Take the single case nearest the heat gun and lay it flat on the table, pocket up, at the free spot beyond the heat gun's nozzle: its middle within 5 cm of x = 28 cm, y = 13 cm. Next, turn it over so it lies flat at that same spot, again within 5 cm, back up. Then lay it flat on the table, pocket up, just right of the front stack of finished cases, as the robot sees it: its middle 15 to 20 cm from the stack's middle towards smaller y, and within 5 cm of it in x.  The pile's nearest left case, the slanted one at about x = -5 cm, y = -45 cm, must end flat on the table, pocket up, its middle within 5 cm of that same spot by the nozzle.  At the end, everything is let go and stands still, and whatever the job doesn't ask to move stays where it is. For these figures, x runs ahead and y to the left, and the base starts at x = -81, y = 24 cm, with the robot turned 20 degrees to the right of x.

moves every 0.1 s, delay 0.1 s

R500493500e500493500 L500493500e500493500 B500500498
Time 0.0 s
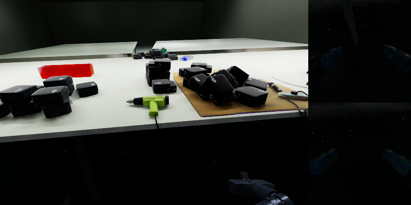C526 R600679377501564576600502498092e606641250 L396694363501566575600501498092e389645235 E500526

R503489498e500486499 L499484501e500486500
R503485498e500483499 L499481501e500482500
R502484499e501483500 L499482501e500483500
R502484499e501482500 L499481500e500482500
R502484499e500482500 L499481500e500482500
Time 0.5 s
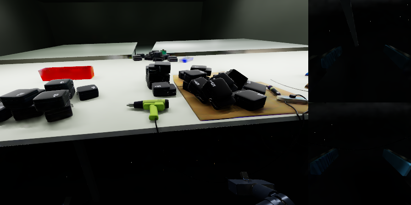C526 R601677378500564577600502499092e609641251 L398693361500566575600501499092e392644234 E500526

R502484499e500482500 L499481501e500482500
R501484499e500483500 L499482501e500483500
R501484499e500483500 L499482501e500483500
R502484499e500483499 L499482501e500482500
R502484499e501482499 L500481500e500482500
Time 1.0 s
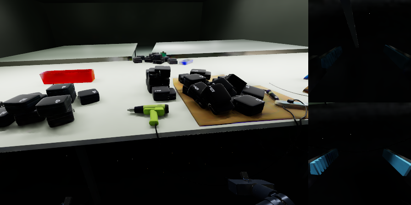C527 R603678381499564577600502499092e612641254 L400694362500566575600501499092e395644235 E500526

R502484499e501482499 L499481500e500482500
R502484499e500483499 L499481501e500482500
R501484499e500483499 L499481501e500483500
R502484499e500483499 L499482500e500483500
R502484498e500483499 L499482501e499482500
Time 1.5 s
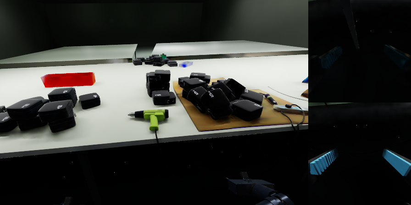C526 R598676380499564577600502500092e608639253 L395692360499566575600501500092e391642232 E500526

R501484498e501482499 L499481501e499482500
R502484499e501482500 L500481500e500482500
R503484499e500483500 L500481500e500483500
R502484499e500483500 L499481501e500483500
R501484499e500482500 L499482501e500482500
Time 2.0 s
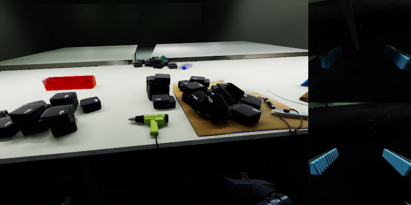C526 R600675377500564577600502498092e607639249 L397691361501566575600501498092e390642233 E500526

R502484499e500482500 L499482501e500482500
R502484499e500482500 L499481501e500482500
R502485499e501483500 L499481501e500483500
R502484499e501483500 L500481500e500483500
R502484499e500482499 L499481500e500482500
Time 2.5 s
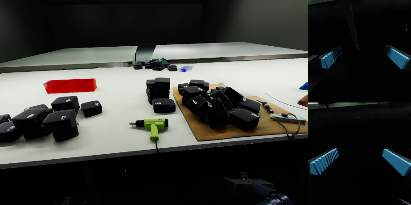C526 R604676376501564577600502498092e610639249 L400692361501566575600501498092e393642234 E500526

R502484499e500482499 L499481501e500482500
R501484499e500483499 L499482501e500482500
R501484499e500483500 L499482501e500483500
R502484498e501483499 L500481500e500482500
R502484499e501482499 L499481500e500482500
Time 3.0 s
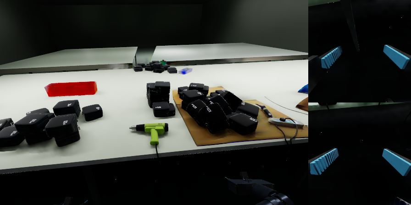C527 R599678379500564577600502499092e607641251 L396694361500566575600501499092e391645233 E500526

R502484499e500482500 L499482501e500482500
R502484499e500483500 L500482501e500483500
R502484499e500483500 L499481501e500483500
R502484499e500482500 L499481500e500482500
R502484499e501482500 L499481500e500482500
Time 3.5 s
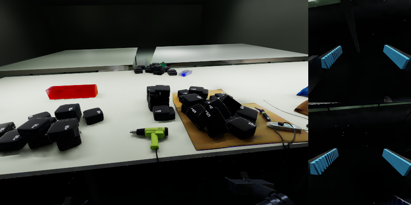C526 R602675382500564577600502499092e610638255 L399691365500566575600501499092e393642238 E500526

R501484499e501483500 L499481501e500482500
R502484499e500483499 L499482501e499483500
R502484499e500483499 L500482501e500482500
R502484499e500482499 L500481501e500482500
R502484498e500482499 L499481500e500482500
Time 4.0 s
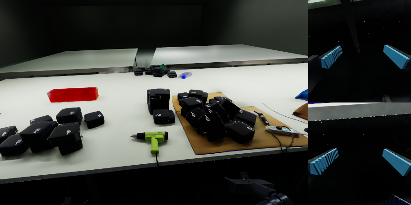C526 R602680379499564577600502499092e611643252 L400696360500566575600501499092e395647233 E500526

R501484499e501483499 L499481500e500483500
R502484499e501483500 L499482501e500483500
R502484499e500483499 L499482501e500482500
R502484499e500482499 L499481500e500482500
R502484499e500482499 L499481501e500482500
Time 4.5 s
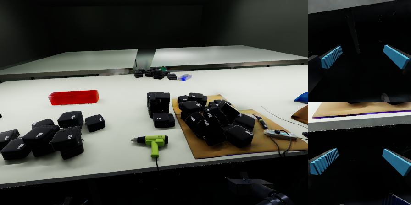C527 R602671379499564577600502499092e611635252 L399687361500566575600501499092e394639234 E500526

R502486498e500484499 L500483501e500484500
R501492499e501491499 L500489501e500491500
R501499499e501497500 L499496500e499497500
R502501499e500500499 Le500499500
R502501499e500500499 L499498501e500499500
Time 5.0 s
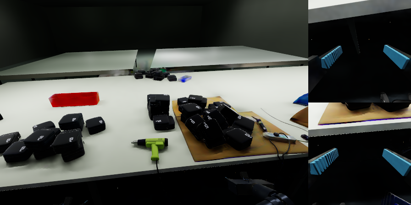C525 R597676379499564577600502500092e606640252 L394692360499566575600501500092e390643232 E500529

R502501499e500500499 L499498501e500499500
R502501499
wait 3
E500658
E500658
E500614
E500542
E500507
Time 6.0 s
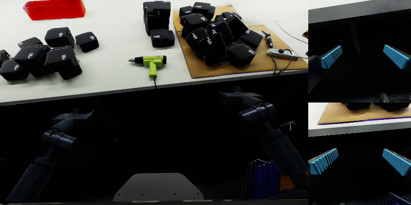C556 R598665376499564577600502500092e608628249 L395680356499566575600501500092e391631228 E500557

hold
hold
R497498498499502502500 L505496500500502500494
R494495497497504503500 L510492499499504500494
R493494497496504503500e508496509 L510491499498505500500
R493493498497503503500e513495509 L510491499499505501500
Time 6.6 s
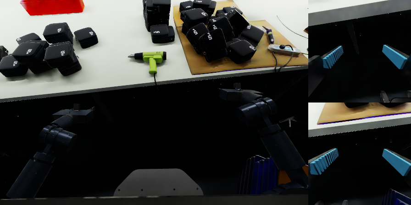C557 R597664375500567574600505496092e606627250 L398678356502567575600501497087e390631229 E500558

R495494498497503503500 L510491499499505501500
R496495498497504503500 L509493499499504500500
R494494498497504503500 L509492499499504500491
R493494497497504503500e499497507 L510491499499505500491
R493494497497504503500e500497507 L510491500499505500500
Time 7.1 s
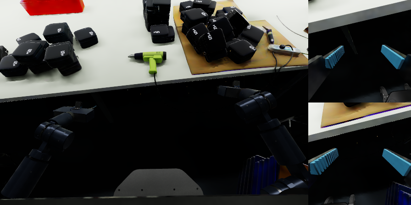C557 R594661374501572570599510488092e607626255 L403673355508568573599501488081e386630231 E500558

R494494497497503503500 L510491499499505500500
R494494498497504503500 L510491499499505500500
R494495498497504503500 L509492499499504501500
R494494498497503503500 L509492499499504501491
R494494497497504503500 L510491499499504500492
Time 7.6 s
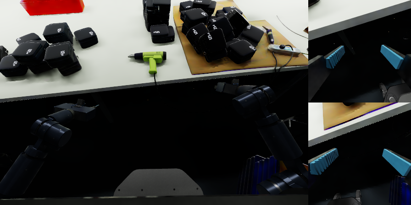C557 R590658372502576565597515480092e604624259 L409668355514570570598502478074e382629235 E500558

R493493497497504504500 L510490499499505500500
R492493497497504504500 L510491499499505500500
R493494498497504503500 L510491499499505500500
R494495498497503503500 L509492500499504501500
R494495498497503503500 L509492500499504501491
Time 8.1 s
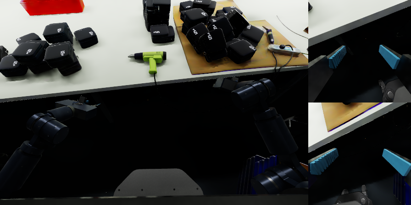C557 R587655370501579561594519473092e600623263 L414664355520571568596501470073e379628239 E500558

R493494498497504503500 L510491499499505500491
R493493497497504503500 L510491499499505500500
R493493497497504503500 L510491499499504500500
R493494497497504504500 L510491499499504500500
R493495498498503503500 L509492500499504501500
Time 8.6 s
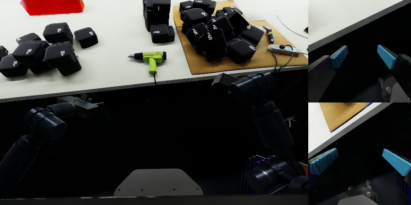C557 R583651369501583555590524464092e596621267 L420659354526572564592501462065e377626244 E500558

R493495498497504503500 L509492500499505501491
R493494498497504503500 L511492499499505500491
R492493498497504503500 L511491499499505500500
R492494497497505503500 L511491499499505500500
R492493497497505503500 L511492500499505500500
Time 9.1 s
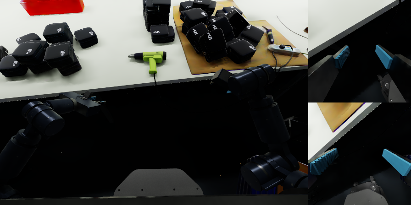C557 R580649367500586551586526456092e592619271 L425655354530574560589501454058e375625249 E500558

R494495498498503503500 L508494500499504501500
R494495499498503503500 L509493500500504501492
R493495498497505503500 L511493499499505500492
R491494497497505503500 L511493499499505500500
R491494497497505503500 L512492500499505501500
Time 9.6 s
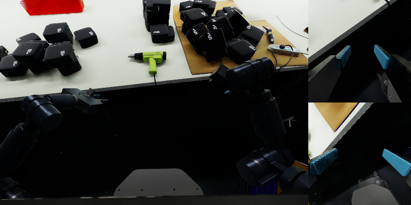C557 R576646366499589546580528448092e588616274 L431651354535575556584501446051e375623255 E500558

R491494498497505503500 L512492500499505501500
R494496499498503502500 L507494500500504500500
R494496498498503502500 L508495500500504500490
R492495497498505502500 L512494499499505500490
R491494498498506503500 L512493499499505501500
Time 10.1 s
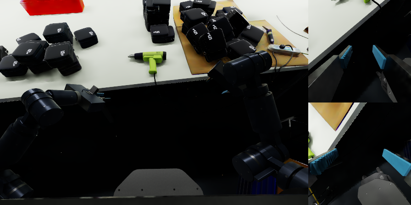C557 R572644365498591542574529440092e584613277 L436648354539576552579501439044e375620260 E500558

R491494498497506503500 L512493500499505501500
R491494498497505503500 L512493500499506500500
R494496499498503502500 L507495500500503500500
R494496499499504501493e503496505 L508496500500503500491
R491495498498505502493e502495506 L511495500499505501491
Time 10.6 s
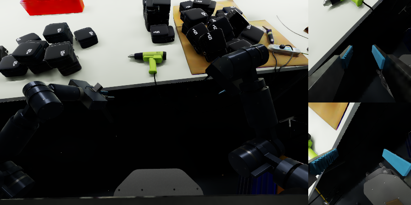C557 R567641363498592538565530430088e580610280 L442645353543577547573501432037e375617267 E500558

R491495497497505502500 L513493500499506501500
R490495498498506502500 L513494500499506500500
R490495498498506502500 L512494500499505500500
R490495498498506502495 L513494500500505501491
R489496498498506502495e499493506 L514495500500506501491
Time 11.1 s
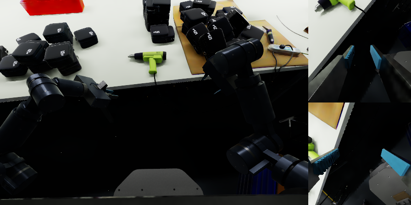C557 R563639362498594534557529423084e578607282 L448642354546578542566501425032e377614272 E500558

R489496498498506502500e501493507 L514496500499506500500
R490496498498506502500 L513496500499506500500
R491496499498506501500 L512496500500505501500
R490496499498506501494 L513496500500505501490
R489496498498507501494 L514496501499506501490
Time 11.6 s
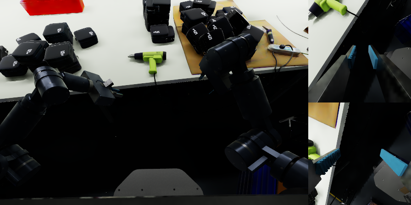C557 R557637361499595530545527415078e576603285 L456640354550579535557501418021e380611278 E500558

R489496498498507501500e500492507 L513496501499506501500
R489496499498506501500e503492507 L513495500500506500500
R491497499498506501500 L512496500500505500500
R491496499498506501494 L512497500499505501491
R491496499498506501495 L513497500499505501491
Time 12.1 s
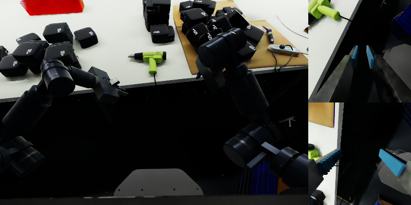C557 R552635360501596527534525409075e574600287 L462639354552580529549500413016e383607283 E500558

R491497498499505501500 L512496501500505500500
R492497499499505501500e503495505 L510497501500504500500
R493498499499505501500e506494507 L509497500500504500500
R494498499499504501500 L508497500500504500500
R495498499 L506498500
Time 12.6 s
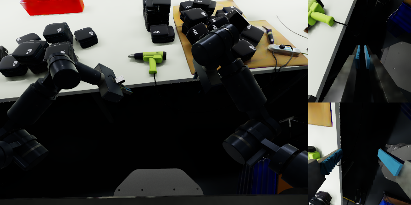C557 R547634359501597524524523406072e573596289 L467638354553581524541500409010e387604287 E500558

R496498500499502500494 L506498500500502501491
R495498499499503500494 L506499500500503501491
R495498499499503501500e505495505 L506498500
R496498500499503501500e507495506 L506498500499502500500
R497499500 L505499500
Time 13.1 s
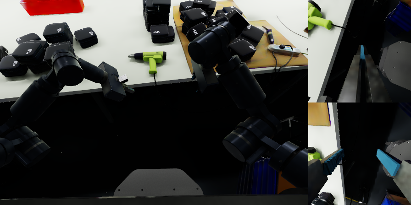C557 R544633359501598522519521404067e572594291 L471637354554581522537500407000e389602289 E500558

R497499499500502500500 L504498501500502500500
R497499500 L504499500
R497499500499502500500 L504499500500502500500
R497499499e506495505 L503499500
R498498500500501501500e508497505 L503498500
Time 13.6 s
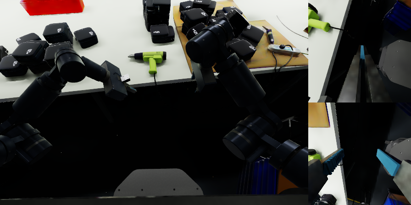C557 R543633358502598520515520403067e572592292 L473637354554582519533500406000e390601291 E500558

R500499500500501500500 L502499500
R498499500500502500500 L502499500500501500500
R498499500 L502499500
R498499500 L503499500500502500500
R498499500499501500500e505496504 L503499500
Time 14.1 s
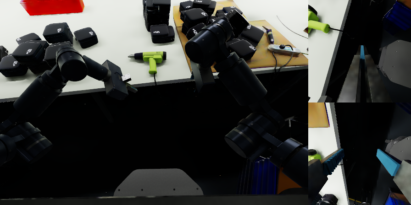C557 R542633358502598521513520403067e573592293 L474636354555582518532500405000e391600291 E500558

R498499500e506495505 L502499500
R498499500500501500500 L502499500
R498500500 L502499500500501501500
R498499499500501501500 L502499500
R499499499499502501500 L503499501500501500500
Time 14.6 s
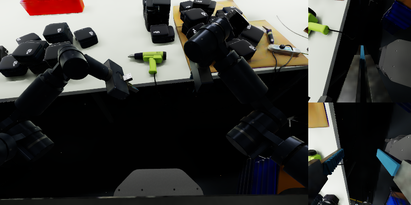C557 R541632358502598520510520402067e574590294 L475636354554582517530500405000e392599292 E500558

hold
hold
Re504498502
Re504498502
hold
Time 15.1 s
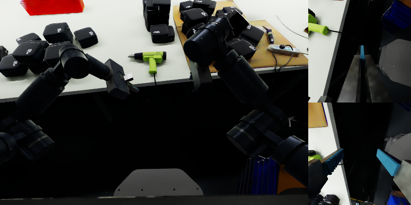C557 R541632358502598519509518402067e574590294 L476636354554582517530500404000e393599293 E500558

hold
hold
hold
B505499500
B510499501
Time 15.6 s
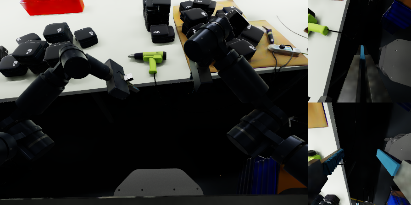C557 R541632358502598519509519402067e575590295 L476636354554582517530500404000e393599293 E500558

B515498501
B519497501
B520497501
B520496501
B520496501
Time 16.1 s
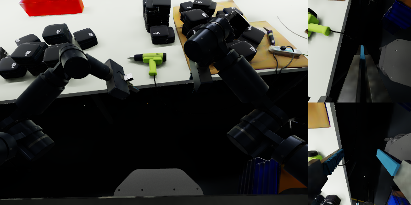C557 R541638358502598519509519402067e575595295 L476642355554582517530500404000e393604293 E500558

B520496501
B520496501
B520495501
B520495502
B520495502
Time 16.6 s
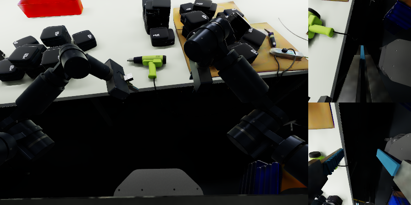C558 R542637357502598519509519402067e576594294 L477641354554582517530500404000e394603292 E500558

B520496502
B520496502
B520496501
B520496501
B520495501
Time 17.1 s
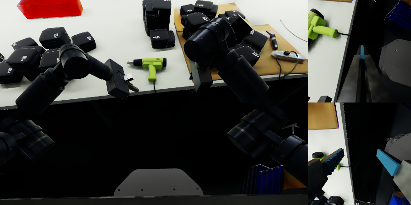C558 R539635359502598519508519402067e573592295 L474639356555582516529500404000e391601295 E500558

B520495502
B520495502
B520496502
B520496501
B520496501
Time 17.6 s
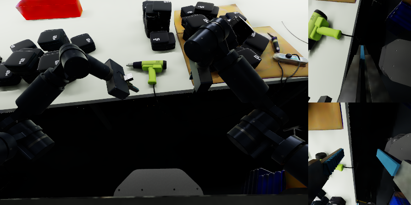C558 R544636361502598519510519402067e579594298 L479640357554582517530500405000e397603295 E500558

B520496502
B521496502
B521495502
B521495501
B520495501
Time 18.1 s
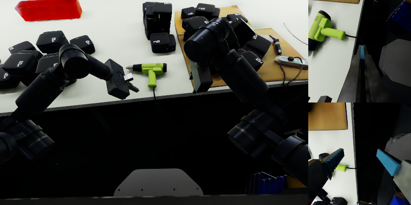C558 R543635355502598519509519402067e577592292 L478639352554582516529500404000e395601291 E500558

B520496501
B520496502
B520496502
B520496502
B520495502
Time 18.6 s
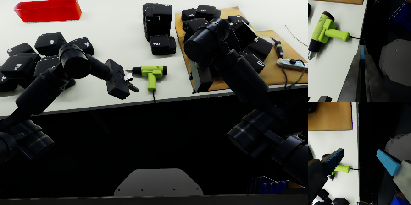C559 R542638358502598519509519402067e576595294 L477642355554582517529500404000e394604294 E500558

B520495501
B520495501
B520496501
B520496502
B520496502
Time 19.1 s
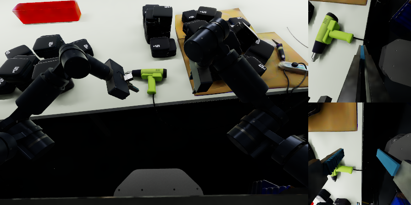C558 R544637358502598519509519402067e578594294 L479640355554582517529500404000e396603293 E500558

B520496502
B520495501
B520495501
B520495501
B520496502
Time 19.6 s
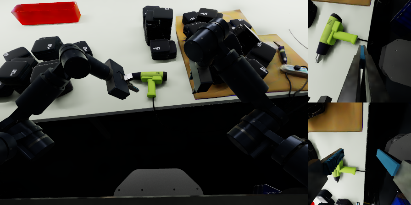C558 R542636360502598519509519402067e576593296 L477640356554582517529500404000e394602295 E500558

B520496502
B520496502
B520496502
B521496502
B520495501
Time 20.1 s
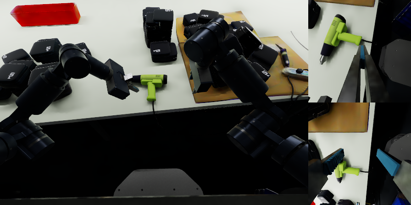C557 R541638362502598519509519402067e576595298 L477641358554582517530500404000e394604296 E500558

B520495501
B520495501
B520496502
B520496502
B520496502
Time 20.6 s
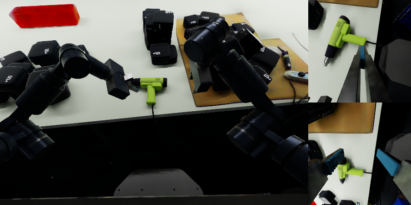C558 R541636360502598519509519402067e576593296 L477639356554582517530500405000e394602294 E500558

B520496502
B520495501
B520495501
B520495501
B520496502
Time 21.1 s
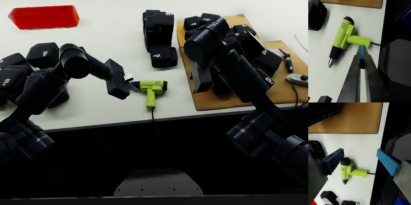C558 R540636359502598519509519402067e574593296 L475640356554582517529500404000e392602294 E500558

B520496502
B520496502
B520496502
B520495501
B520495501
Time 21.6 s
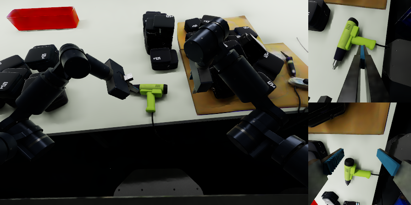C558 R539635358502598519511519402067e574593295 L474639354554582518531500405000e392602291 E500558

B520495501
B521496502
B521496502
B520496502
B520496502
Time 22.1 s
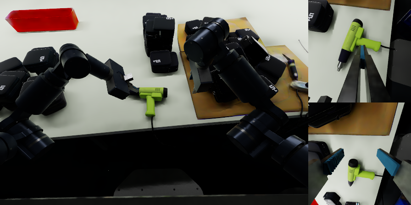C558 R542635358502598519508519402067e576592294 L477639355555582516529500404000e394601294 E500558

B520496501
B520495501
B520495501
B520495502
B520496502
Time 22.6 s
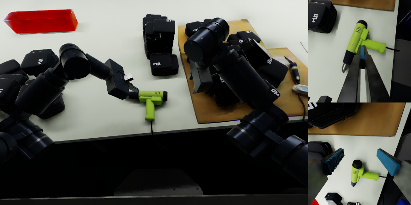C558 R541637359502598519510519402067e576594296 L476641355554582517530500405000e394603293 E500558

B520496502
B520496501
B520496501
B520495502
B520495502
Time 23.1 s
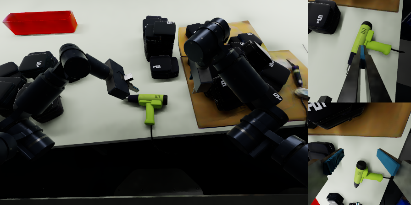C558 R543637360502598519508519402067e576594297 L478640357555582516529500404000e394603297 E500558

B520495502
B520496502
B520496501
B520496501
B520496501
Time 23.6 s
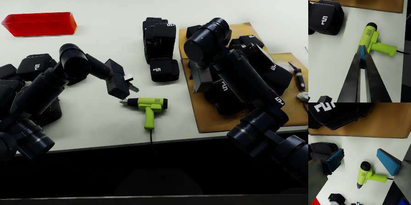C557 R543635366502598519510519402067e577592303 L478638362554582517530500405000e395601300 E500558

B520495502
B520495502
B520495502
B520495501
B520496501
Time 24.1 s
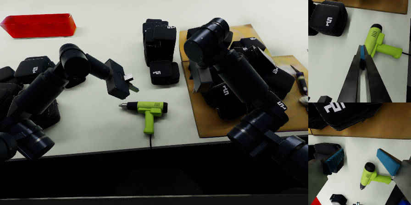C557 R543637364502598519509519402067e576594300 L478640361554582516529500404000e394603300 E500558

B520496502
B520496502
B520496502
B520495501
B520495501
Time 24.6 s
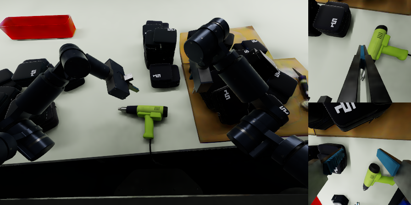C558 R545637358502598519509519402067e579594295 L480640355554582517529500404000e397603294 E500558

B520495501
B520496502
B520496502
B520496502
B520496501
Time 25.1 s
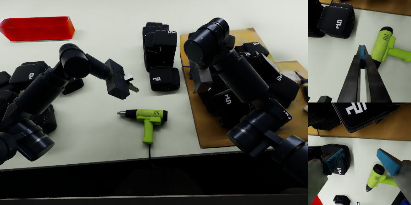C558 R542636359502598519510519402067e576594296 L477640355554582517530500405000e394603293 E500558

B520495501
B520495502
B520495502
B520496502
B520496501
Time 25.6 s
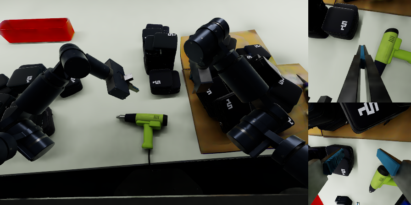C558 R541637353502598519509519402067e575594290 L476640350554582516529500404000e393603289 E500558

B520496501
B520496501
B520495502
B520495502
B520495502
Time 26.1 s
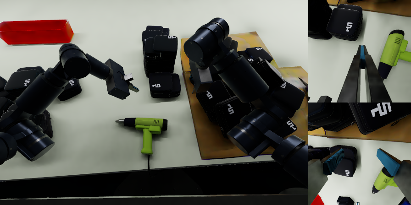C557 R542634354502598519510519402067e577591291 L477637351554582517530500405000e395600288 E500558

B520496502
B520496501
B520496501
B520495502
B520495502
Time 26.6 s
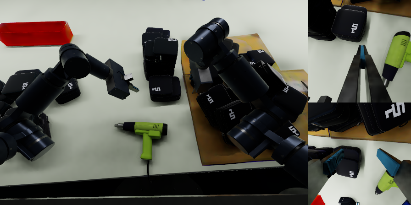C557 R544633363502598519509519402067e578591299 L479637360554582516529500404000e396600299 E500558

B520495501
B520496501
B520496501
B520496502
B520496502
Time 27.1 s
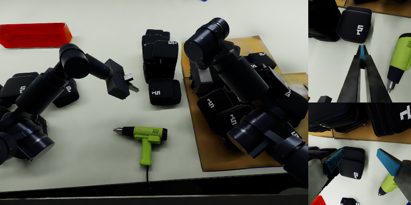C557 R539635359502598519508519402067e572592295 L474638357555582516528500404000e390601296 E500558

B520495502
B520495501
B520495501
B520495502
B520496502
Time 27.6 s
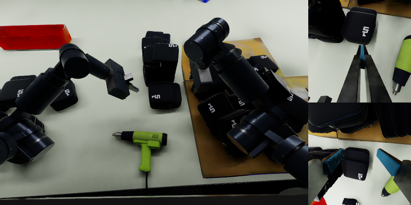C558 R540638358502598519509519402067e574595294 L475642354554582516529500404000e392604293 E500558

B520496502
B520496502
B516496501
B511497501
B506497500
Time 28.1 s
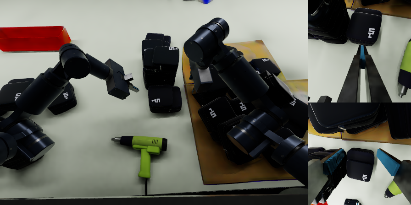C557 R541637360502598519509519402067e575595296 L476641357554582516529500404000e393604295 E500558

hold
hold
hold
R499505502501500499500 L500505502
R498511503 L501510505
R498513503501501500500 L502512506
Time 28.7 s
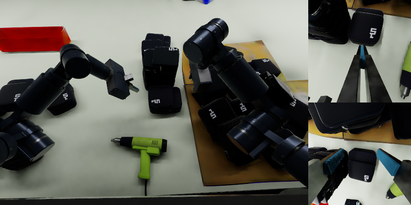C557 R540639360503598520509520402067e574595295 L476643357555582516529500404000e393604295 E500558

R499513503501502500500 L502512506500499500500
R499512503 L502512505
R499509502501501500500 L501509504500499500500
R499509502 L501509504
R499512502e505501500 L501512504
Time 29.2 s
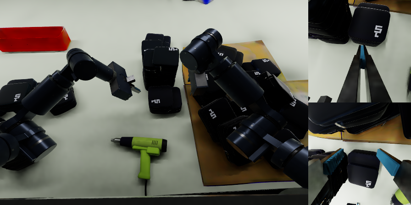C557 R540645362503598522506522403067e575597294 L477649360554582517530500405000e395605294 E500558

R499513502501501499500e505501500 L501512504500499500500
R500512502 L502512503
R499511501 L502511503
R499512501 L501512502
R500513501501501500500 L500513502
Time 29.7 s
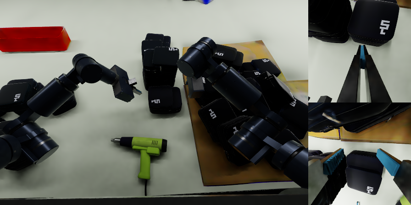C557 R539652363504597523506522403067e576599293 L478655361554582518531500405000e396606293 E500558

R500512501 L501513501
R499512500 L501511501500499500500
R500507500 L500507501
R500506500 L500507500
R500508500 L501508500
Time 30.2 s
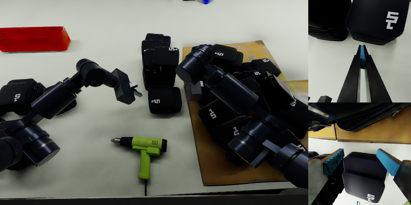C557 R539657363504597524505523403067e576601291 L478661362554582518531500405000e397607292 E500558

R500509500 L501508500
R500507500 L500507500
R500506500e505500501 L500507500
R500506500e506500501 L500506500
R500505500 L500504500
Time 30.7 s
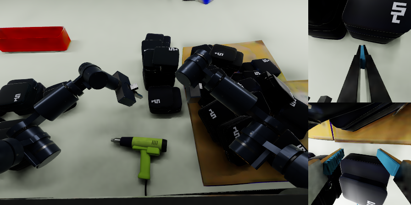C557 R539661363504597524505524403067e576602291 L478665362554582518531500405000e397608291 E500558

R499504500 L500504500
R500504500 L500504500
R500504500 L500504500
R500503500501500500500 L500504500
R500503500 L500503499
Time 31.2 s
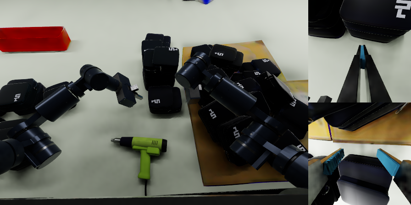C557 R539663363504597524505523403067e577602291 L478667362554582518531500405000e398609291 E500558

R500503500 L500503500
R500502500 L500503500
R500502500 L501502500
R500502500 L500502500
R500502500 L500502500
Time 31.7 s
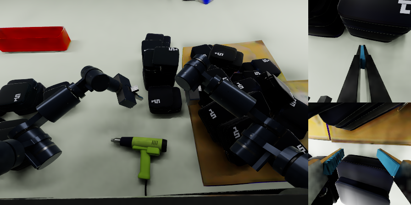C557 R538665363504597524505524403067e577603290 L478669362554582518531500405000e398609291 E500558

R500502500e504498503 L500502500
R500502500e505498503 L500502500
R501502500 L500502500
R500502500 L500502500
R500502500 L500502500
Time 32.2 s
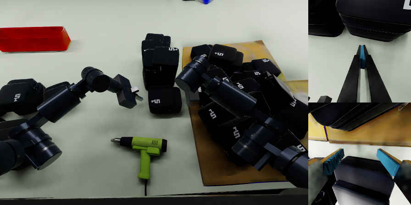C557 R539666363504597524505524403067e578603290 L478670362554582518531500405000e398610290 E500558

R500502500 L501502500
R500502500 L500502500
hold
hold
hold
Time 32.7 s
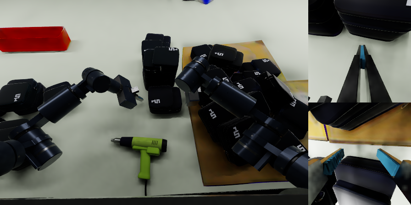C557 R539667363504597524505524403067e578603290 L478671362554582518531500405000e399610290 E500558

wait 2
R494500500500500502500 L501500500
R487500500499499504500
R488500500498499504500
R488501499498498510500 L502500500
R487500500497496516500 L503500500
R489501500497496516500 L504500500
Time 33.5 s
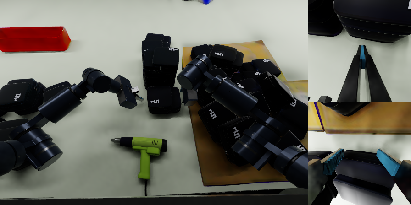C557 R533667363491597522505522403067e579603290 L479671362554582518531500405000e399610290 E500558

R489501500498497516500 L505499500
R492501500498499509500 L508499500
R494500500 L511500501
R496494499 L507494500
R498488498 L503487498
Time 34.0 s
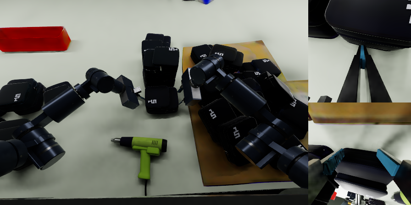C557 R530668363475595517504519402067e584606290 L481671362553583518531501405000e401609291 E500558

R497486498 L501485498
R498485498 L501485498
R498485498 L501485498
R498486499 L501486498
R498491499 L501491499
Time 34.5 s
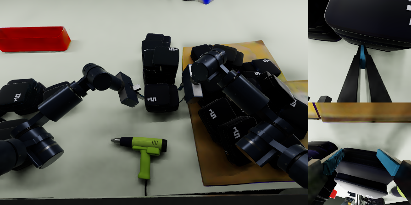C557 R529660361475595517505519402067e584605291 L481664361553583518532500405000e400608291 E500558

R498491498 L501490499
R497487498 L501486498
R497486498 L501486498
R497485498 L501486498
R498485498 L500485498
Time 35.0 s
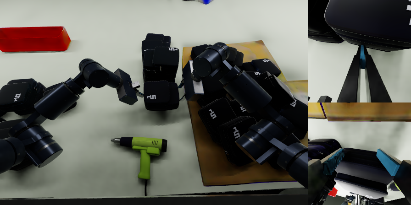C557 R529655361475595517504519402067e584603292 L480658361553583518532500405000e399608292 E500558

R498486498500500502500 L500485498
R497491498 L501490499
R495491497500500503500 L500492498500502499500
R493488495500501504500 L497489497500503499500
R493488494500501505500 L496487497500503500500
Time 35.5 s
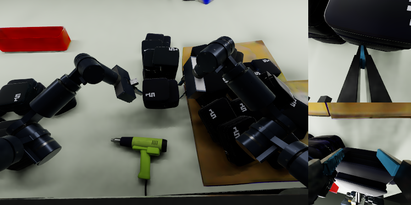C557 R528648359472594518503519402067e585603293 L479652360554583517530500405000e398606293 E500558

R493488494500501506500 L497487497
R493488494500501505500 L497487497499502499500
R494489495500501505500 L497488497499503499500
R492492494500501507500 L496490497500504500500
R489493492501502509500 L494492497500505500500
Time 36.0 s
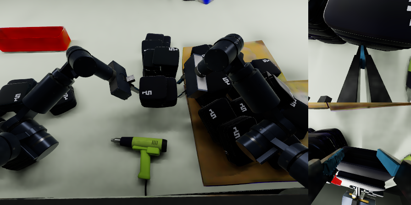C557 R524642356462591518499520402067e586606290 L476646358554583514525500403000e395603295 E500558

R488494491501502509500 L493492497500505500500
R490495492500502508500 L493492497500504500500
R490496492500502509500 L493494497500504499500
R488497491500502510500 L493496498500505499500
R488497491501503511500 L492496497500505500500
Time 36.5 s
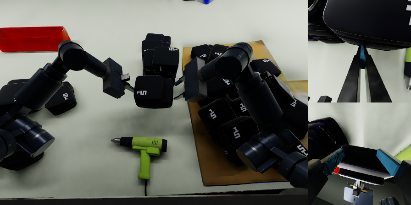C557 R519640352448583521492520402067e587613284 L471643357555583509516500401000e392601296 E500558

R491498493501502508500 L495496497500504500500
R491499493501502507500 L495497498499504500500
R489499492501502509500 L494498498499505500500
R489499492501502510500 L494498497500505499500
R490499493501502508500 L495497498500504499500
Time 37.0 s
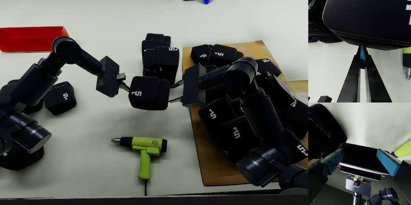C557 R514639348436573525485520403067e587620275 L467642356555583504508500400000e390598298 E500558

R491499494501501507500 L495498498500503500500
R492499494501501507500 L495498498500503500500
R492499494501501506500 L496498498500504500500
R493499495501501505500 L497498498499503500500
R493499496501501505500 L498498498499502499500
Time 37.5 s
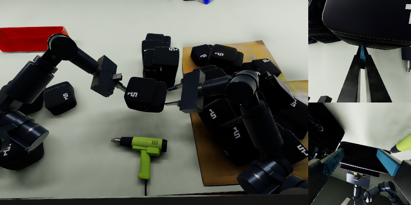C557 R510639345430565528481520404067e587625268 L464642355555584501502500400000e388597298 E500558

R494499496501501505500 L498498498500503499500
R496499497500501504500 L499498498
R496499497500501503500 L500498498
R495499497501501503500 L499499498500502500500
R496499497501501503500 L499499499
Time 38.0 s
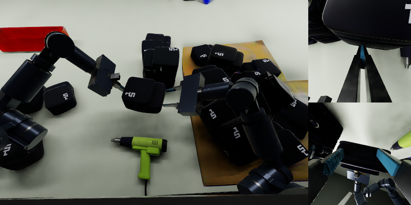C557 R508639343426560530478520405067e586627263 L462641355555583499499500400000e387596299 E500558

R496498498500500503500 L500498499
R496499498500500503500 L500498499500502499500
R496499498 L500499498
R497499498501501502500 L500499498
R497499498 L500499499500501500500
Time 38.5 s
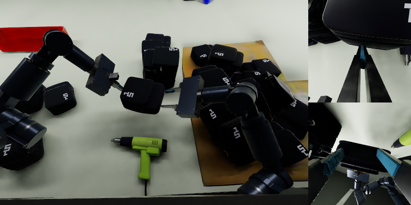C557 R506639342423556532476520405067e586628260 L461640355555583498496501400000e386595299 E500558

R497499498500500502500 L500499499
R497499498
R497499498501500502500 L501499498499501500500
R498499499 L501498498
R498499499500501502500 L501498499500502499500
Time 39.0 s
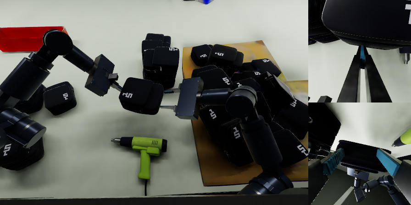C557 R505639341422554532475521405067e585629257 L460641354554584497495499400000e386595299 E500558

R497499498 L500499499
R497499498500500502500
R497499499501500503500e505501497 L500499499
R497499499 L500499499500501500500
R499499499 L501499499
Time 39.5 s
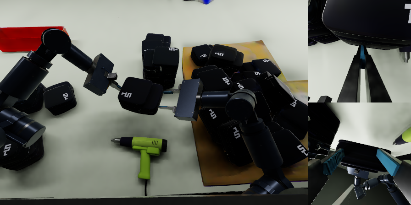C557 R504639341420550533473520406067e586630255 L459640355555584496493500400000e386595299 E500558

L502499499
L502499499
L502499499
L502499499
L502499499
L502499499
L502499499
L502499499
L502499499
L502499499
L502499499
L502499499
L502499499
L502499500 B501504505
L502499500 B501508510
L502499499 B500513514
L502499499 B500517517
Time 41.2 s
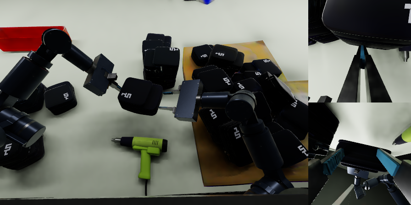C557 R503639340420550533474520406067e585630255 L458640354554584496493500400000e385595299 E500558

L502499499 B500520518
L502499499 B500520518
L502499499 B499521518
L502499499 B499521518
L502499499 B499521518
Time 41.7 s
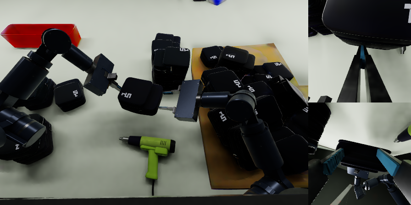C558 R505635338420550533474520406067e588626253 L460637351555584496493500400000e387591296 E500558

B499521518
B499520518
B498520518
L502499500 B498520518
B498520518
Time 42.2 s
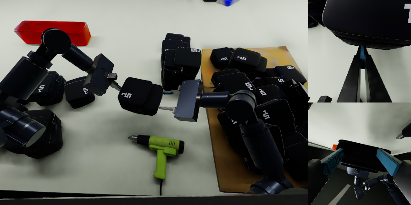C557 R504637339420550533474520406067e587629254 L459639353555584496493500400000e386593297 E500558

L502499499 B498520518
L502499499 B499521518
L502499499 B499521518
L502499499 B499521518
L502499499 B499521518
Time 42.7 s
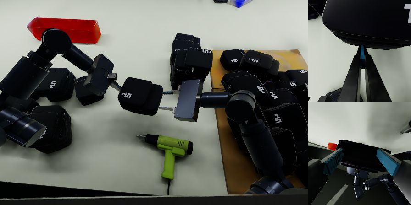C558 R504638341420550533474520406067e587630256 L459640354555584496493500400000e386594299 E500558

L502499499 B499520518
B499520518
B499515514
B499511509
L502499500 B499506505
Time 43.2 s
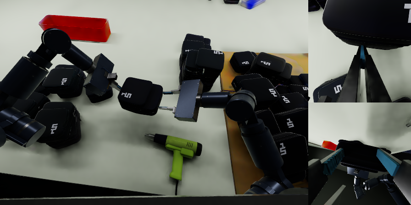C558 R504633339420550533473520406067e586624254 L459634353555584496492501400000e386589298 E500558

L502499500
L502499499
L502499499
L502499499
L501499499
R497504500 L499504499
R494510500 L497510499
R494512500 L496512499
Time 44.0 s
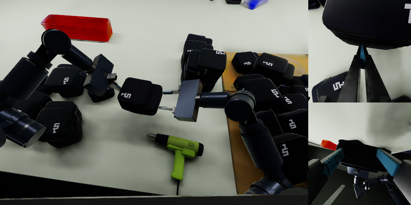C558 R503634339420550534473521406067e586624253 L458636353555584496492500400000e385590297 E500558

R494512500500499501500 L496512498499499499500
R494511500 L496512498
R494511501 L496512499
R494512501500499500500 L496511499500499500500
R496507500 L498507499
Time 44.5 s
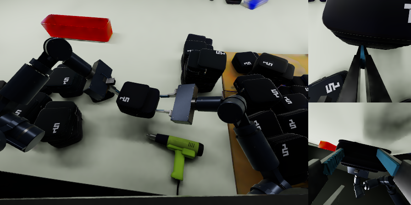C558 R500642339420550532474520405067e586625252 L455643353555584497494500400000e384593295 E500558

R496506500 L499507499
R495510500 L498510499
R494512500500499500500 L496512498
R494511500 L496513498500499500500
R495511500 L497513499
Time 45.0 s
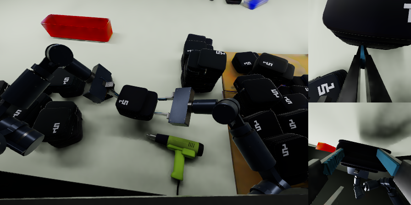C558 R498647339419550532475520405067e585625251 L453648352555584497494500400000e383595293 E500558

R495512500 L497512499
R495508500499499501500 L498508499
R497508500e504499504 L499509499
R497511500 L500512499500499499500
R497513500 L500512499
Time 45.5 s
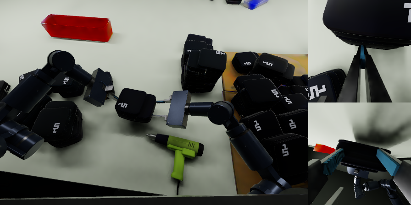C558 R496653339419550530476519405067e585625252 L451654352555584498495500400000e382597291 E500558

R498512500 L499511499
R498510500 L500510499
R498508500 L501509499
R499508500 L502509499
R499508500 L502508500
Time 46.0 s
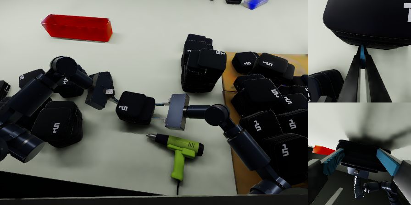C558 R496659340419550530476519405067e586625252 L450660352555584498496500400000e382600290 E500558

R499506500 L502507499
R499505500 L502506499
R499505500 L501505500
R500505500 L502504500
R500503500 L502503499
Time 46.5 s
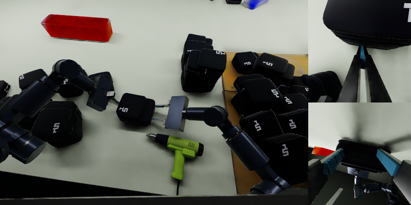C558 R495663340419550530476519405067e586625252 L450664352555584498496500400000e383600289 E500558

R501501499499499500500 L500501500
R503500499498499500500 L498500500
R503499500498500501500 L498500500
R503499500498500501500 L498500501
R503499499497500501500 L498499501
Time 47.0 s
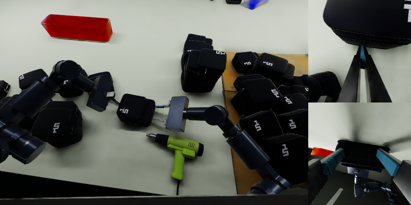C558 R496663339418550528477517404067e586625252 L450665352555583497495500400000e383601289 E500558

R503500499 L498499500
R502500499499500500500 L498500500
R502500500498500500500 L498500501
R503500500 L498500501
R503500500498500500500 L498500500
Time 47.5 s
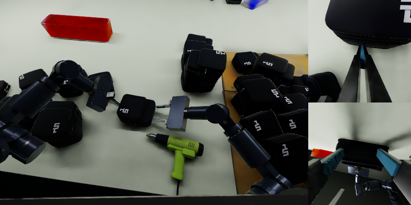C558 R497663339418550527477513404067e587624253 L450665352556583497495500400000e383601289 E500558

R502500499 L498500500
R502499499499500501500 L498500500
R502499500498500501500 L498499501
R503500500 L498499501
R503500500498500500500
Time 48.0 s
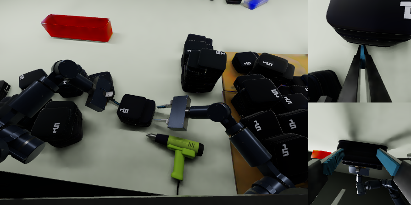C558 R498663338417550525477510403067e588624254 L449665352556583497495500400000e382600289 E500558

R502500499 L499500500
hold
hold
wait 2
R500500500496498501500 L503500498
R500501501492496502500 L506501495
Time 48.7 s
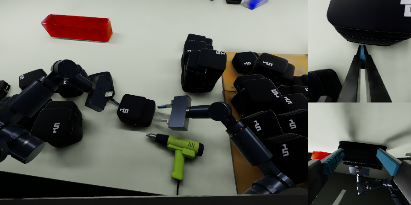C558 R499663338417551522478506403067e588624255 L448665352556583497495500400000e382600289 E500558

R497499503495498502500 L508501496
R493498503 L508500498
R492500502 L508500498
R492500502 L508500498
R495493501 L505496499499500499500
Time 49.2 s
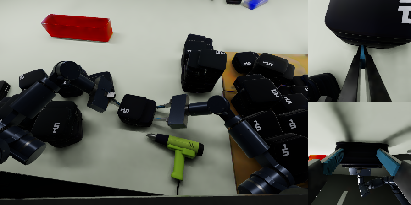C558 R497663339415550518479500402067e587622260 L451665351555583498495501400000e383601289 E500558

R498487500501500501500 L502492499499500497500
R499485500501500502500 L502490499500500496500
R499486500 L502491499500500496500
R498486500500500502500 L502491500500500497500
R499487500 L502491500499500497500
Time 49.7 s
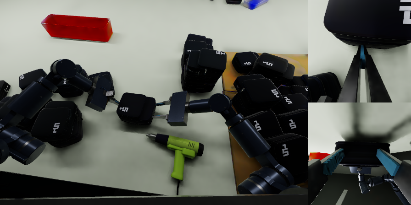C558 R496657340415549519479501402067e587622260 L451661351559581497495500400000e382601288 E500558

R499487499498500502500 L502492499499500496500
R498486499497501503500 L502492499500500496500
R498486499497501503500 L502492499500500496500
R498485499497501503500 L502491500500500495500
R498485499497501503500 L502491500500500495500
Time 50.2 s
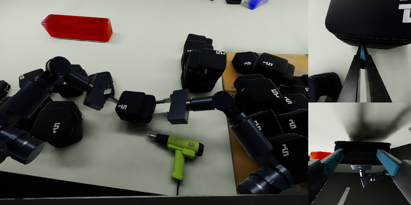C558 R496651339413546518478495403067e587622260 L451657351564577497496500400000e381601288 E500558

R498485499497501502500 L502492499499500496500
R498491500 L502495499
R498492500497501502500 L502495500500500497500
R498488499495502503500 L502493499500500495500
R498485499495503503500 L502492499499500495500
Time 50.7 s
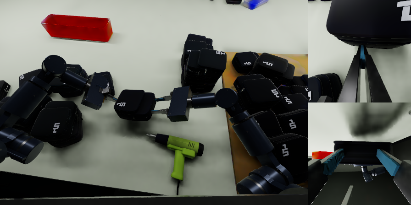C558 R495644339411543517475487404067e586622261 L452654351570572497496500400000e380602287 E500558

R497485499495503503500 L502492499499500495500
R497486499495503503500 L502492499500500495500
R498489499497502502500 L502494499500500496500
R498489499497503502500 L502494499499500496500
R498487500495504503500 L502493499499500495500
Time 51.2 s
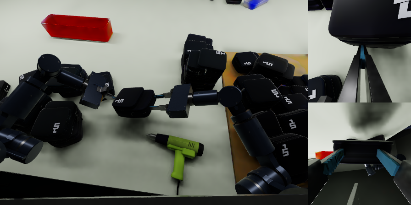C558 R494637339410540519471480407067e585622260 L452651351575567497496500400000e379602286 E500558

R497486500495504503500 L503492499500500495500
R497486499495504502500 L503492499500500495500
R498487499496504502500 L502492499500500495500
R499493499484508505500e499501497 L502495499499500497500
R499498499471512508500e497500498 L502498499
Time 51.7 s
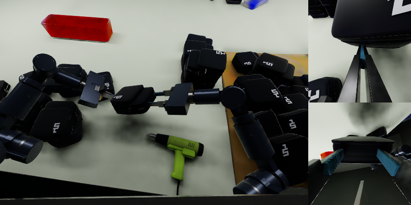C558 R493630339410538522462460416067e581622258 L453648351580560497496499400000e378603285 E500558

R499499500470513508500 L502498499
R499499500470513508500 L502499499
R499500500470513508500
R500500500470512508500 L502499499
R500499500469512508500e499499501 L501498500
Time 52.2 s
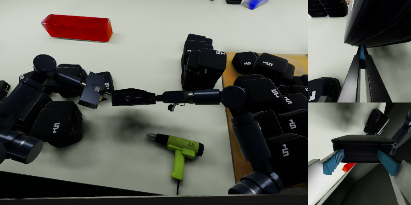C558 R493630339410537523457416466067e577621256 L453649350580560496496499400000e378603285 E500558

R499499500469513507500e501500501 L502498500
R500500500470513507500 L502498499
R500500499470512508500 L501498499
R499500499470512508500 L502499500
R499499500470513508500e500500500 L502499500
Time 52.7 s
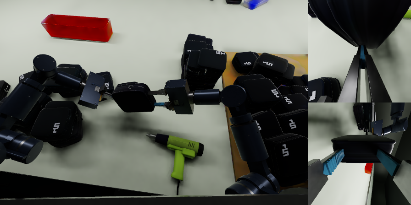C558 R493630339410537523471410531067e574621255 L453649350580560496496499400000e378603285 E500558

R499499500470513508500e504501501 L501498499
R500500500470512508500 L502498499
R500500500470512508500
R499500499469513508500
R499499499469513508500e502500500
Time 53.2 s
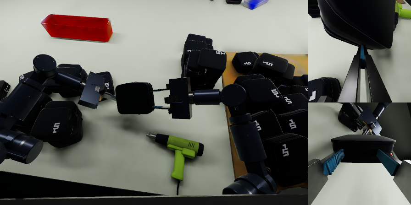C558 R493630339410537523495438578067e572620255 L453648350580560496496499400000e378603285 E500558

R499499500469512508500e507501502
R501507500480510501500 L501501500500500502500
R502512499490508495500 L500503500501500505500
R502510499494506496500e508503497 L500503500501501504500
R501511499493505496500e513503502 L500503499500501504500
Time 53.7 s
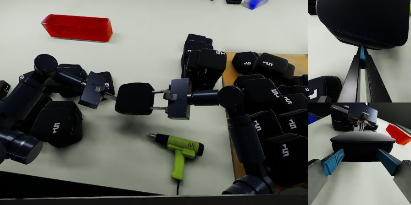C558 R493633339414543526516474595067e571620254 L452650350576564497496500400000e379602286 E500558

R503514500492505494500 L500503499500500505500
R502511500493504495500 L500503500500500504500
R501511500493503495500 L501503500500500504500
R501513499491503495500e511499512 L501503500500500505500
R501511499492503495500e514499513 L501503500501500505500
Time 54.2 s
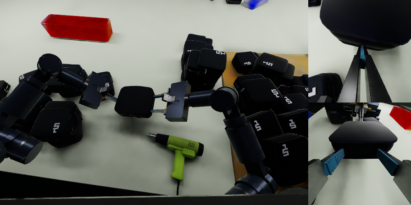C558 R495641338421556525522488597067e573620256 L451652350569572496496499400000e379602287 E500558

R502512500494502495500 L501503500501500504500
R501512500493501495500 L501505499500501504500
R500513500492501495500 L501505499500500505500
R500509500495501497500e508496512 L501503500500500504500
R500509500497500497500e511498510 L502504499500501503500
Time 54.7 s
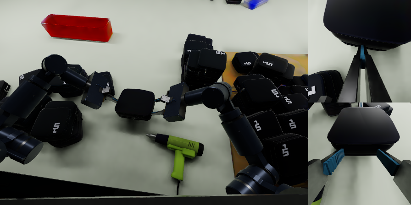C558 R496647338427565519524498597067e575618262 L450655351563578497496500400000e380601288 E500558

R501512500497500496500 L502505499500500503500
R500511500497500497500 L502506500500500503500
R499510500497500497500 L502506500500500502500
R499506500 L502503499
R499505500500500499500e508499506 L502502499500500501500
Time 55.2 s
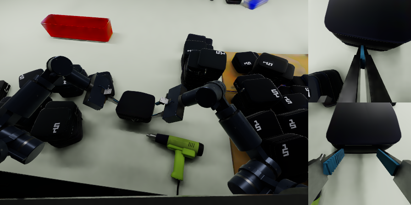C558 R496654338432571515524502597067e577617266 L450658351559581497496500400000e381601288 E500558

R499506500500500498500e509499506 L502504500500500502500
R500507500 L502504500
R499506500500499499500 L502503499500500501500
R499505500499500498500 L502503499
R499504500 L502503500500500501500
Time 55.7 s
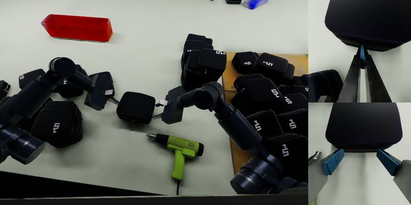C558 R496658338434574515524502597067e579617267 L450660351556583498496500400000e382601289 E500558

R499503500 L502502500
R501502500e506499503 L500500500
R502500499e508500503 L499499500
R503499499 L498499500
R503499499 L498500501
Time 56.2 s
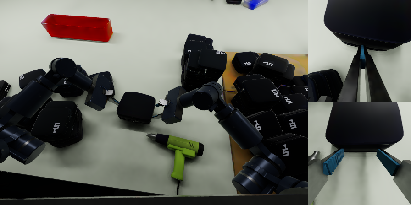C558 R497658338434574515524502597067e581616268 L450660351556583498496500400000e382601289 E500558

R503500499 L497500501
R503500499 L498499501
R503500499 L498500501
R502500499 L498500500
R502500500 L497500500
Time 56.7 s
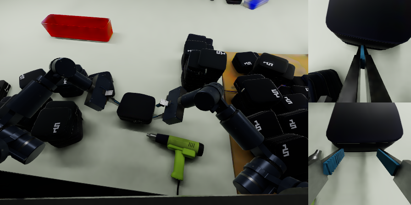C558 R497658337434574515524502597067e582617267 L450661351556583497495499400000e382601289 E500558

R502500500 L497500501
R502500499 L498500501
R503500499 L498500500
R502499499 L498499500
R502499499 L498499501
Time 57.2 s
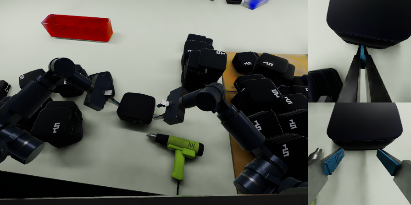C558 R499658337434574515524502597067e583617267 L449661351556583497496499400000e382601289 E500558

R502500500 L498500501
R502500500 L497500501
R502500499
hold
hold
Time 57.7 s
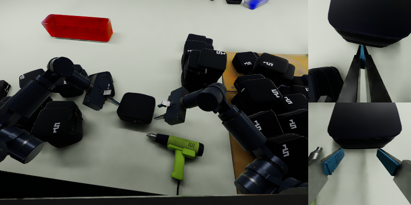C558 R499658337434574515524502597067e583618267 L448660351556583497495500400000e381600289 E500558

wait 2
R500500506502497499500 L504500504
R500500512503495499500 L508500507
R500499510502497499500 L506499506
R497499505 L506499502
R493499502 L508500499
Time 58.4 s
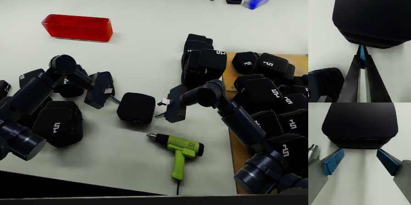C558 R500658340434574514520499598067e583616270 L449660353556583497496499400000e383599291 E500558

R492499502 L509500498
R491499502 L509500498
R495493502501500502500 L505496499
R498487500501500505500 L502491500500500498500
R498486500501500505500 L502490500500500496500
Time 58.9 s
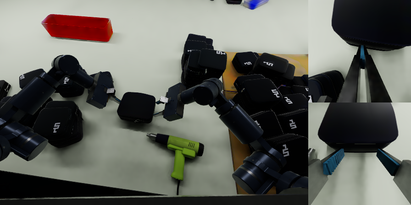C558 R498656341433572515520499598067e582615271 L451659353556583498496500400000e384599291 E500558

R498486500501500505500 L502490500500500496500
R498485499501499505500e508502499 L502490500500500496500
R499491499501499503500e507501501 L503494499
R499491500503500503500 L503495499499500497500
R498486499505500505500 L503492500499500495500
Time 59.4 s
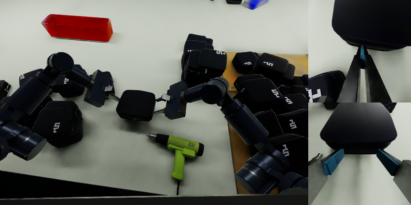C558 R497651341428568516520498598067e585616270 L451656353560580498496500400000e383599290 E500558

R498485499505500506500 L503491500500500495500
R499486499505500506500 L503492499500500495500
R499490499504500504500 L503494499499500496500
R499490498505499503500 L504495500499500496500
R498486498507499505500 L504494500500500494500
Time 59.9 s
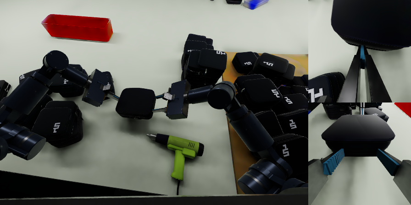C558 R497644341422559522520491597067e587619266 L452653353566575497495500400000e382599290 E500558

R498486498508499506500 L504493500500500494500
R499491498505499504500 L503495500499500496500
R499490498505498503500 L504495500499500495500
R498487498508497504500 L505494499500500494500
R498487498508497505500 L505495499500500494500
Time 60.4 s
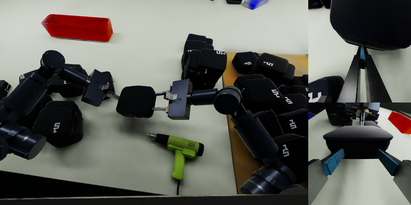C558 R496636340416548527518478596067e589622261 L454650353573568496495500400000e382600289 E500558

R499493499505498503500 L503497500500500496500
R500494499504498503500 L503496500499500497500
R499491499505497503500 L504495500499500496500
R498491499505497503500 L504495500500500495500
R499491499504497503500 L504496499500500496500
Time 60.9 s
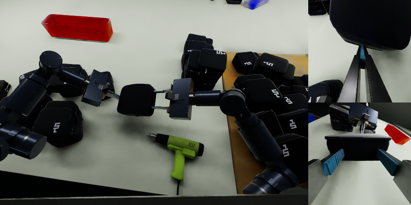C558 R495631340412540527515469594067e591623259 L455649353578562496495500400000e382600289 E500558

R499493499503498502500 L504496500499500497500
R499497499516493497500e501500499 L503497500
R500499499528488493500e505500501 L502498500
R500499500530487492500 L501499499
R500500500530487491500 L502498499
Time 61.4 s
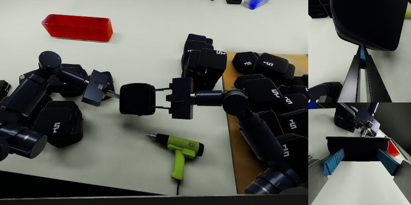C558 R495630339411537526497437578067e594622260 L455649353580560496495499400000e382600289 E500558

R500500500530488491500 L502498500
R500500500530488491500
R500500500530487491500 L502499499
R500500500530487491500 L502499499
R500500500530487491500e506498503 L502498500
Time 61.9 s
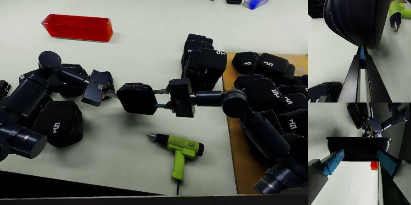C558 R495630339411537526471410531067e600621263 L455649353580560496495499400000e382600288 E500558

R500499500531487491500e505498503 L502498500
R499499499530487491500 L501499499
R499500499530487491500 L502499499
R500500500530487491500 L502498500
R500499500530488492500 L502498500
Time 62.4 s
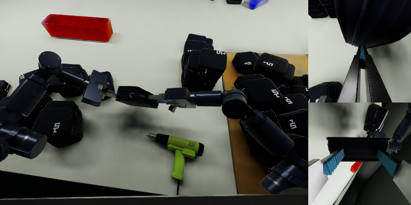C558 R495631339411538525455420461067e606619266 L455649353580560496495499400000e382601288 E500558

R500499500530488492500 L502498500
R500500500530487491500 L502498499
R500499500530487491500 L502498499
R499499499530487491500e504497503
R501500498519491493500e502499501 L502498498500500500500
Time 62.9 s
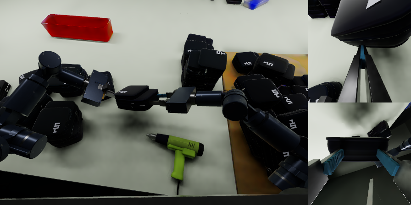C558 R495630340411538526461467414067e611616270 L455649353580560496495499400000e382601288 E500558

R503501496508496496500 L503497496500500501500
R503501495506497496500 L503497495499500502500
R502501497505497496500 L503497495
R502500497505497497500 L503497496499500502500
R502500497505498497500 L503497496
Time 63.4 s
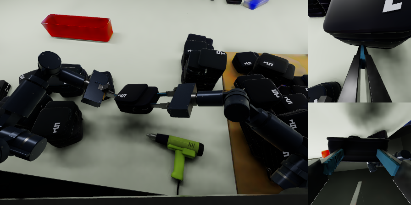C558 R496630338412541525465479409067e612616270 L456648351578563495495498400000e382602287 E500558

R502501497504498497500 L502497496
R502501497504498497500 L502498497500500501500
R501500498503499498500 L502498497
R501500499503499498500 L502498497499500501500
R501500499503499498500 L502498498
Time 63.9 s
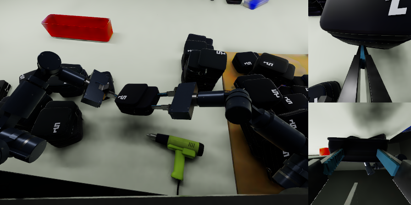C558 R497630336413543525467488406067e614615270 L456647350576565495495498400000e381602287 E500558

R501501498502499498500 L502498498
R501501498502499498500 L503498497500500501500
R501500499503499498500 L503498497
R502500499503499498500 L502498498
R501500498503499498500 L502497498499500500500
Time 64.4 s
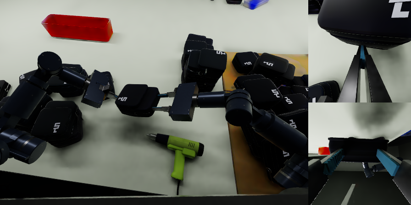C558 R498631335414545525468493405067e614615271 L457647349575566495496497400000e381603286 E500558

R501500498503499498500 L502497497
R501501498503499498500 L502498497500500501500
R501501498503499498500 L503498497
R501500499502500498500 L502498497499501500500
L502499498
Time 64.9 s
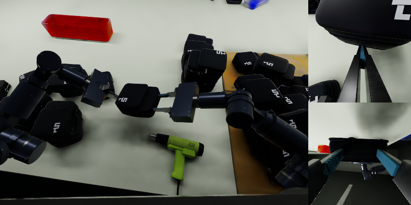C558 R499631334416547527470501405067e615615271 L457646348574568495496496400000e381603287 E500558

L502498499
L502498499
L502499499
L502499500
L502498500
L502498499
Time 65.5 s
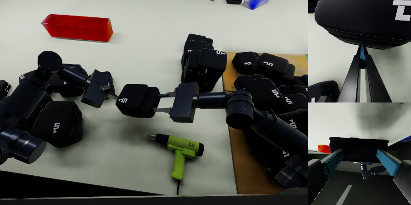C558 R499631334416547527470501405067e614616270 L457646348573568494496496400000e381602287 E500558

L502499499
L502499499
L502498499
L501498499
L502499499
L502499499
L502499499
R496501496500502500500 L498499499498500502500
R491503493500504500500 L494500498496500503500
R489504492500504500500 L493500498496500503500
R489504492500504500500 L493500498495500504500
R489504492500505500500 L493499498495500504500
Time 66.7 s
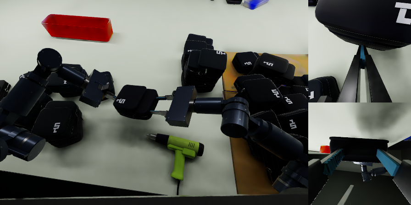C558 R495632331418548532464501407067e610619265 L454647347569571490497489401000e381600289 E500558

R491503493500504499500 L494499499496500503500
R490503492500504499500 L494500498497500503500
R489503492500505500500 L494499498497500503500
R489504492500505500500 L493500498496500504500
R489504492500504500500 L493500498496500504500
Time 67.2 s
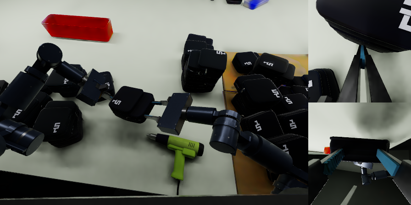C558 R489634327422548539455501410067e602623257 L449647346564575485498482402000e381596292 E500558

R489504492499504500500 L494500498496500503500
R489503492499505500500e479505479 L494500498496500504500
R493502494e485504484 L497499499498500502500
R493502494500503500500 L497498499498500502500
R490503494500504500500 L495499498497499504500
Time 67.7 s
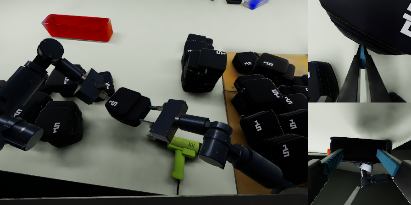C558 R485636324425549544450500414067e594626249 L446648346559578481500477403000e382593294 E500558

R488503493500504500500 L494500497498499504500
R489503492500504500500 L494500497498500503500
R489503492499505500500 L494500498497500504500
R488503492499505500500 L494500498497500504500
R489502493500504500500 L495500498498500503500
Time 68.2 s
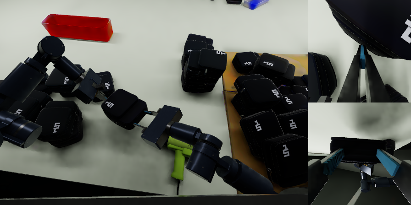C558 R480638320429550550442500418067e585626240 L441648345553582478504472404000e382590296 E500558

R490502493500503499500 L496499498498499503500
R489503493500504499500 L495500497498499504500
R489503493500504500500 L494500497498499504500
R489502493499504500500 L495500497498499504500
R488502493500505500500 L495500498498499504500
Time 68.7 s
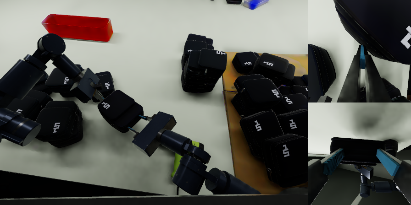C558 R474641316434551555436500423067e577625232 L437648344547585477509469405000e382588297 E500558

R488502493500504500500 L494500497498500504500
R489502493500504500500e491496495 L494500497498500504500
R492501495500503500500e496498501 L497499498
R492501496500502499500 L497499498500499502500
R489502494500504500500 L495500497499499503500
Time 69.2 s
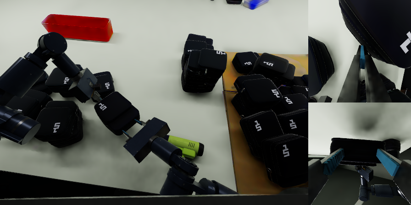C558 R469642313438552559431499428067e571623228 L434648344542588475512468406000e382587298 E500558

R488502493500504500500 L495501497499499504500
R489502494500504499500e492496503 L495500497499499504500
R488501494500504500500e493497506 L494500496499499504500
R488502493500504500500 L494500497499499504500
R488502493500504499500 L495500497499499503500
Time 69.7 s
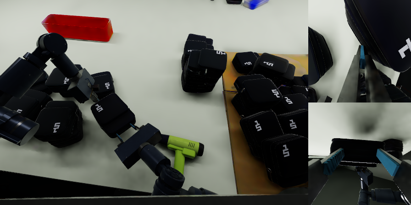C558 R463644309443553563425499434067e566620227 L430648342535590475518467407000e381587298 E500558

R491500496e494497507 L497500497499500502500
R492502496500503500500e497498511 L496501497500500502500
R490503495500504500500 L495502497500499503500
R488502495500503499500 L494502496500499504500
R488503494500503499500 L495502497500499503500
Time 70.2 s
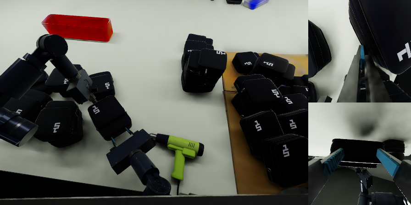C558 R458647306448554566421499439067e561618228 L427649341530592475521468408000e380587297 E500558

R488503494500504500500e490493509 L495502497500499503500
R488504494499504500500e490493512 L495502496500499504500
R491502496 L496502497
R493504497500502499500 L496505497500499501500
R493508497 L496508497500499502500
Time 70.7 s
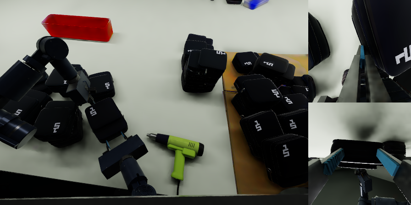C558 R452650303453556569417498445067e555614231 L424651340525594476526470408000e379589296 E500558

R492509496499502500500e492494510 L496509497
R492510496499502499500e491493512 L497509497500499501500
R492508498500502499500 L497509497500499502500
R495509498499501499500 L497510497
R497509499 L498511498
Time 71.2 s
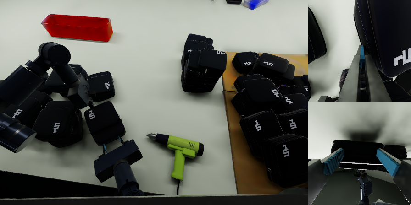C558 R449655301457558569415498448067e551611235 L422655339522595477528471408000e378591295 E500558

R498509500 L499511498
R498508500 L500509498
R498507499499500499500 L500508498
R498505500 L500507498
R499504501 L500506498
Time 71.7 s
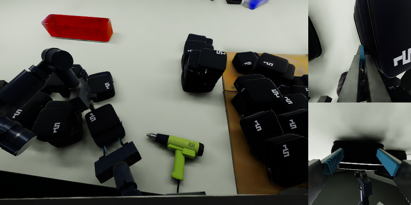C558 R447660300457559568414498448067e550609240 L421661338522595477528471408000e378593293 E500558

R499505500 L500506498
R498505499 L500506498
R499504500 L500505499
R499504500 L500504499
R498504499 L501504498
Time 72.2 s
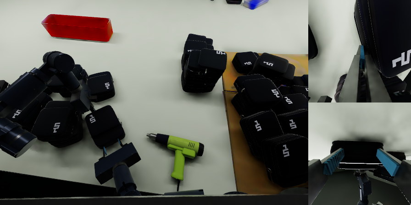C558 R447662300457559569415499448067e549608242 L420663338522595477528471408000e378594293 E500558

R499502500 L501503498
R500500499 L500501500
R501500497 L500500502
R501500497 L500500502
R501500498 L500500502
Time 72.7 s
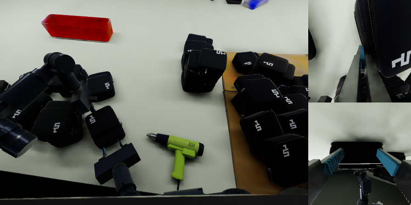C558 R446663299457558569415498448067e549608243 L420664338522595477527471408000e378594293 E500558

R501500498 L500500502
R501500498 L499499502
Re502500506
R501500499e502500507 L500500501
R502499499 L499500502
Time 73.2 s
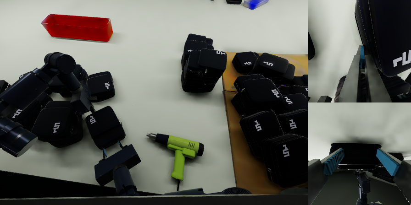C558 R447663298457559568415499447067e549608243 L420665338522594476527470409000e379594293 E500558

R501499498 L499500502
R501500498 L500500502
R501500498 L499499503
R501500498 L499499503
R501500498 L499500502
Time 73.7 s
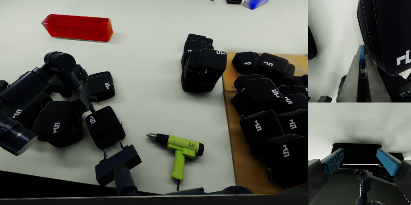C558 R448663297457558569415499447067e550609244 L419665339522594475527470408000e379593294 E500558

hold
Re501499505
Re501499506
hold
hold
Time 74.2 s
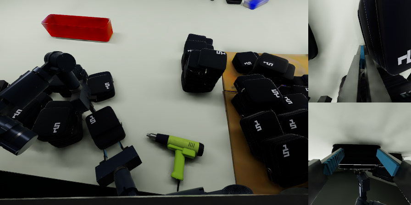C558 R448663297457559568415499447067e551609245 L419665339522594475527470408000e379593294 E500558

hold
R505499502499499500500 L504499501
R509499505 L508499501500499500500
R508500508 L510499500
R504500508500499500500 L509499498
R500500507 L506500495
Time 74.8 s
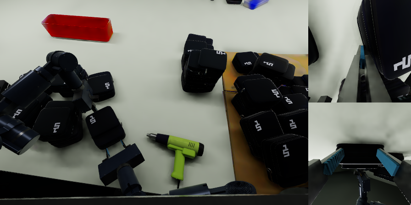C558 R450663299456559568416498446067e553610247 L423664340523594476527470409000e380593294 E500558

R497500507 L504500493
R495500503 L500500496
R493500499 L495500498
R493499498500501500500 L495500498
R496499499 L497500498
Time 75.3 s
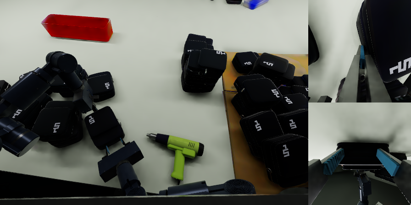C558 R448663301456559568415498447067e552609248 L422664339523595477529471409000e380594293 E500558

R496499499 L498500499499501500500
R495500499 L497500499
R495500498500501500500 L497499499
R495499499 L497500498500501499500
R496499499e494492510 L497500498
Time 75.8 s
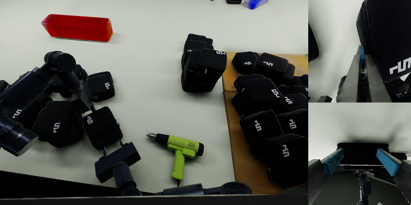C558 R446663300457559568415498448067e548607247 L420664339523595477527471408000e379594293 E500558

R498500499
R500499500 L500500500
R501500498 L500500502
R502500498 L499500502
R501500498 L499499502
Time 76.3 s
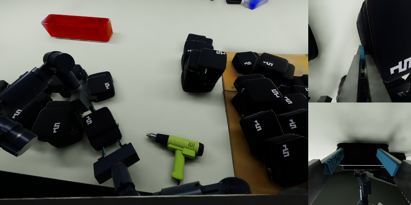C558 R445663299457559568415498448067e547605249 L420664339523594476526470408000e378594293 E500558

R501500498 L499499502
R502499498e500498505 L499500502
Re499498505
R501500499 L500500501
L499500502
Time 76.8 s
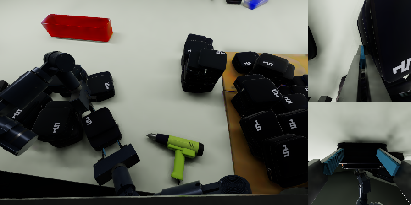C558 R446663298457559568415498448067e548605250 L419665339523594475526470408000e379593293 E500558

R501500498 L499500502
R502500498 L499499502
R502501498 L499499502
R501500498 L499500502
R501500498 L499500502
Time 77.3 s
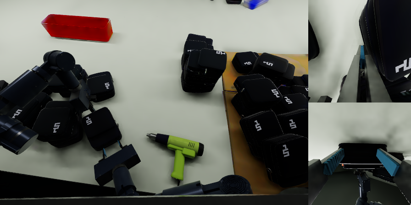C558 R447663298457559568415498448067e549606250 L418665340522594475526470408000e379592294 E500558

hold
hold
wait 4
R501494500500499500500 L500494500
R503488499501497500500 L500488500
R503486499501496500500 L500487500
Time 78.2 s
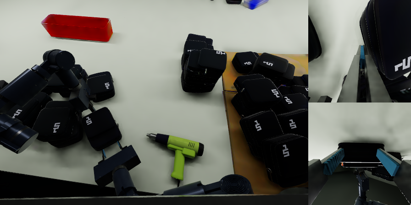C558 R447661296456559567416498446067e550607251 L419663340523594475526470408000e379592295 E500558

R504488500500496499500 L500487501
R504487500500497499500 L500486501
R503486499500497500500 L500486501
R503487499500496500500 L500487500
R503489499500497500500 L500488500
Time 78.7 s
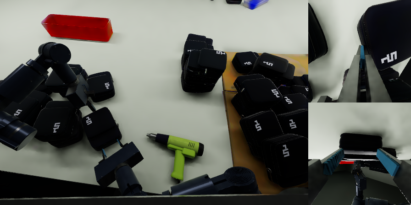C558 R449654296451559565420499440067e555609256 L419656341523594475525470408000e379590296 E500558

R505492501501496500494 L500488501
R508494503501495499494 L500487501
R509495504500496499500 L500486500
R508495503500496500500 L500486500
R508495503500495500500e516506506 L501486501
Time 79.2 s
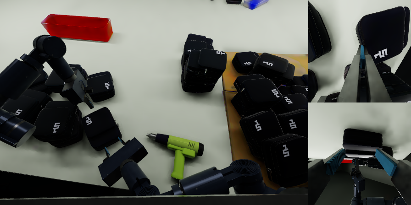C558 R452650297447559561425500434062e561610261 L419649341523594475525470408000e378587297 E500558

R508496503500495500500e516505506 L501486501
R508496503500495500500 L500486500
R506496503500496500500 L500489500
R507498504500496500492 L504490500501501499514
R509498504500495500492 L507489499501501498511
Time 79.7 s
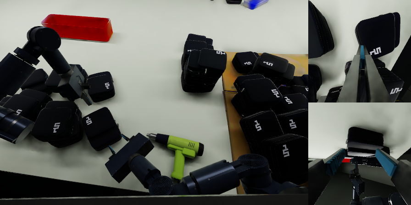C558 R456648298442559556431500428059e569612266 L420642341523594476525470408005e378585298 E500558

R510499505500495500500 L508489498501500497500
R510499505500495500500 L509489498
R510499505500495500500 L508489499500500498500
R510499505500495500500 L508489499501500497500
R510499505500495500500 L509489498501500497500
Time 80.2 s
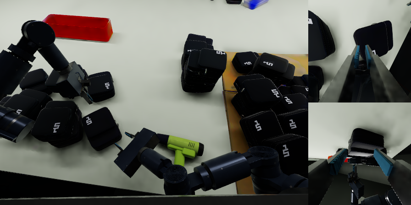C558 R461647300436559550438500421055e578613271 L424636341527594477524470407013e378584298 E500558

R506499503e509502501 L505494498
R506499503500497499493e509502500 L507497499501500497518
R508499503500496500493 L512497498501500496518
R509498504500496500500 L513497497501500496500
R509499505500495500500 L514497497502500495500
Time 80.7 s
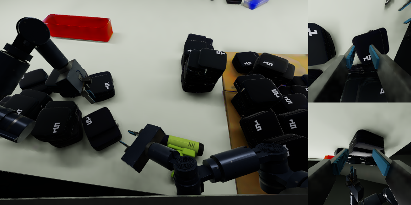C558 R465646302433559545444500417049e586613274 L429633340532592479522471407031e379586298 E500558

R509499505500495500500 L514497497502500495500
R510500505500495500500 L513497497501500496500
R509499504500495500500 L513497497501500496500
R507499504500496500500 L511498498501500497500
R507498504500496500492 L511498498501500496517
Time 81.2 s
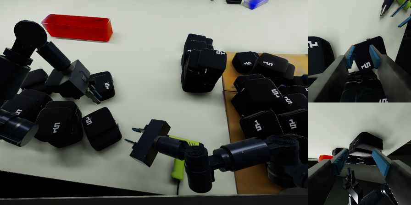C558 R470646305429559538453500412049e595610280 L436631339540590482519472406031e380590296 E500558

R509498504500496500492 L513497497501500496517
R510499505500496500500 L513498497502500496500
R509499505500495500500 L513498497502501495500
R509499504500495500500 L513498497501500496500
R510498504500495500500e514495504 L514497497502500496500
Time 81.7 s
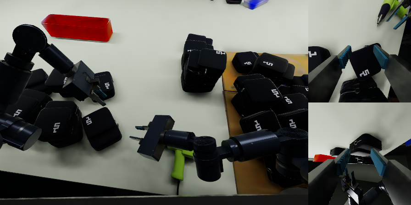C558 R475645307426559532461500408042e602606284 L443630337547587484517474405048e381593294 E500558

R510498505500495499500e513494504 L514497497502500495500
R507499503500497500500 L510498497501500496500
R508499504500496500492 L510499497502500497511
R511498505500495499492 L513498497503500497511
R511497505500495500500 L513498497503500496500
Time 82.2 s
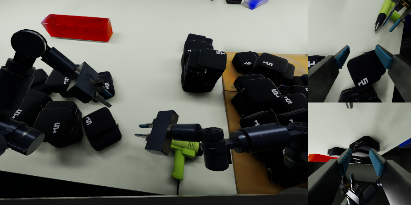C558 R480644309424559525469500405035e609601287 L450629336554583488515477404059e382597291 E500558

R511498505500495500500 L513499496503500496500
R512498505500495499500 L513499496503500496500
R512497505500495499500 L513498496503500496500
R511498505500495500500 L513498497502500496500
R511497505500495500492e512491503 L511499497502500497506
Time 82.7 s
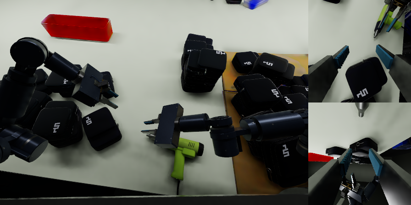C558 R486643312422560517479500402035e616593293 L458628334560580492513481403059e384602288 E500558

R513497505500496499492e511491502 L510499496504500497506
R513497505499497499500 L510499496504500497500
R513496505500496499500 L510500497503500497500
R513495506500496499500 L510500497503500497500
R513496506500496499500e509490502 L511499496503500497500
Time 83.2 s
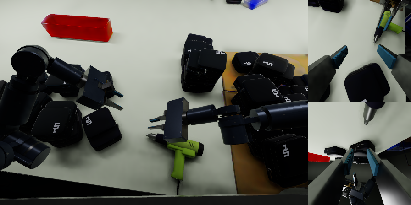C558 R492642314422561512486501401028e622585296 L462627333564577497513486402065e385605285 E500558

R513496505500495499500e509494500 L511499496503500497500
R510498503499496499500 L508499497503500498500
R511496505500498499494 L508500497503500498500
R512495504500498498494e508495499 L509500497504500497500
R513496504500497498500e508499497 L509499497504499497500
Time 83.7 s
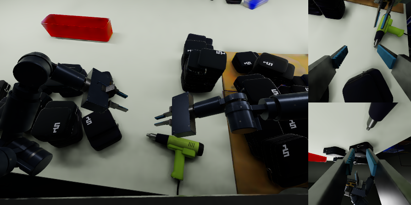C558 R498639316422563506494502400023e626579297 L468627331568573502512492401065e387609282 E500558

R513496503 L508499497503499498500
R512495503499498499500 L508499497504500498500
R513495504500497498500 L509500497504500498500
R513494505500497498500e506507494 L509500496504500498500
R511496504e505517490 L508499497503500498500
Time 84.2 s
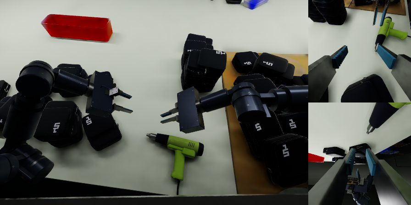C558 R506636319424565502500503400022e630576297 L473626329571570509513499401065e388614277 E500558

R510496502499498499495 L507500497503500498500
R512496503500497498495 L508500497504500497500
R513495503500498498500e504510493 L508500497504499498500
R513495503500498498500e504515491 L508500496504499498500
R512497502500498498500 L508500496504500498500
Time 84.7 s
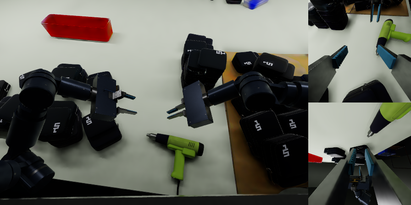C558 R513635321427568499504503400018e633580293 L477626328574566514514506401065e390617272 E500558

R512495502500498498500 L507500497504500498500
R513495503500498498500e501509495 L507500497504500498500
R511496503500499498500e499515493 L507500497503499498500
R511497502500498498495 L507500497504499498500
R512496502500497498495 L507500497504500498500
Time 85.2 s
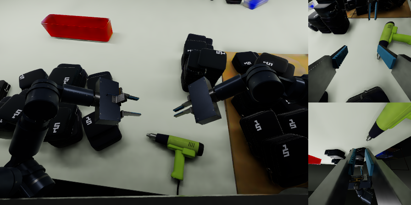C558 R518633322429570497507502400017e634583291 L481626327576562519514512402065e391620267 E500558

R512494503500498498500e499508496 L507500497504500498500
R512495504500498498500e498512495 L507500496504499499500
R512495503500498498500 L507500496504499499500
R512495502 L507500497504500498500
R512494503500498498500e499505498 L507500497504500498500
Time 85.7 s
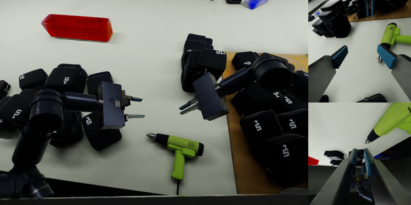C558 R525630323432573494511502401014e634585290 L485626325578558524516520403065e393623262 E500558

R512496503500497498500e496509498 L506500497503499498500
R511497502500498498495 L506500497504499498500
R512496502500498498495 L507500497504500499500
R512495503500498498500 L507500496504500499500
R512495504500498498500e496506499 L507500497504500498500
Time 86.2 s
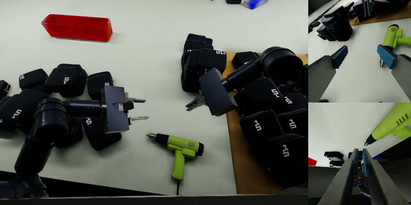C558 R531628325435576491515502401009e635585290 L488626323579554529517526405065e395626256 E500558

R512495504501497498500e494509498 L507500497504499498500
R512494502 L507500497504499498500
R512495502500498498500 L507500496504500498500
R511496503500498498500 L506500497503500499500
R511495503500498498500e494505501 L506500497503499499500
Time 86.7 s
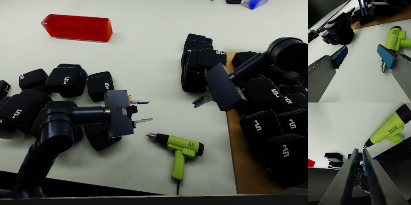C558 R538625327438578489519502402009e634586290 L492626322581549533518533407065e396628250 E500558

R512495503500498498500e493507500 L506500497504499498500
R512495503500498498500 L506501496504500498500
R512496503500498498500 L507500497504500498500
R512495503501497498500 L507500497504499498500
R513495503501497498500e494503502 L507500496504499498500
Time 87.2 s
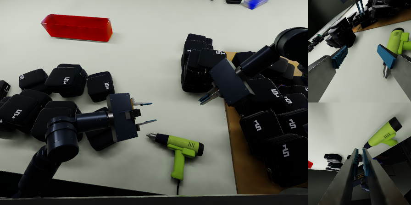C558 R544623329442580487523502403009e633585291 L496625320582543538521540411065e398630244 E500558

R513494503500498498500e492506501 L507500496504500499500
R510496502 L506500497504500499500
R509496503500498499491 L505499498503499498500
R510496503500498498491 L505500497503499498500
R509496502 L505500497503500499500
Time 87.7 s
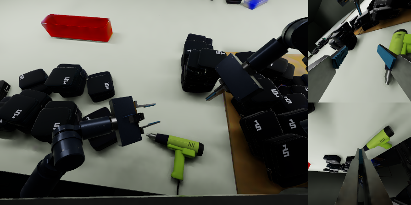C558 R551620331445582485527501404000e631585292 L499625319583537542523546414065e400631237 E500558

R507497502501498499500e492506501 L504500498502500499500
R507497502e489507502 L504500499502500499500e508501490
R505497502500499499500 L503500498502500500500e509500490
R505498501 L503500498501500499500
R505498501 L503500499502500499500
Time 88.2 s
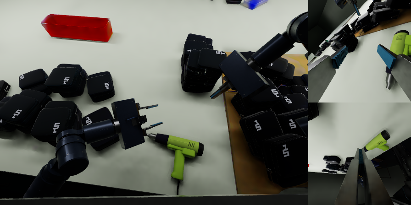C558 R555619332447583485529501404000e629586293 L501625318583534543524549416065e402631233 E500558

R505498501500499499500 L502500499
R504498501e491504502 L502500499501499499500
R503498501e490507502 L502500499e506500492
R502499500500499500500 L502500499501500500500
R503499501 L502500499
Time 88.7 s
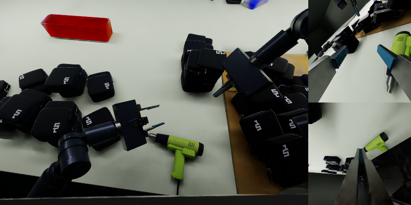C558 R557617333448584484530501405000e628586294 L503625317584532545525551418065e403631230 E500558

R503499501500499499500 L502500499501500500500
R502498501
R502498501e493505501 L501500499
R502499500e491506500 L501500499501500499500e506499493
R501499500 L501500499e507499492
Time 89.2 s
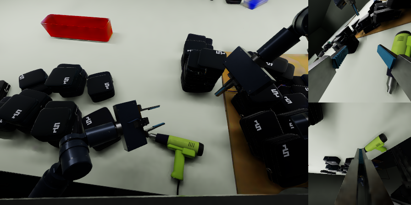C558 R559617333449584484531501405000e626587294 L503625317584531545525552418065e404631230 E500558

R502499501 L501500500
R502499501500499499500 L502500500
R502499500 L502500499501500500500
R502499500e494504501
R502499501e493505501
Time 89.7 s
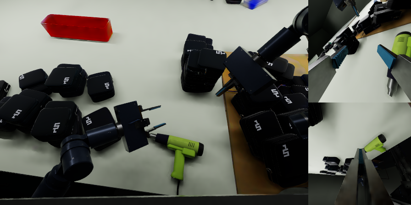C558 R560616333450585484531500405000e625587294 L504625317584530545525553419065e406631227 E500558

R502498501 L501500499501500499500
Le505499493
Le506499495
hold
hold
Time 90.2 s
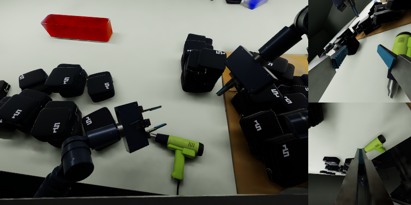C558 R560616334450585483532500405000e624588295 L505625316584529546525554419065e407631226 E500558

hold
B498497499
B496492498
B494488497
B493484497
B492482496
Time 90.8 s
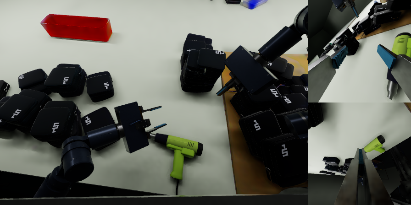C557 R561620336450585483532500405000e625592298 L506629318584529546526554420065e409635227 E500558

B491481496
B491481496
B491481496
B491481496
B492481496
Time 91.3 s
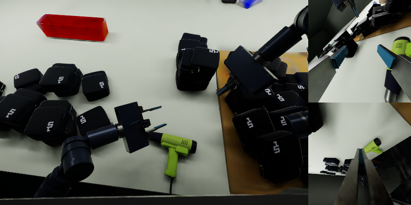C558 R564622332450585483532500405000e628594294 L509631314584529546526554420065e411637223 E500558

B492480496
B492480496
B491480496
B491481496
B491481496
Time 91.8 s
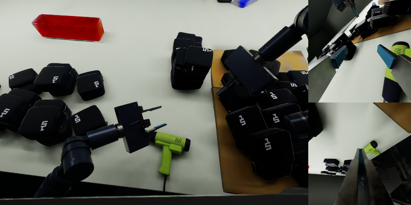C558 R561620333450585483532500405000e625591294 L506629315584529546525554419065e408635225 E500558

B491481496
B491481496
B491481496
B492480496
B492481496
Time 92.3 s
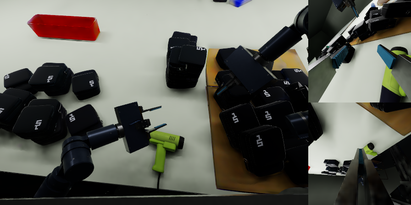C558 R564617336450585483533500405000e628588297 L509625317584529546526554420065e412631226 E500558

B492480496
B492481496
B491481496
B491481496
B491481496
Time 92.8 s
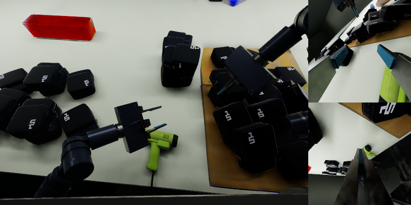C557 R564622331450585483533500406000e628593293 L509630312583529547526554420065e413636220 E500558

B491480496
B491480496
B492480496
B492480496
B492481495
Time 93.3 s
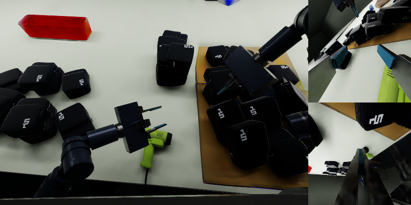C558 R563620334450585483532500405000e627591295 L508628316584529546526554420065e410634225 E500558

B491481496
B491481496
B491481496
B491481496
B492481496
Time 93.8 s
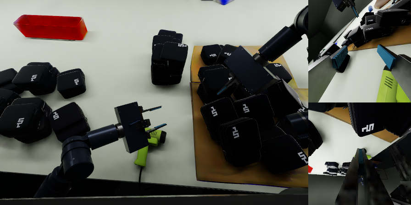C557 R559616339450585482533500406000e623588301 L504625320583529547527554420065e408631228 E500558

B492481496
B492481496
B492480496
B491480496
B491480495
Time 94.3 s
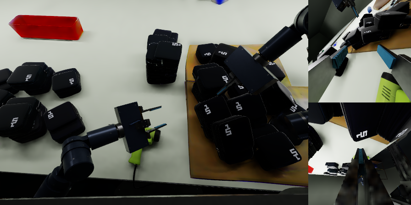C558 R561621335450585483532500405000e625593297 L506630317584529546526554420065e409636226 E500558

B491480496
B491481496
B492481496
B492481496
B492481496
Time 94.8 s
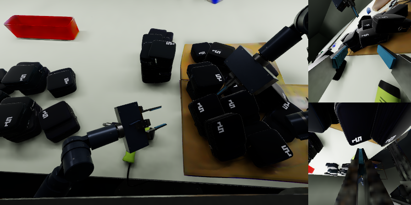C557 R560623335450585483532500405000e624595296 L505632317584529546526554419065e407638227 E500558

B491481496
B491480496
B491480496
B491480496
B492481496
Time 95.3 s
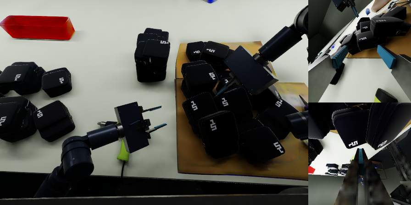C558 R559622335450585483532500405000e622593296 L503630318584529546525554419065e405636227 E500558

B492481496
B492481495
B492481496
B491480496
B491480496
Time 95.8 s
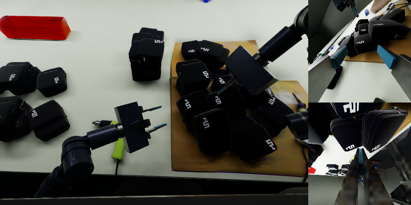C558 R564622336450585483532500405000e628593298 L509630318584529546526554419065e411636228 E500558

B491480496
B491481496
B492481496
B492481496
B492481496
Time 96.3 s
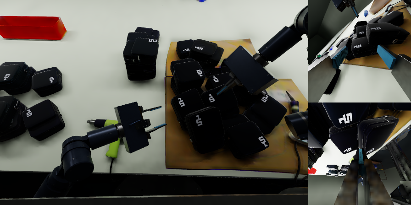C558 R563621334450585484531500405000e626593295 L507630317584529545525554419065e409636227 E500558

B492480496
B491480496
B491480496
B491481496
B492481495
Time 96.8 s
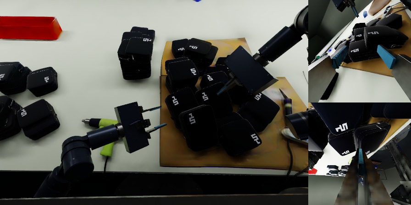C557 R562621336450585483532500405000e626592297 L507629318584529546526554420065e410635227 E500558

B492481496
B492481496
B493485497
B495490498
B497494499
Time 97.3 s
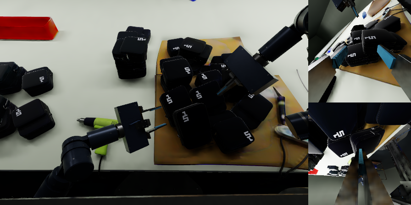C558 R561621336450585483532500405000e624593297 L506630318584529546526554419065e408636227 E500558

hold
hold
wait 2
R500506498501500499500 L502504500
R499511496501501499500 L504509499
R499513496500502499500 L505511499
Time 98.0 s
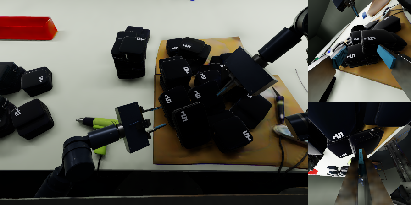C558 R561622335450585484532501405000e624594296 L506631318584529546526554420065e408636227 E500558

R500513496500503499500 L505511499
R500513495500503499500 L505511499
R499513495500502499500e495514492 L505511499
R499510497e494512494 L503508499
R499510496500502499500 L503508499
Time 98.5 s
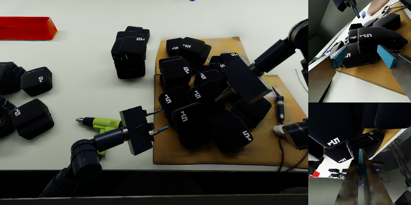C558 R560630333451586486528500404000e625600292 L509637317584528546526554420065e408636225 E500558

R500512496500503499500 L505510499
R500513496500502499500 L505511499
R499513496500502499500 L505510499
R499513495500503499500 L505510499
R500513495 L505510499499501500500
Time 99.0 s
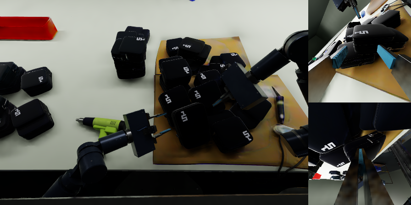C558 R560636330452587489523500403000e625605288 L511643317584529546526554420065e408636225 E500558

R500509497 L503507500
R500508499500501500500 L503507500e506499497
R500509499 L505507500e508499496
R500509499 L505507500
R500508499500501499500 L504507500
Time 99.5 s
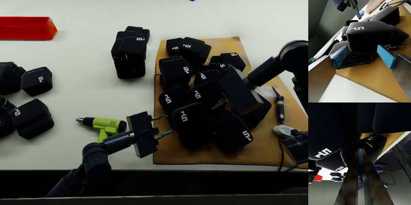C558 R560641329452587489522500402000e625607285 L513647317584529545525553419065e409635224 E500558

R500508499 L504506501
R499507499 L504505501
R499506499 L503504500
R500505499 L502504500
R500504500 L502503501
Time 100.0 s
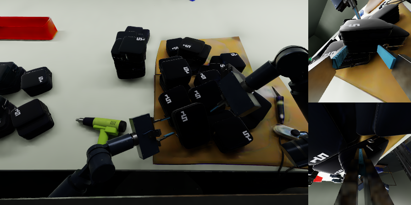C558 R560645329453588490521500402000e625609283 L515651316584529545525552419065e410635225 E500558

R500504500 L503502501
R500504500 L503501501
R500504500 L502501501
R500503500 L502501501
R500503500 L502501501
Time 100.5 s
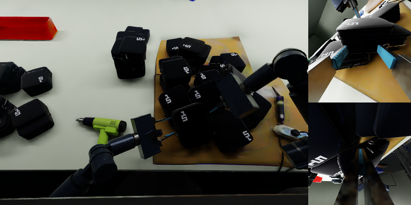C558 R560647329453588490521500402000e625610283 L516652317584529545525552419065e410635225 E500558

R500503500 L502501501
R500503500e497504497
R500502500 L501501501
R500502500 L501501501
R500502500 L502500501
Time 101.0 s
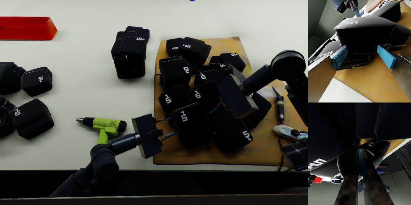C558 R560648329453588490521500402000e624611282 L517652317584529545525552419065e411635226 E500558

R500502500 L502501501
R500502500
R500502500 L501501500
R500503500 L502501500
R500502500 L502501501
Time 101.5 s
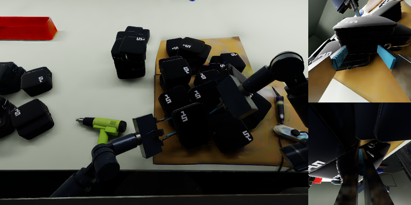C558 R560650329453588490521500402000e624611281 L518653318584529545525552419065e411635226 E500558

R500502500
hold
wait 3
R498500499 L501500500
R496500499
R493500498 L501500500
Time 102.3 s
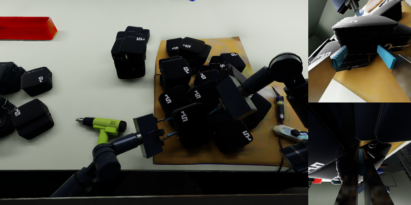C558 R560650329453588490521500402000e624612281 L518653318584529545525552419065e412635227 E500558

R491500497
R491500497 L501500501
R491500497
R490500497 L501499500
R490500498 L502500500
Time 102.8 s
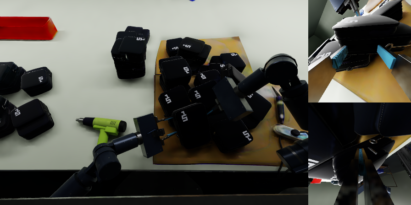C558 R556651328454588490521500402000e622612281 L518653319584529545525553419065e412635227 E500558

R494494498 L501494500
R497487497 L500488498499500501500
R497485497 L500486497498499501500
R497486498 L500486498
R497488498 L500488498
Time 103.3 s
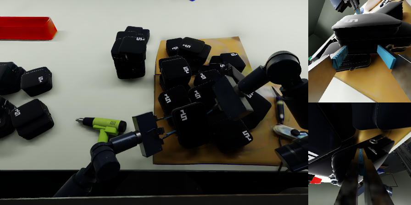C558 R554647326454588490520500402000e621612282 L517649318583532546525552418065e415635225 E500558

R494488498500500501500 L498489499498500501500
R492487499500501502500 L496488500496499501500
R492487499 L495487500496499501500
R492487499500500502500 L495487500496500502500
R492487499500500503500 L495487500497500502500
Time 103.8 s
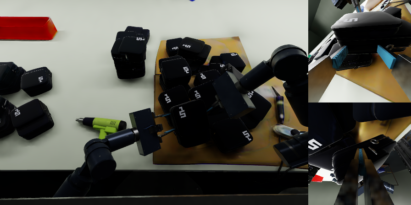C558 R552640326453588491519500402000e620610285 L515643318582536545525548416065e419634224 E500558

R493491499 L497491500
R491493499499501502500 L495493500497499501500
R489491500499501503500 L492492501495499502500
R488491501500501503500 L491491503495500502500e499501514
R487491501500501503500 L490491503496500502500e497501516
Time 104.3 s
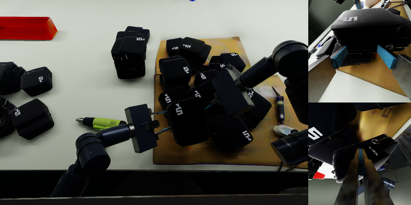C558 R548636326450586491517500402000e618609286 L511639318580542543524544413065e422633226 E500558

R487491501499501504500 L490491502496499502500
R487491500499501504500 L491491502495499503500
R490494500 L494493502497500502500
R490496501500501502500 L493495503498500502500e494501516
R487496502500502503500 L491496504496500502500e492501520
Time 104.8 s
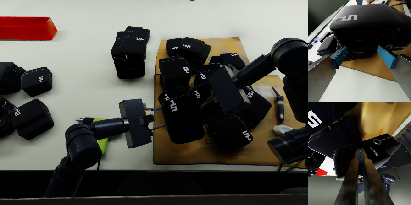C558 R542632327445583492515500401000e615609287 L505635320577550541523538410065e422633234 E500558

R486496503500502503500 L490496505496501503500
R486496503500502503500 L489495506496500503500
R486497503500502503500 L489495505496500503500
R486497503499502503500 L490496505496500503500
R489497502e490501501 L492496504497500502500e492498519
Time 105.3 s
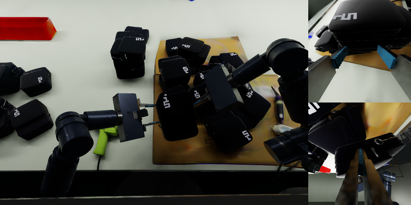C558 R536631329441581494511501401000e612610287 L498634322573557537521532408065e420632243 E500558

R489498503500501502500 L492497505497501502500e488498521
R487499504500502502500 L490499506497501503500
R486499504500503502500 L490498507497501503500
R486499504500502503500 L490498506497501503500
R486499504500502503500 L490498506497501503500
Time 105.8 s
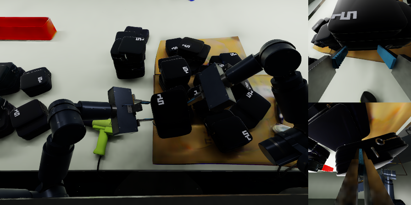C558 R530630331439579497507501400000e608610287 L492633325570563533519528406065e417631253 E500558

R486499504500503502500 L490499507497501503500
R487499504500503502500 L490498507497500503500e492494520
R492500502 L495498504e492496514
R492500502500501502500 L495499504498501502500
R488500503500502502500 L491500506497501503500
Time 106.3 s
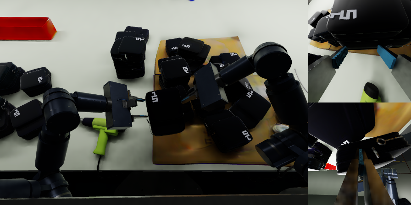C558 R525630333436577500502501400000e605611287 L487633328567569529517524404065e414628261 E500558

R486501504500502502500 L490499507498501503500
R487501504500502502500 L491499507497501503500
R487500504500503502500 L491500508497501503500
R487500505500503502500 L490499508497501503500
R487501505499502502500 L490499507497501503500
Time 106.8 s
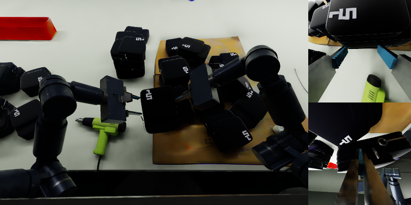C558 R519631336434575503497501400000e602612286 L480634332562575524514519403065e413625269 E500558

R490500503 L494499505
R490500502500502502500 L494500505499501502500
R488501504500503502500 L491500507498501504500
R487502505500503502500 L491500507497501504500
R487501505500503502500 L491501507497501503500
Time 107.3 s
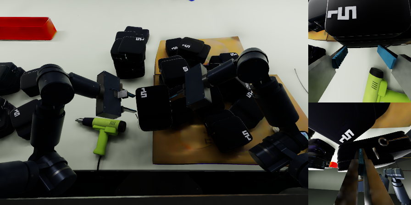C558 R513632339432573506492501400000e599613286 L474635335556580519511515402065e410621275 E500558

R487501504500503502500 L491500508498502503500
R487501504501502502500 L491500508498502503500
R487502504500502502500 L490500508497501503500
R490501503 L494500505498501502500
R490500503500502501500 L494500505499501502500
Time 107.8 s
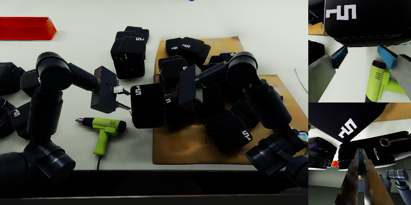C558 R507634341430571509488501401000e595613284 L468636339552584514508511401065e408616281 E500558

R488501505501503502500 L492500507498501503500
R487502505501503502500 L491500508497502504500
R487502504500503502500 L491500508498502503500
R487501504500503502500 L491501508498501503500
R488501505500503502500 L491501507498501503500
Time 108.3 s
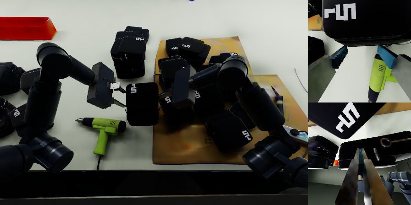C558 R502635344429569514482502402000e592614283 L463637343546588509505508400065e406612286 E500558

R489501504 L492500507498501503500
R491501502500501501500 L495500505498501502500
R491500503500502501500e491502496 L496500504498501502500
R491500503500502502500 L495500505499501502500
R491500502 L495499505499501502500
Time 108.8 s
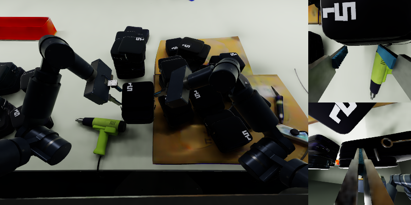C558 R497636346429568517478501402000e588614282 L458638345541591505503504400066e405608290 E500558

R492500502500502501500 L496500504499501502500
R493500502 L497500504499501501500
R493500502500501501500 L497500504499501501500
R494500502 L498499503
R495500501500501501500 L499499503499501501500
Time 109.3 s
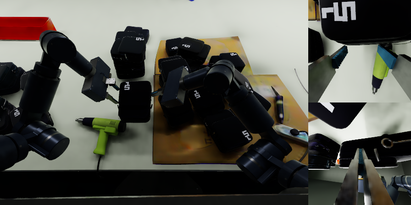C558 R494637348428567519475501403000e586614282 L454638348538593503502503400066e403605293 E500558

R495500501 L499499503
R495500501500501501500 L499499502
R496500501 L500500501499500501500
R496499500 L500499502
R496499500501501501500 L500499502
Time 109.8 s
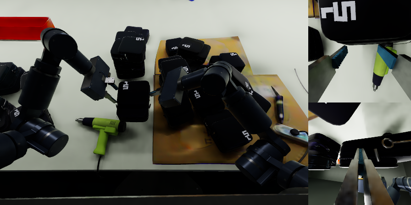C558 R492637349428567520474501404000e585614281 L453639349535594501501501400066e403603294 E500558

R496499501 L500499501500501500500
R496500500 L500499501
R496499500 L501499502
R497499500 L501500502499500500500
R497500500 L501499501
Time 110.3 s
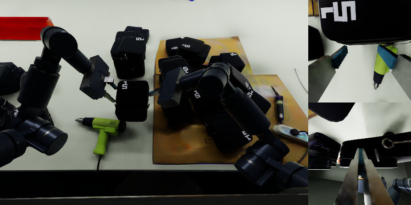C558 R491638349428566521473501404000e584615281 L451639350534594500500500400066e402602295 E500558

R497500500500501501500 L501499501
R497499500 L501499501500500500500
R496499501e503498503 L500499501500501501500
R496499501e504498504 L500500502
R497499500 L501499502
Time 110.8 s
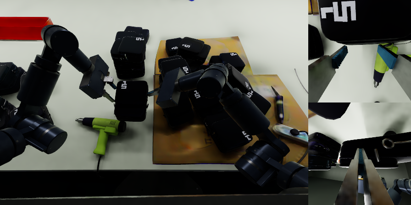C558 R490638349428566522472501404000e584614281 L450639350533595500499500400066e402600296 E500558

R497499500 L501499501499500500500
R498499500 L502499500
R498499499 L503499500
R498499499 L503499500
L502499500
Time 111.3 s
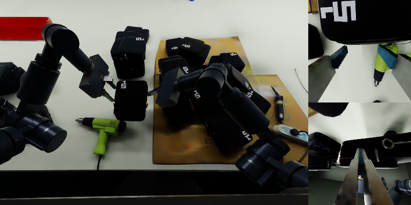C558 R489638350428566522472501404000e584614281 L450639350532595499499499400066e402600297 E500558

R499499499 L502499500
L503499500
R498499499 L503499500
R498499499 L503499500
R499499499 L503499500
R499499500 L503499500
R499499500 L502499500
R498498499 L502499500
R498498499 L503499500
L503499500
L503499500 B501503501
L502499500 B503508503
L502499500 B505512504
L503499500 B507516505
L503499501 B509518505
L502499501 B510518505
L502498500 B510518505
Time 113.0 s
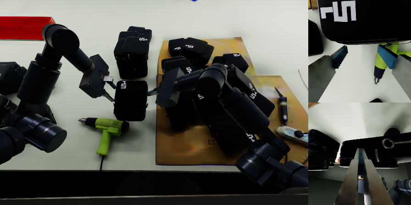C558 R489637349428566522472501404000e584613281 L449638350532595499499499400066e402599296 E500558

L503499500 B510518505
L503499500 B510518505
L503499500 B510518506
L503499500 B510519506
L502499500 B510519506
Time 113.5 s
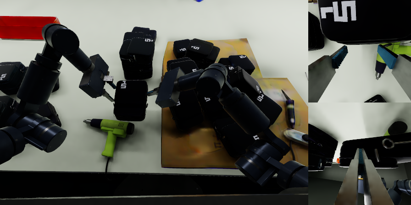C557 R488638350428566522472501404000e584614283 L449639351532595499500499400066e401599297 E500558

L502499500 B510519506
L503499500 B510519505
L503499500 B510518505
L503499500 B510518505
L502499500 B510518505
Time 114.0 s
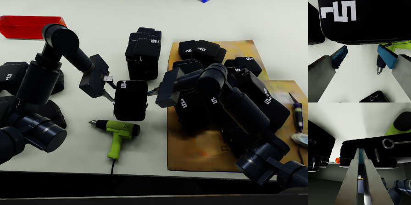C558 R491637349428566522472501404000e586613281 L451638350532595499499499400066e404599296 E500558

L502499500 B510518506
L503499500 B510519506
L503499500 B510519506
L503499500 B510519505
L503499500 B510518505
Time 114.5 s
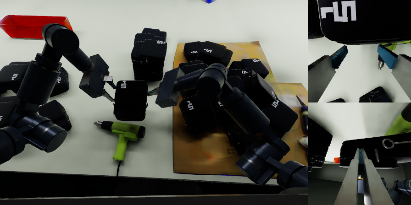C558 R490633349428566522472501404000e586609281 L451634350532595499500499400066e404595295 E500558

L502499500 B510518505
L502499500 B510518506
L503499500 B510518506
L503499500 B510519506
L503499500 B510519505
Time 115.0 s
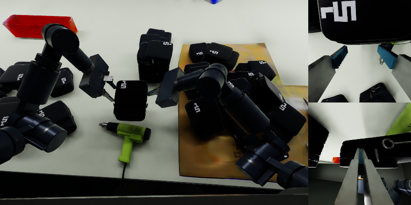C557 R486637351428566522472501404000e582613283 L447639352532595499499499400066e399599298 E500558

L502499500 B510519505
L502499500 B510519506
L503499500 B510518506
L503499500 B510518506
L503499500 B510518505
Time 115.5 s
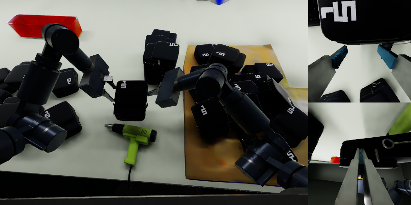C557 R490638349428566522471501404000e585614281 L450639351532595499499499400066e403600297 E500558

L503499500 B510518505
L502499500 B510518505
L502499500 B510518506
L503499500 B510518506
L503499500 B511519505
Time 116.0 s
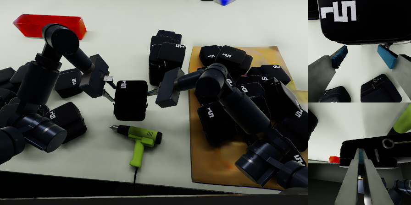C558 R487638350428566522472501404000e582614282 L447639350532595499499499400066e400600296 E500558

L502499500 B511519505
L502499500 B511519505
L503499500 B510518506
L503499500 B510518506
L502499500 B510518506
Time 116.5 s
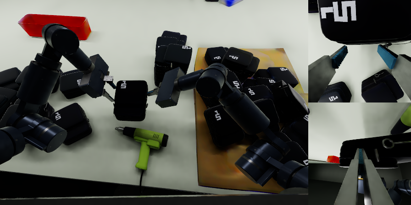C558 R487641347428566523471501404000e582617278 L448642348532595499498499400066e400602295 E500558

L502499500 B510518505
L503499500 B510518505
L503499500 B510518505
L503499500 B510518505
L502499500 B510519506
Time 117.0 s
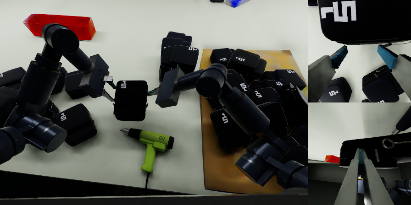C558 R488638349428566522471501404000e583614280 L449639350532595499499499400066e401600296 E500558

L502499500 B510519506
L503499500 B510519506
L503499500 B510519506
L502499500 B510518505
L503499500 B510518505
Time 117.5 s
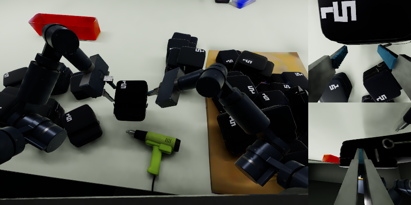C557 R487637351428566522472501404000e583613284 L448638352532595499500499400066e401599298 E500558

L503499500 B511518505
L502499500 B511518505
L503499500 B511518506
L503499500 B510518506
L502499500 B510518506
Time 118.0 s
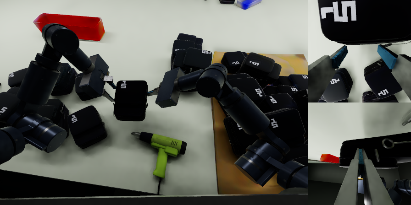C558 R488639348428566522472501404000e583615279 L448640348532595499499499400066e401601295 E500558

L503499500 B510518506
L503499500 B510519505
L502499500 B510519505
L502499500 B510519505
L503499500 B510518505
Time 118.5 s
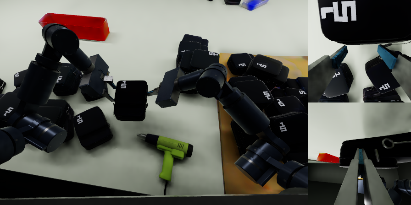C558 R488638349428566522472501404000e583614281 L449639350532595499499499400066e401599296 E500558

L503499500 B510518506
L503499500 B508514504
L503499500 B506509503
L502499500 B504505502
L502499500
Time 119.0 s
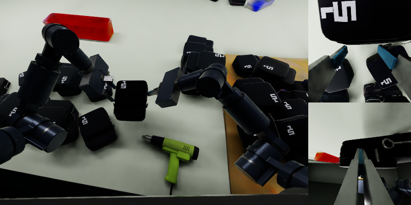C557 R485638348428566522471501404000e580614279 L446639349532595499499499400066e398600295 E500558

L503499500
L503499500
L502499500
R499505500500501501500 L502505501
R498511502 L503510503
R498513502 L503512504
R499512502 L502512504
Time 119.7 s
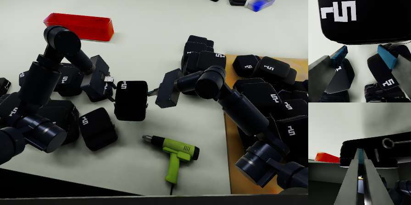C558 R491641348428565524470502405000e586615277 L452642349532595499498500400066e404600294 E500558

R498512502 L502513503500501499500
R498512502 L502513503
R499512502 L502511504
R498512501 L502511503
R498512501 L502512502
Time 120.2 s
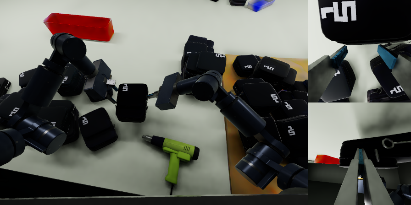C558 R491648349428565523470502405000e586615276 L452648351532595499497500400066e403601293 E500558

R498512501499501500500 L502513501
R499513501 L503513502
R499513501 L503513502
R498508500 L502508501
R498508499 L502508500
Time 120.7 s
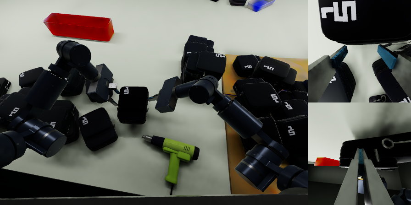C558 R491655350428566524469501405000e586616275 L452656352532595499498499400066e403603291 E500558

R499511499 L502512500
R498512499 L503513500
R498511500 L503511500
R499506499 L502506500
R499506499 L502506500
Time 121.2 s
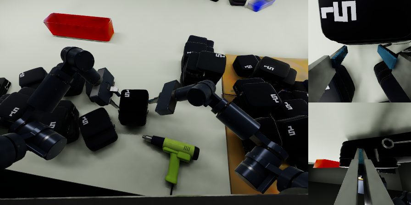C558 R491661350428566523470501405000e585617274 L451662352532595499497500400066e403605290 E500558

R498508500 L503508501
R498508499 L503508500
R499506499 L502507500
R499506499 L502506500
R498505499 L502505500
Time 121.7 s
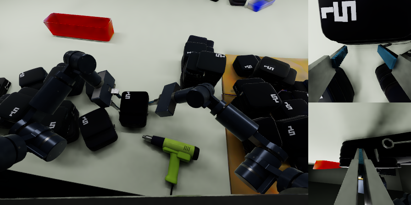C558 R491665350428565524470501405000e585617273 L451666352532595499498500400066e403606289 E500558

R499505499 L503504500
R501502499 L502501500
R503501499 L501500500
R504501499 L501500500
R504501499 L500500500
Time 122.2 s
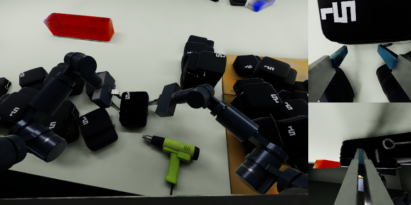C558 R491665350427565524470501405000e586618273 L451667352533594499497500400066e402606289 E500558

R503500499e507501501
R503500499e507501501 L500500500
R503501500 L499500500
R502500500
R502500500 L499500500
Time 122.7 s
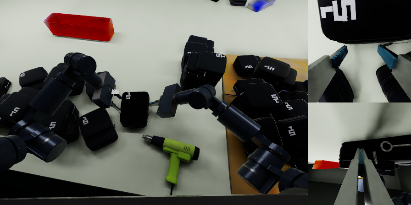C558 R492666349427565523470501405000e587618273 L452667352534594499497500400066e402606289 E500558

R503500500
R503500500 L499500500
R502500500
R502500500 L499500500
R502500499
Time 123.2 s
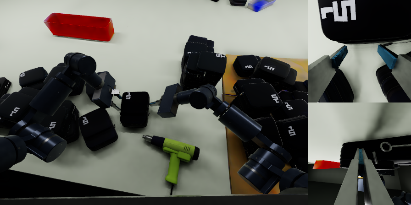C558 R493666349427565523470501405000e588618273 L452667352534594499497500400066e402606289 E500558

R502501499 L499500500
R502500500
R503500500 L499500500
R503500500
hold
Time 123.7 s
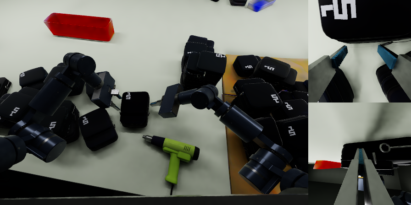C558 R494666349427565523470501405000e589619273 L451667352534594499497500400066e402606289 E500558

hold
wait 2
R502495499 L499494500
R504490498 L498488500
R506489498 L499486501
R506489498 L499486500
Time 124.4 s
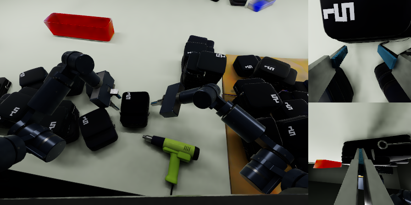C558 R496663348427565523471501404000e590619272 L451664351534594498497500400066e402606289 E500558

R505489498 L499486500
R505489498 L499486500
R506489498 L498486500
R506489498 L498487500
R505489498 L498487500
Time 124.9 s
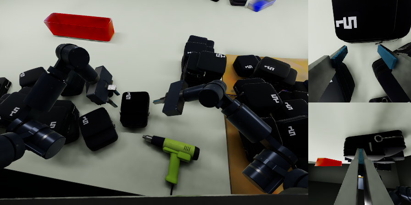C558 R498657347427565523471501404000e593619272 L450657351534594498497500400066e401604291 E500558

R505489498 L498487499
R506489498 L497486499
R506489498 L497486499
R505489497 L497486499
R505489497 L498487499
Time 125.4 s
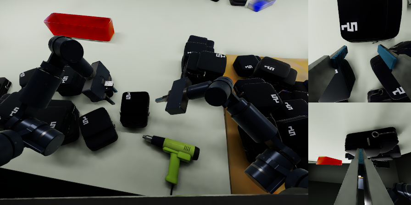C558 R501650345427565523471501404000e596620272 L449649350534594498497500400066e401602292 E500558

R505489498 L498487499
R504488498 L497487499
R505489497 L497487499
R505489497 L497487498
R505489498e499501498 L497487498
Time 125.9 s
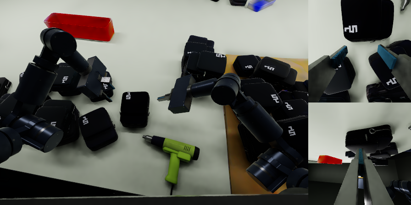C558 R504645344427565523471500404000e597620273 L448642350534594498497500400066e400600294 E500558

R505488498e499501498 L496487499
R505488497 L497486498
R505489497 L497486498
R505489497 L497487499
R505489498 L497487499
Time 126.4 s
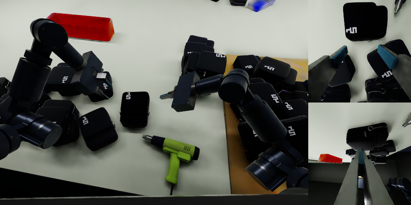C558 R507639342427565523471501404000e597620273 L446635349534594498497500400066e400598295 E500558

R502494499 L498493499
R500498500 L499498500
hold
hold
R501500500500500500540
R501500500500500500540
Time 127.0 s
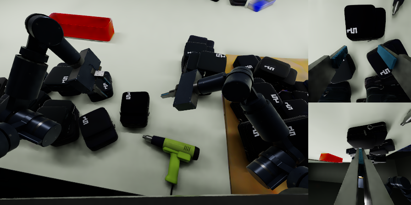C558 R508636342427565523471501404008e598619273 L445632349534594499497500400066e400597296 E500558

R500500500500500500540
R500500500500500500537
R500500500500500500522
hold
hold
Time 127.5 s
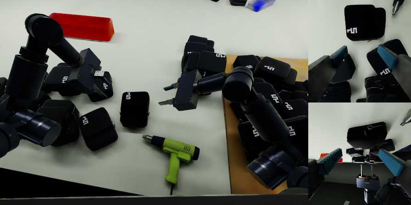C558 R508636342427565523471501404075e598619273 L445632349534594499497500400066e400597296 E500558

hold
hold
hold
hold
hold
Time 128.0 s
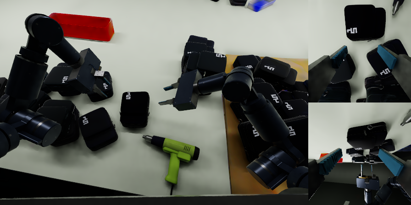C558 R508636342427565523471501404075e598619273 L445632349534594499497500400066e400597296 E500558

hold
hold
hold
hold
hold
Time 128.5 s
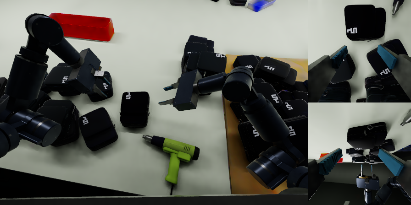C558 R508636342427565523471501404075e598619273 L445632349534594499497500400066e400597296 E500558

hold
hold
hold
hold
hold
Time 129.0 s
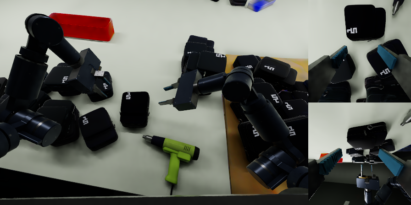C558 R508636342427565523471501404075e598619273 L445632349534594499497500400066e400597296 E500558

done
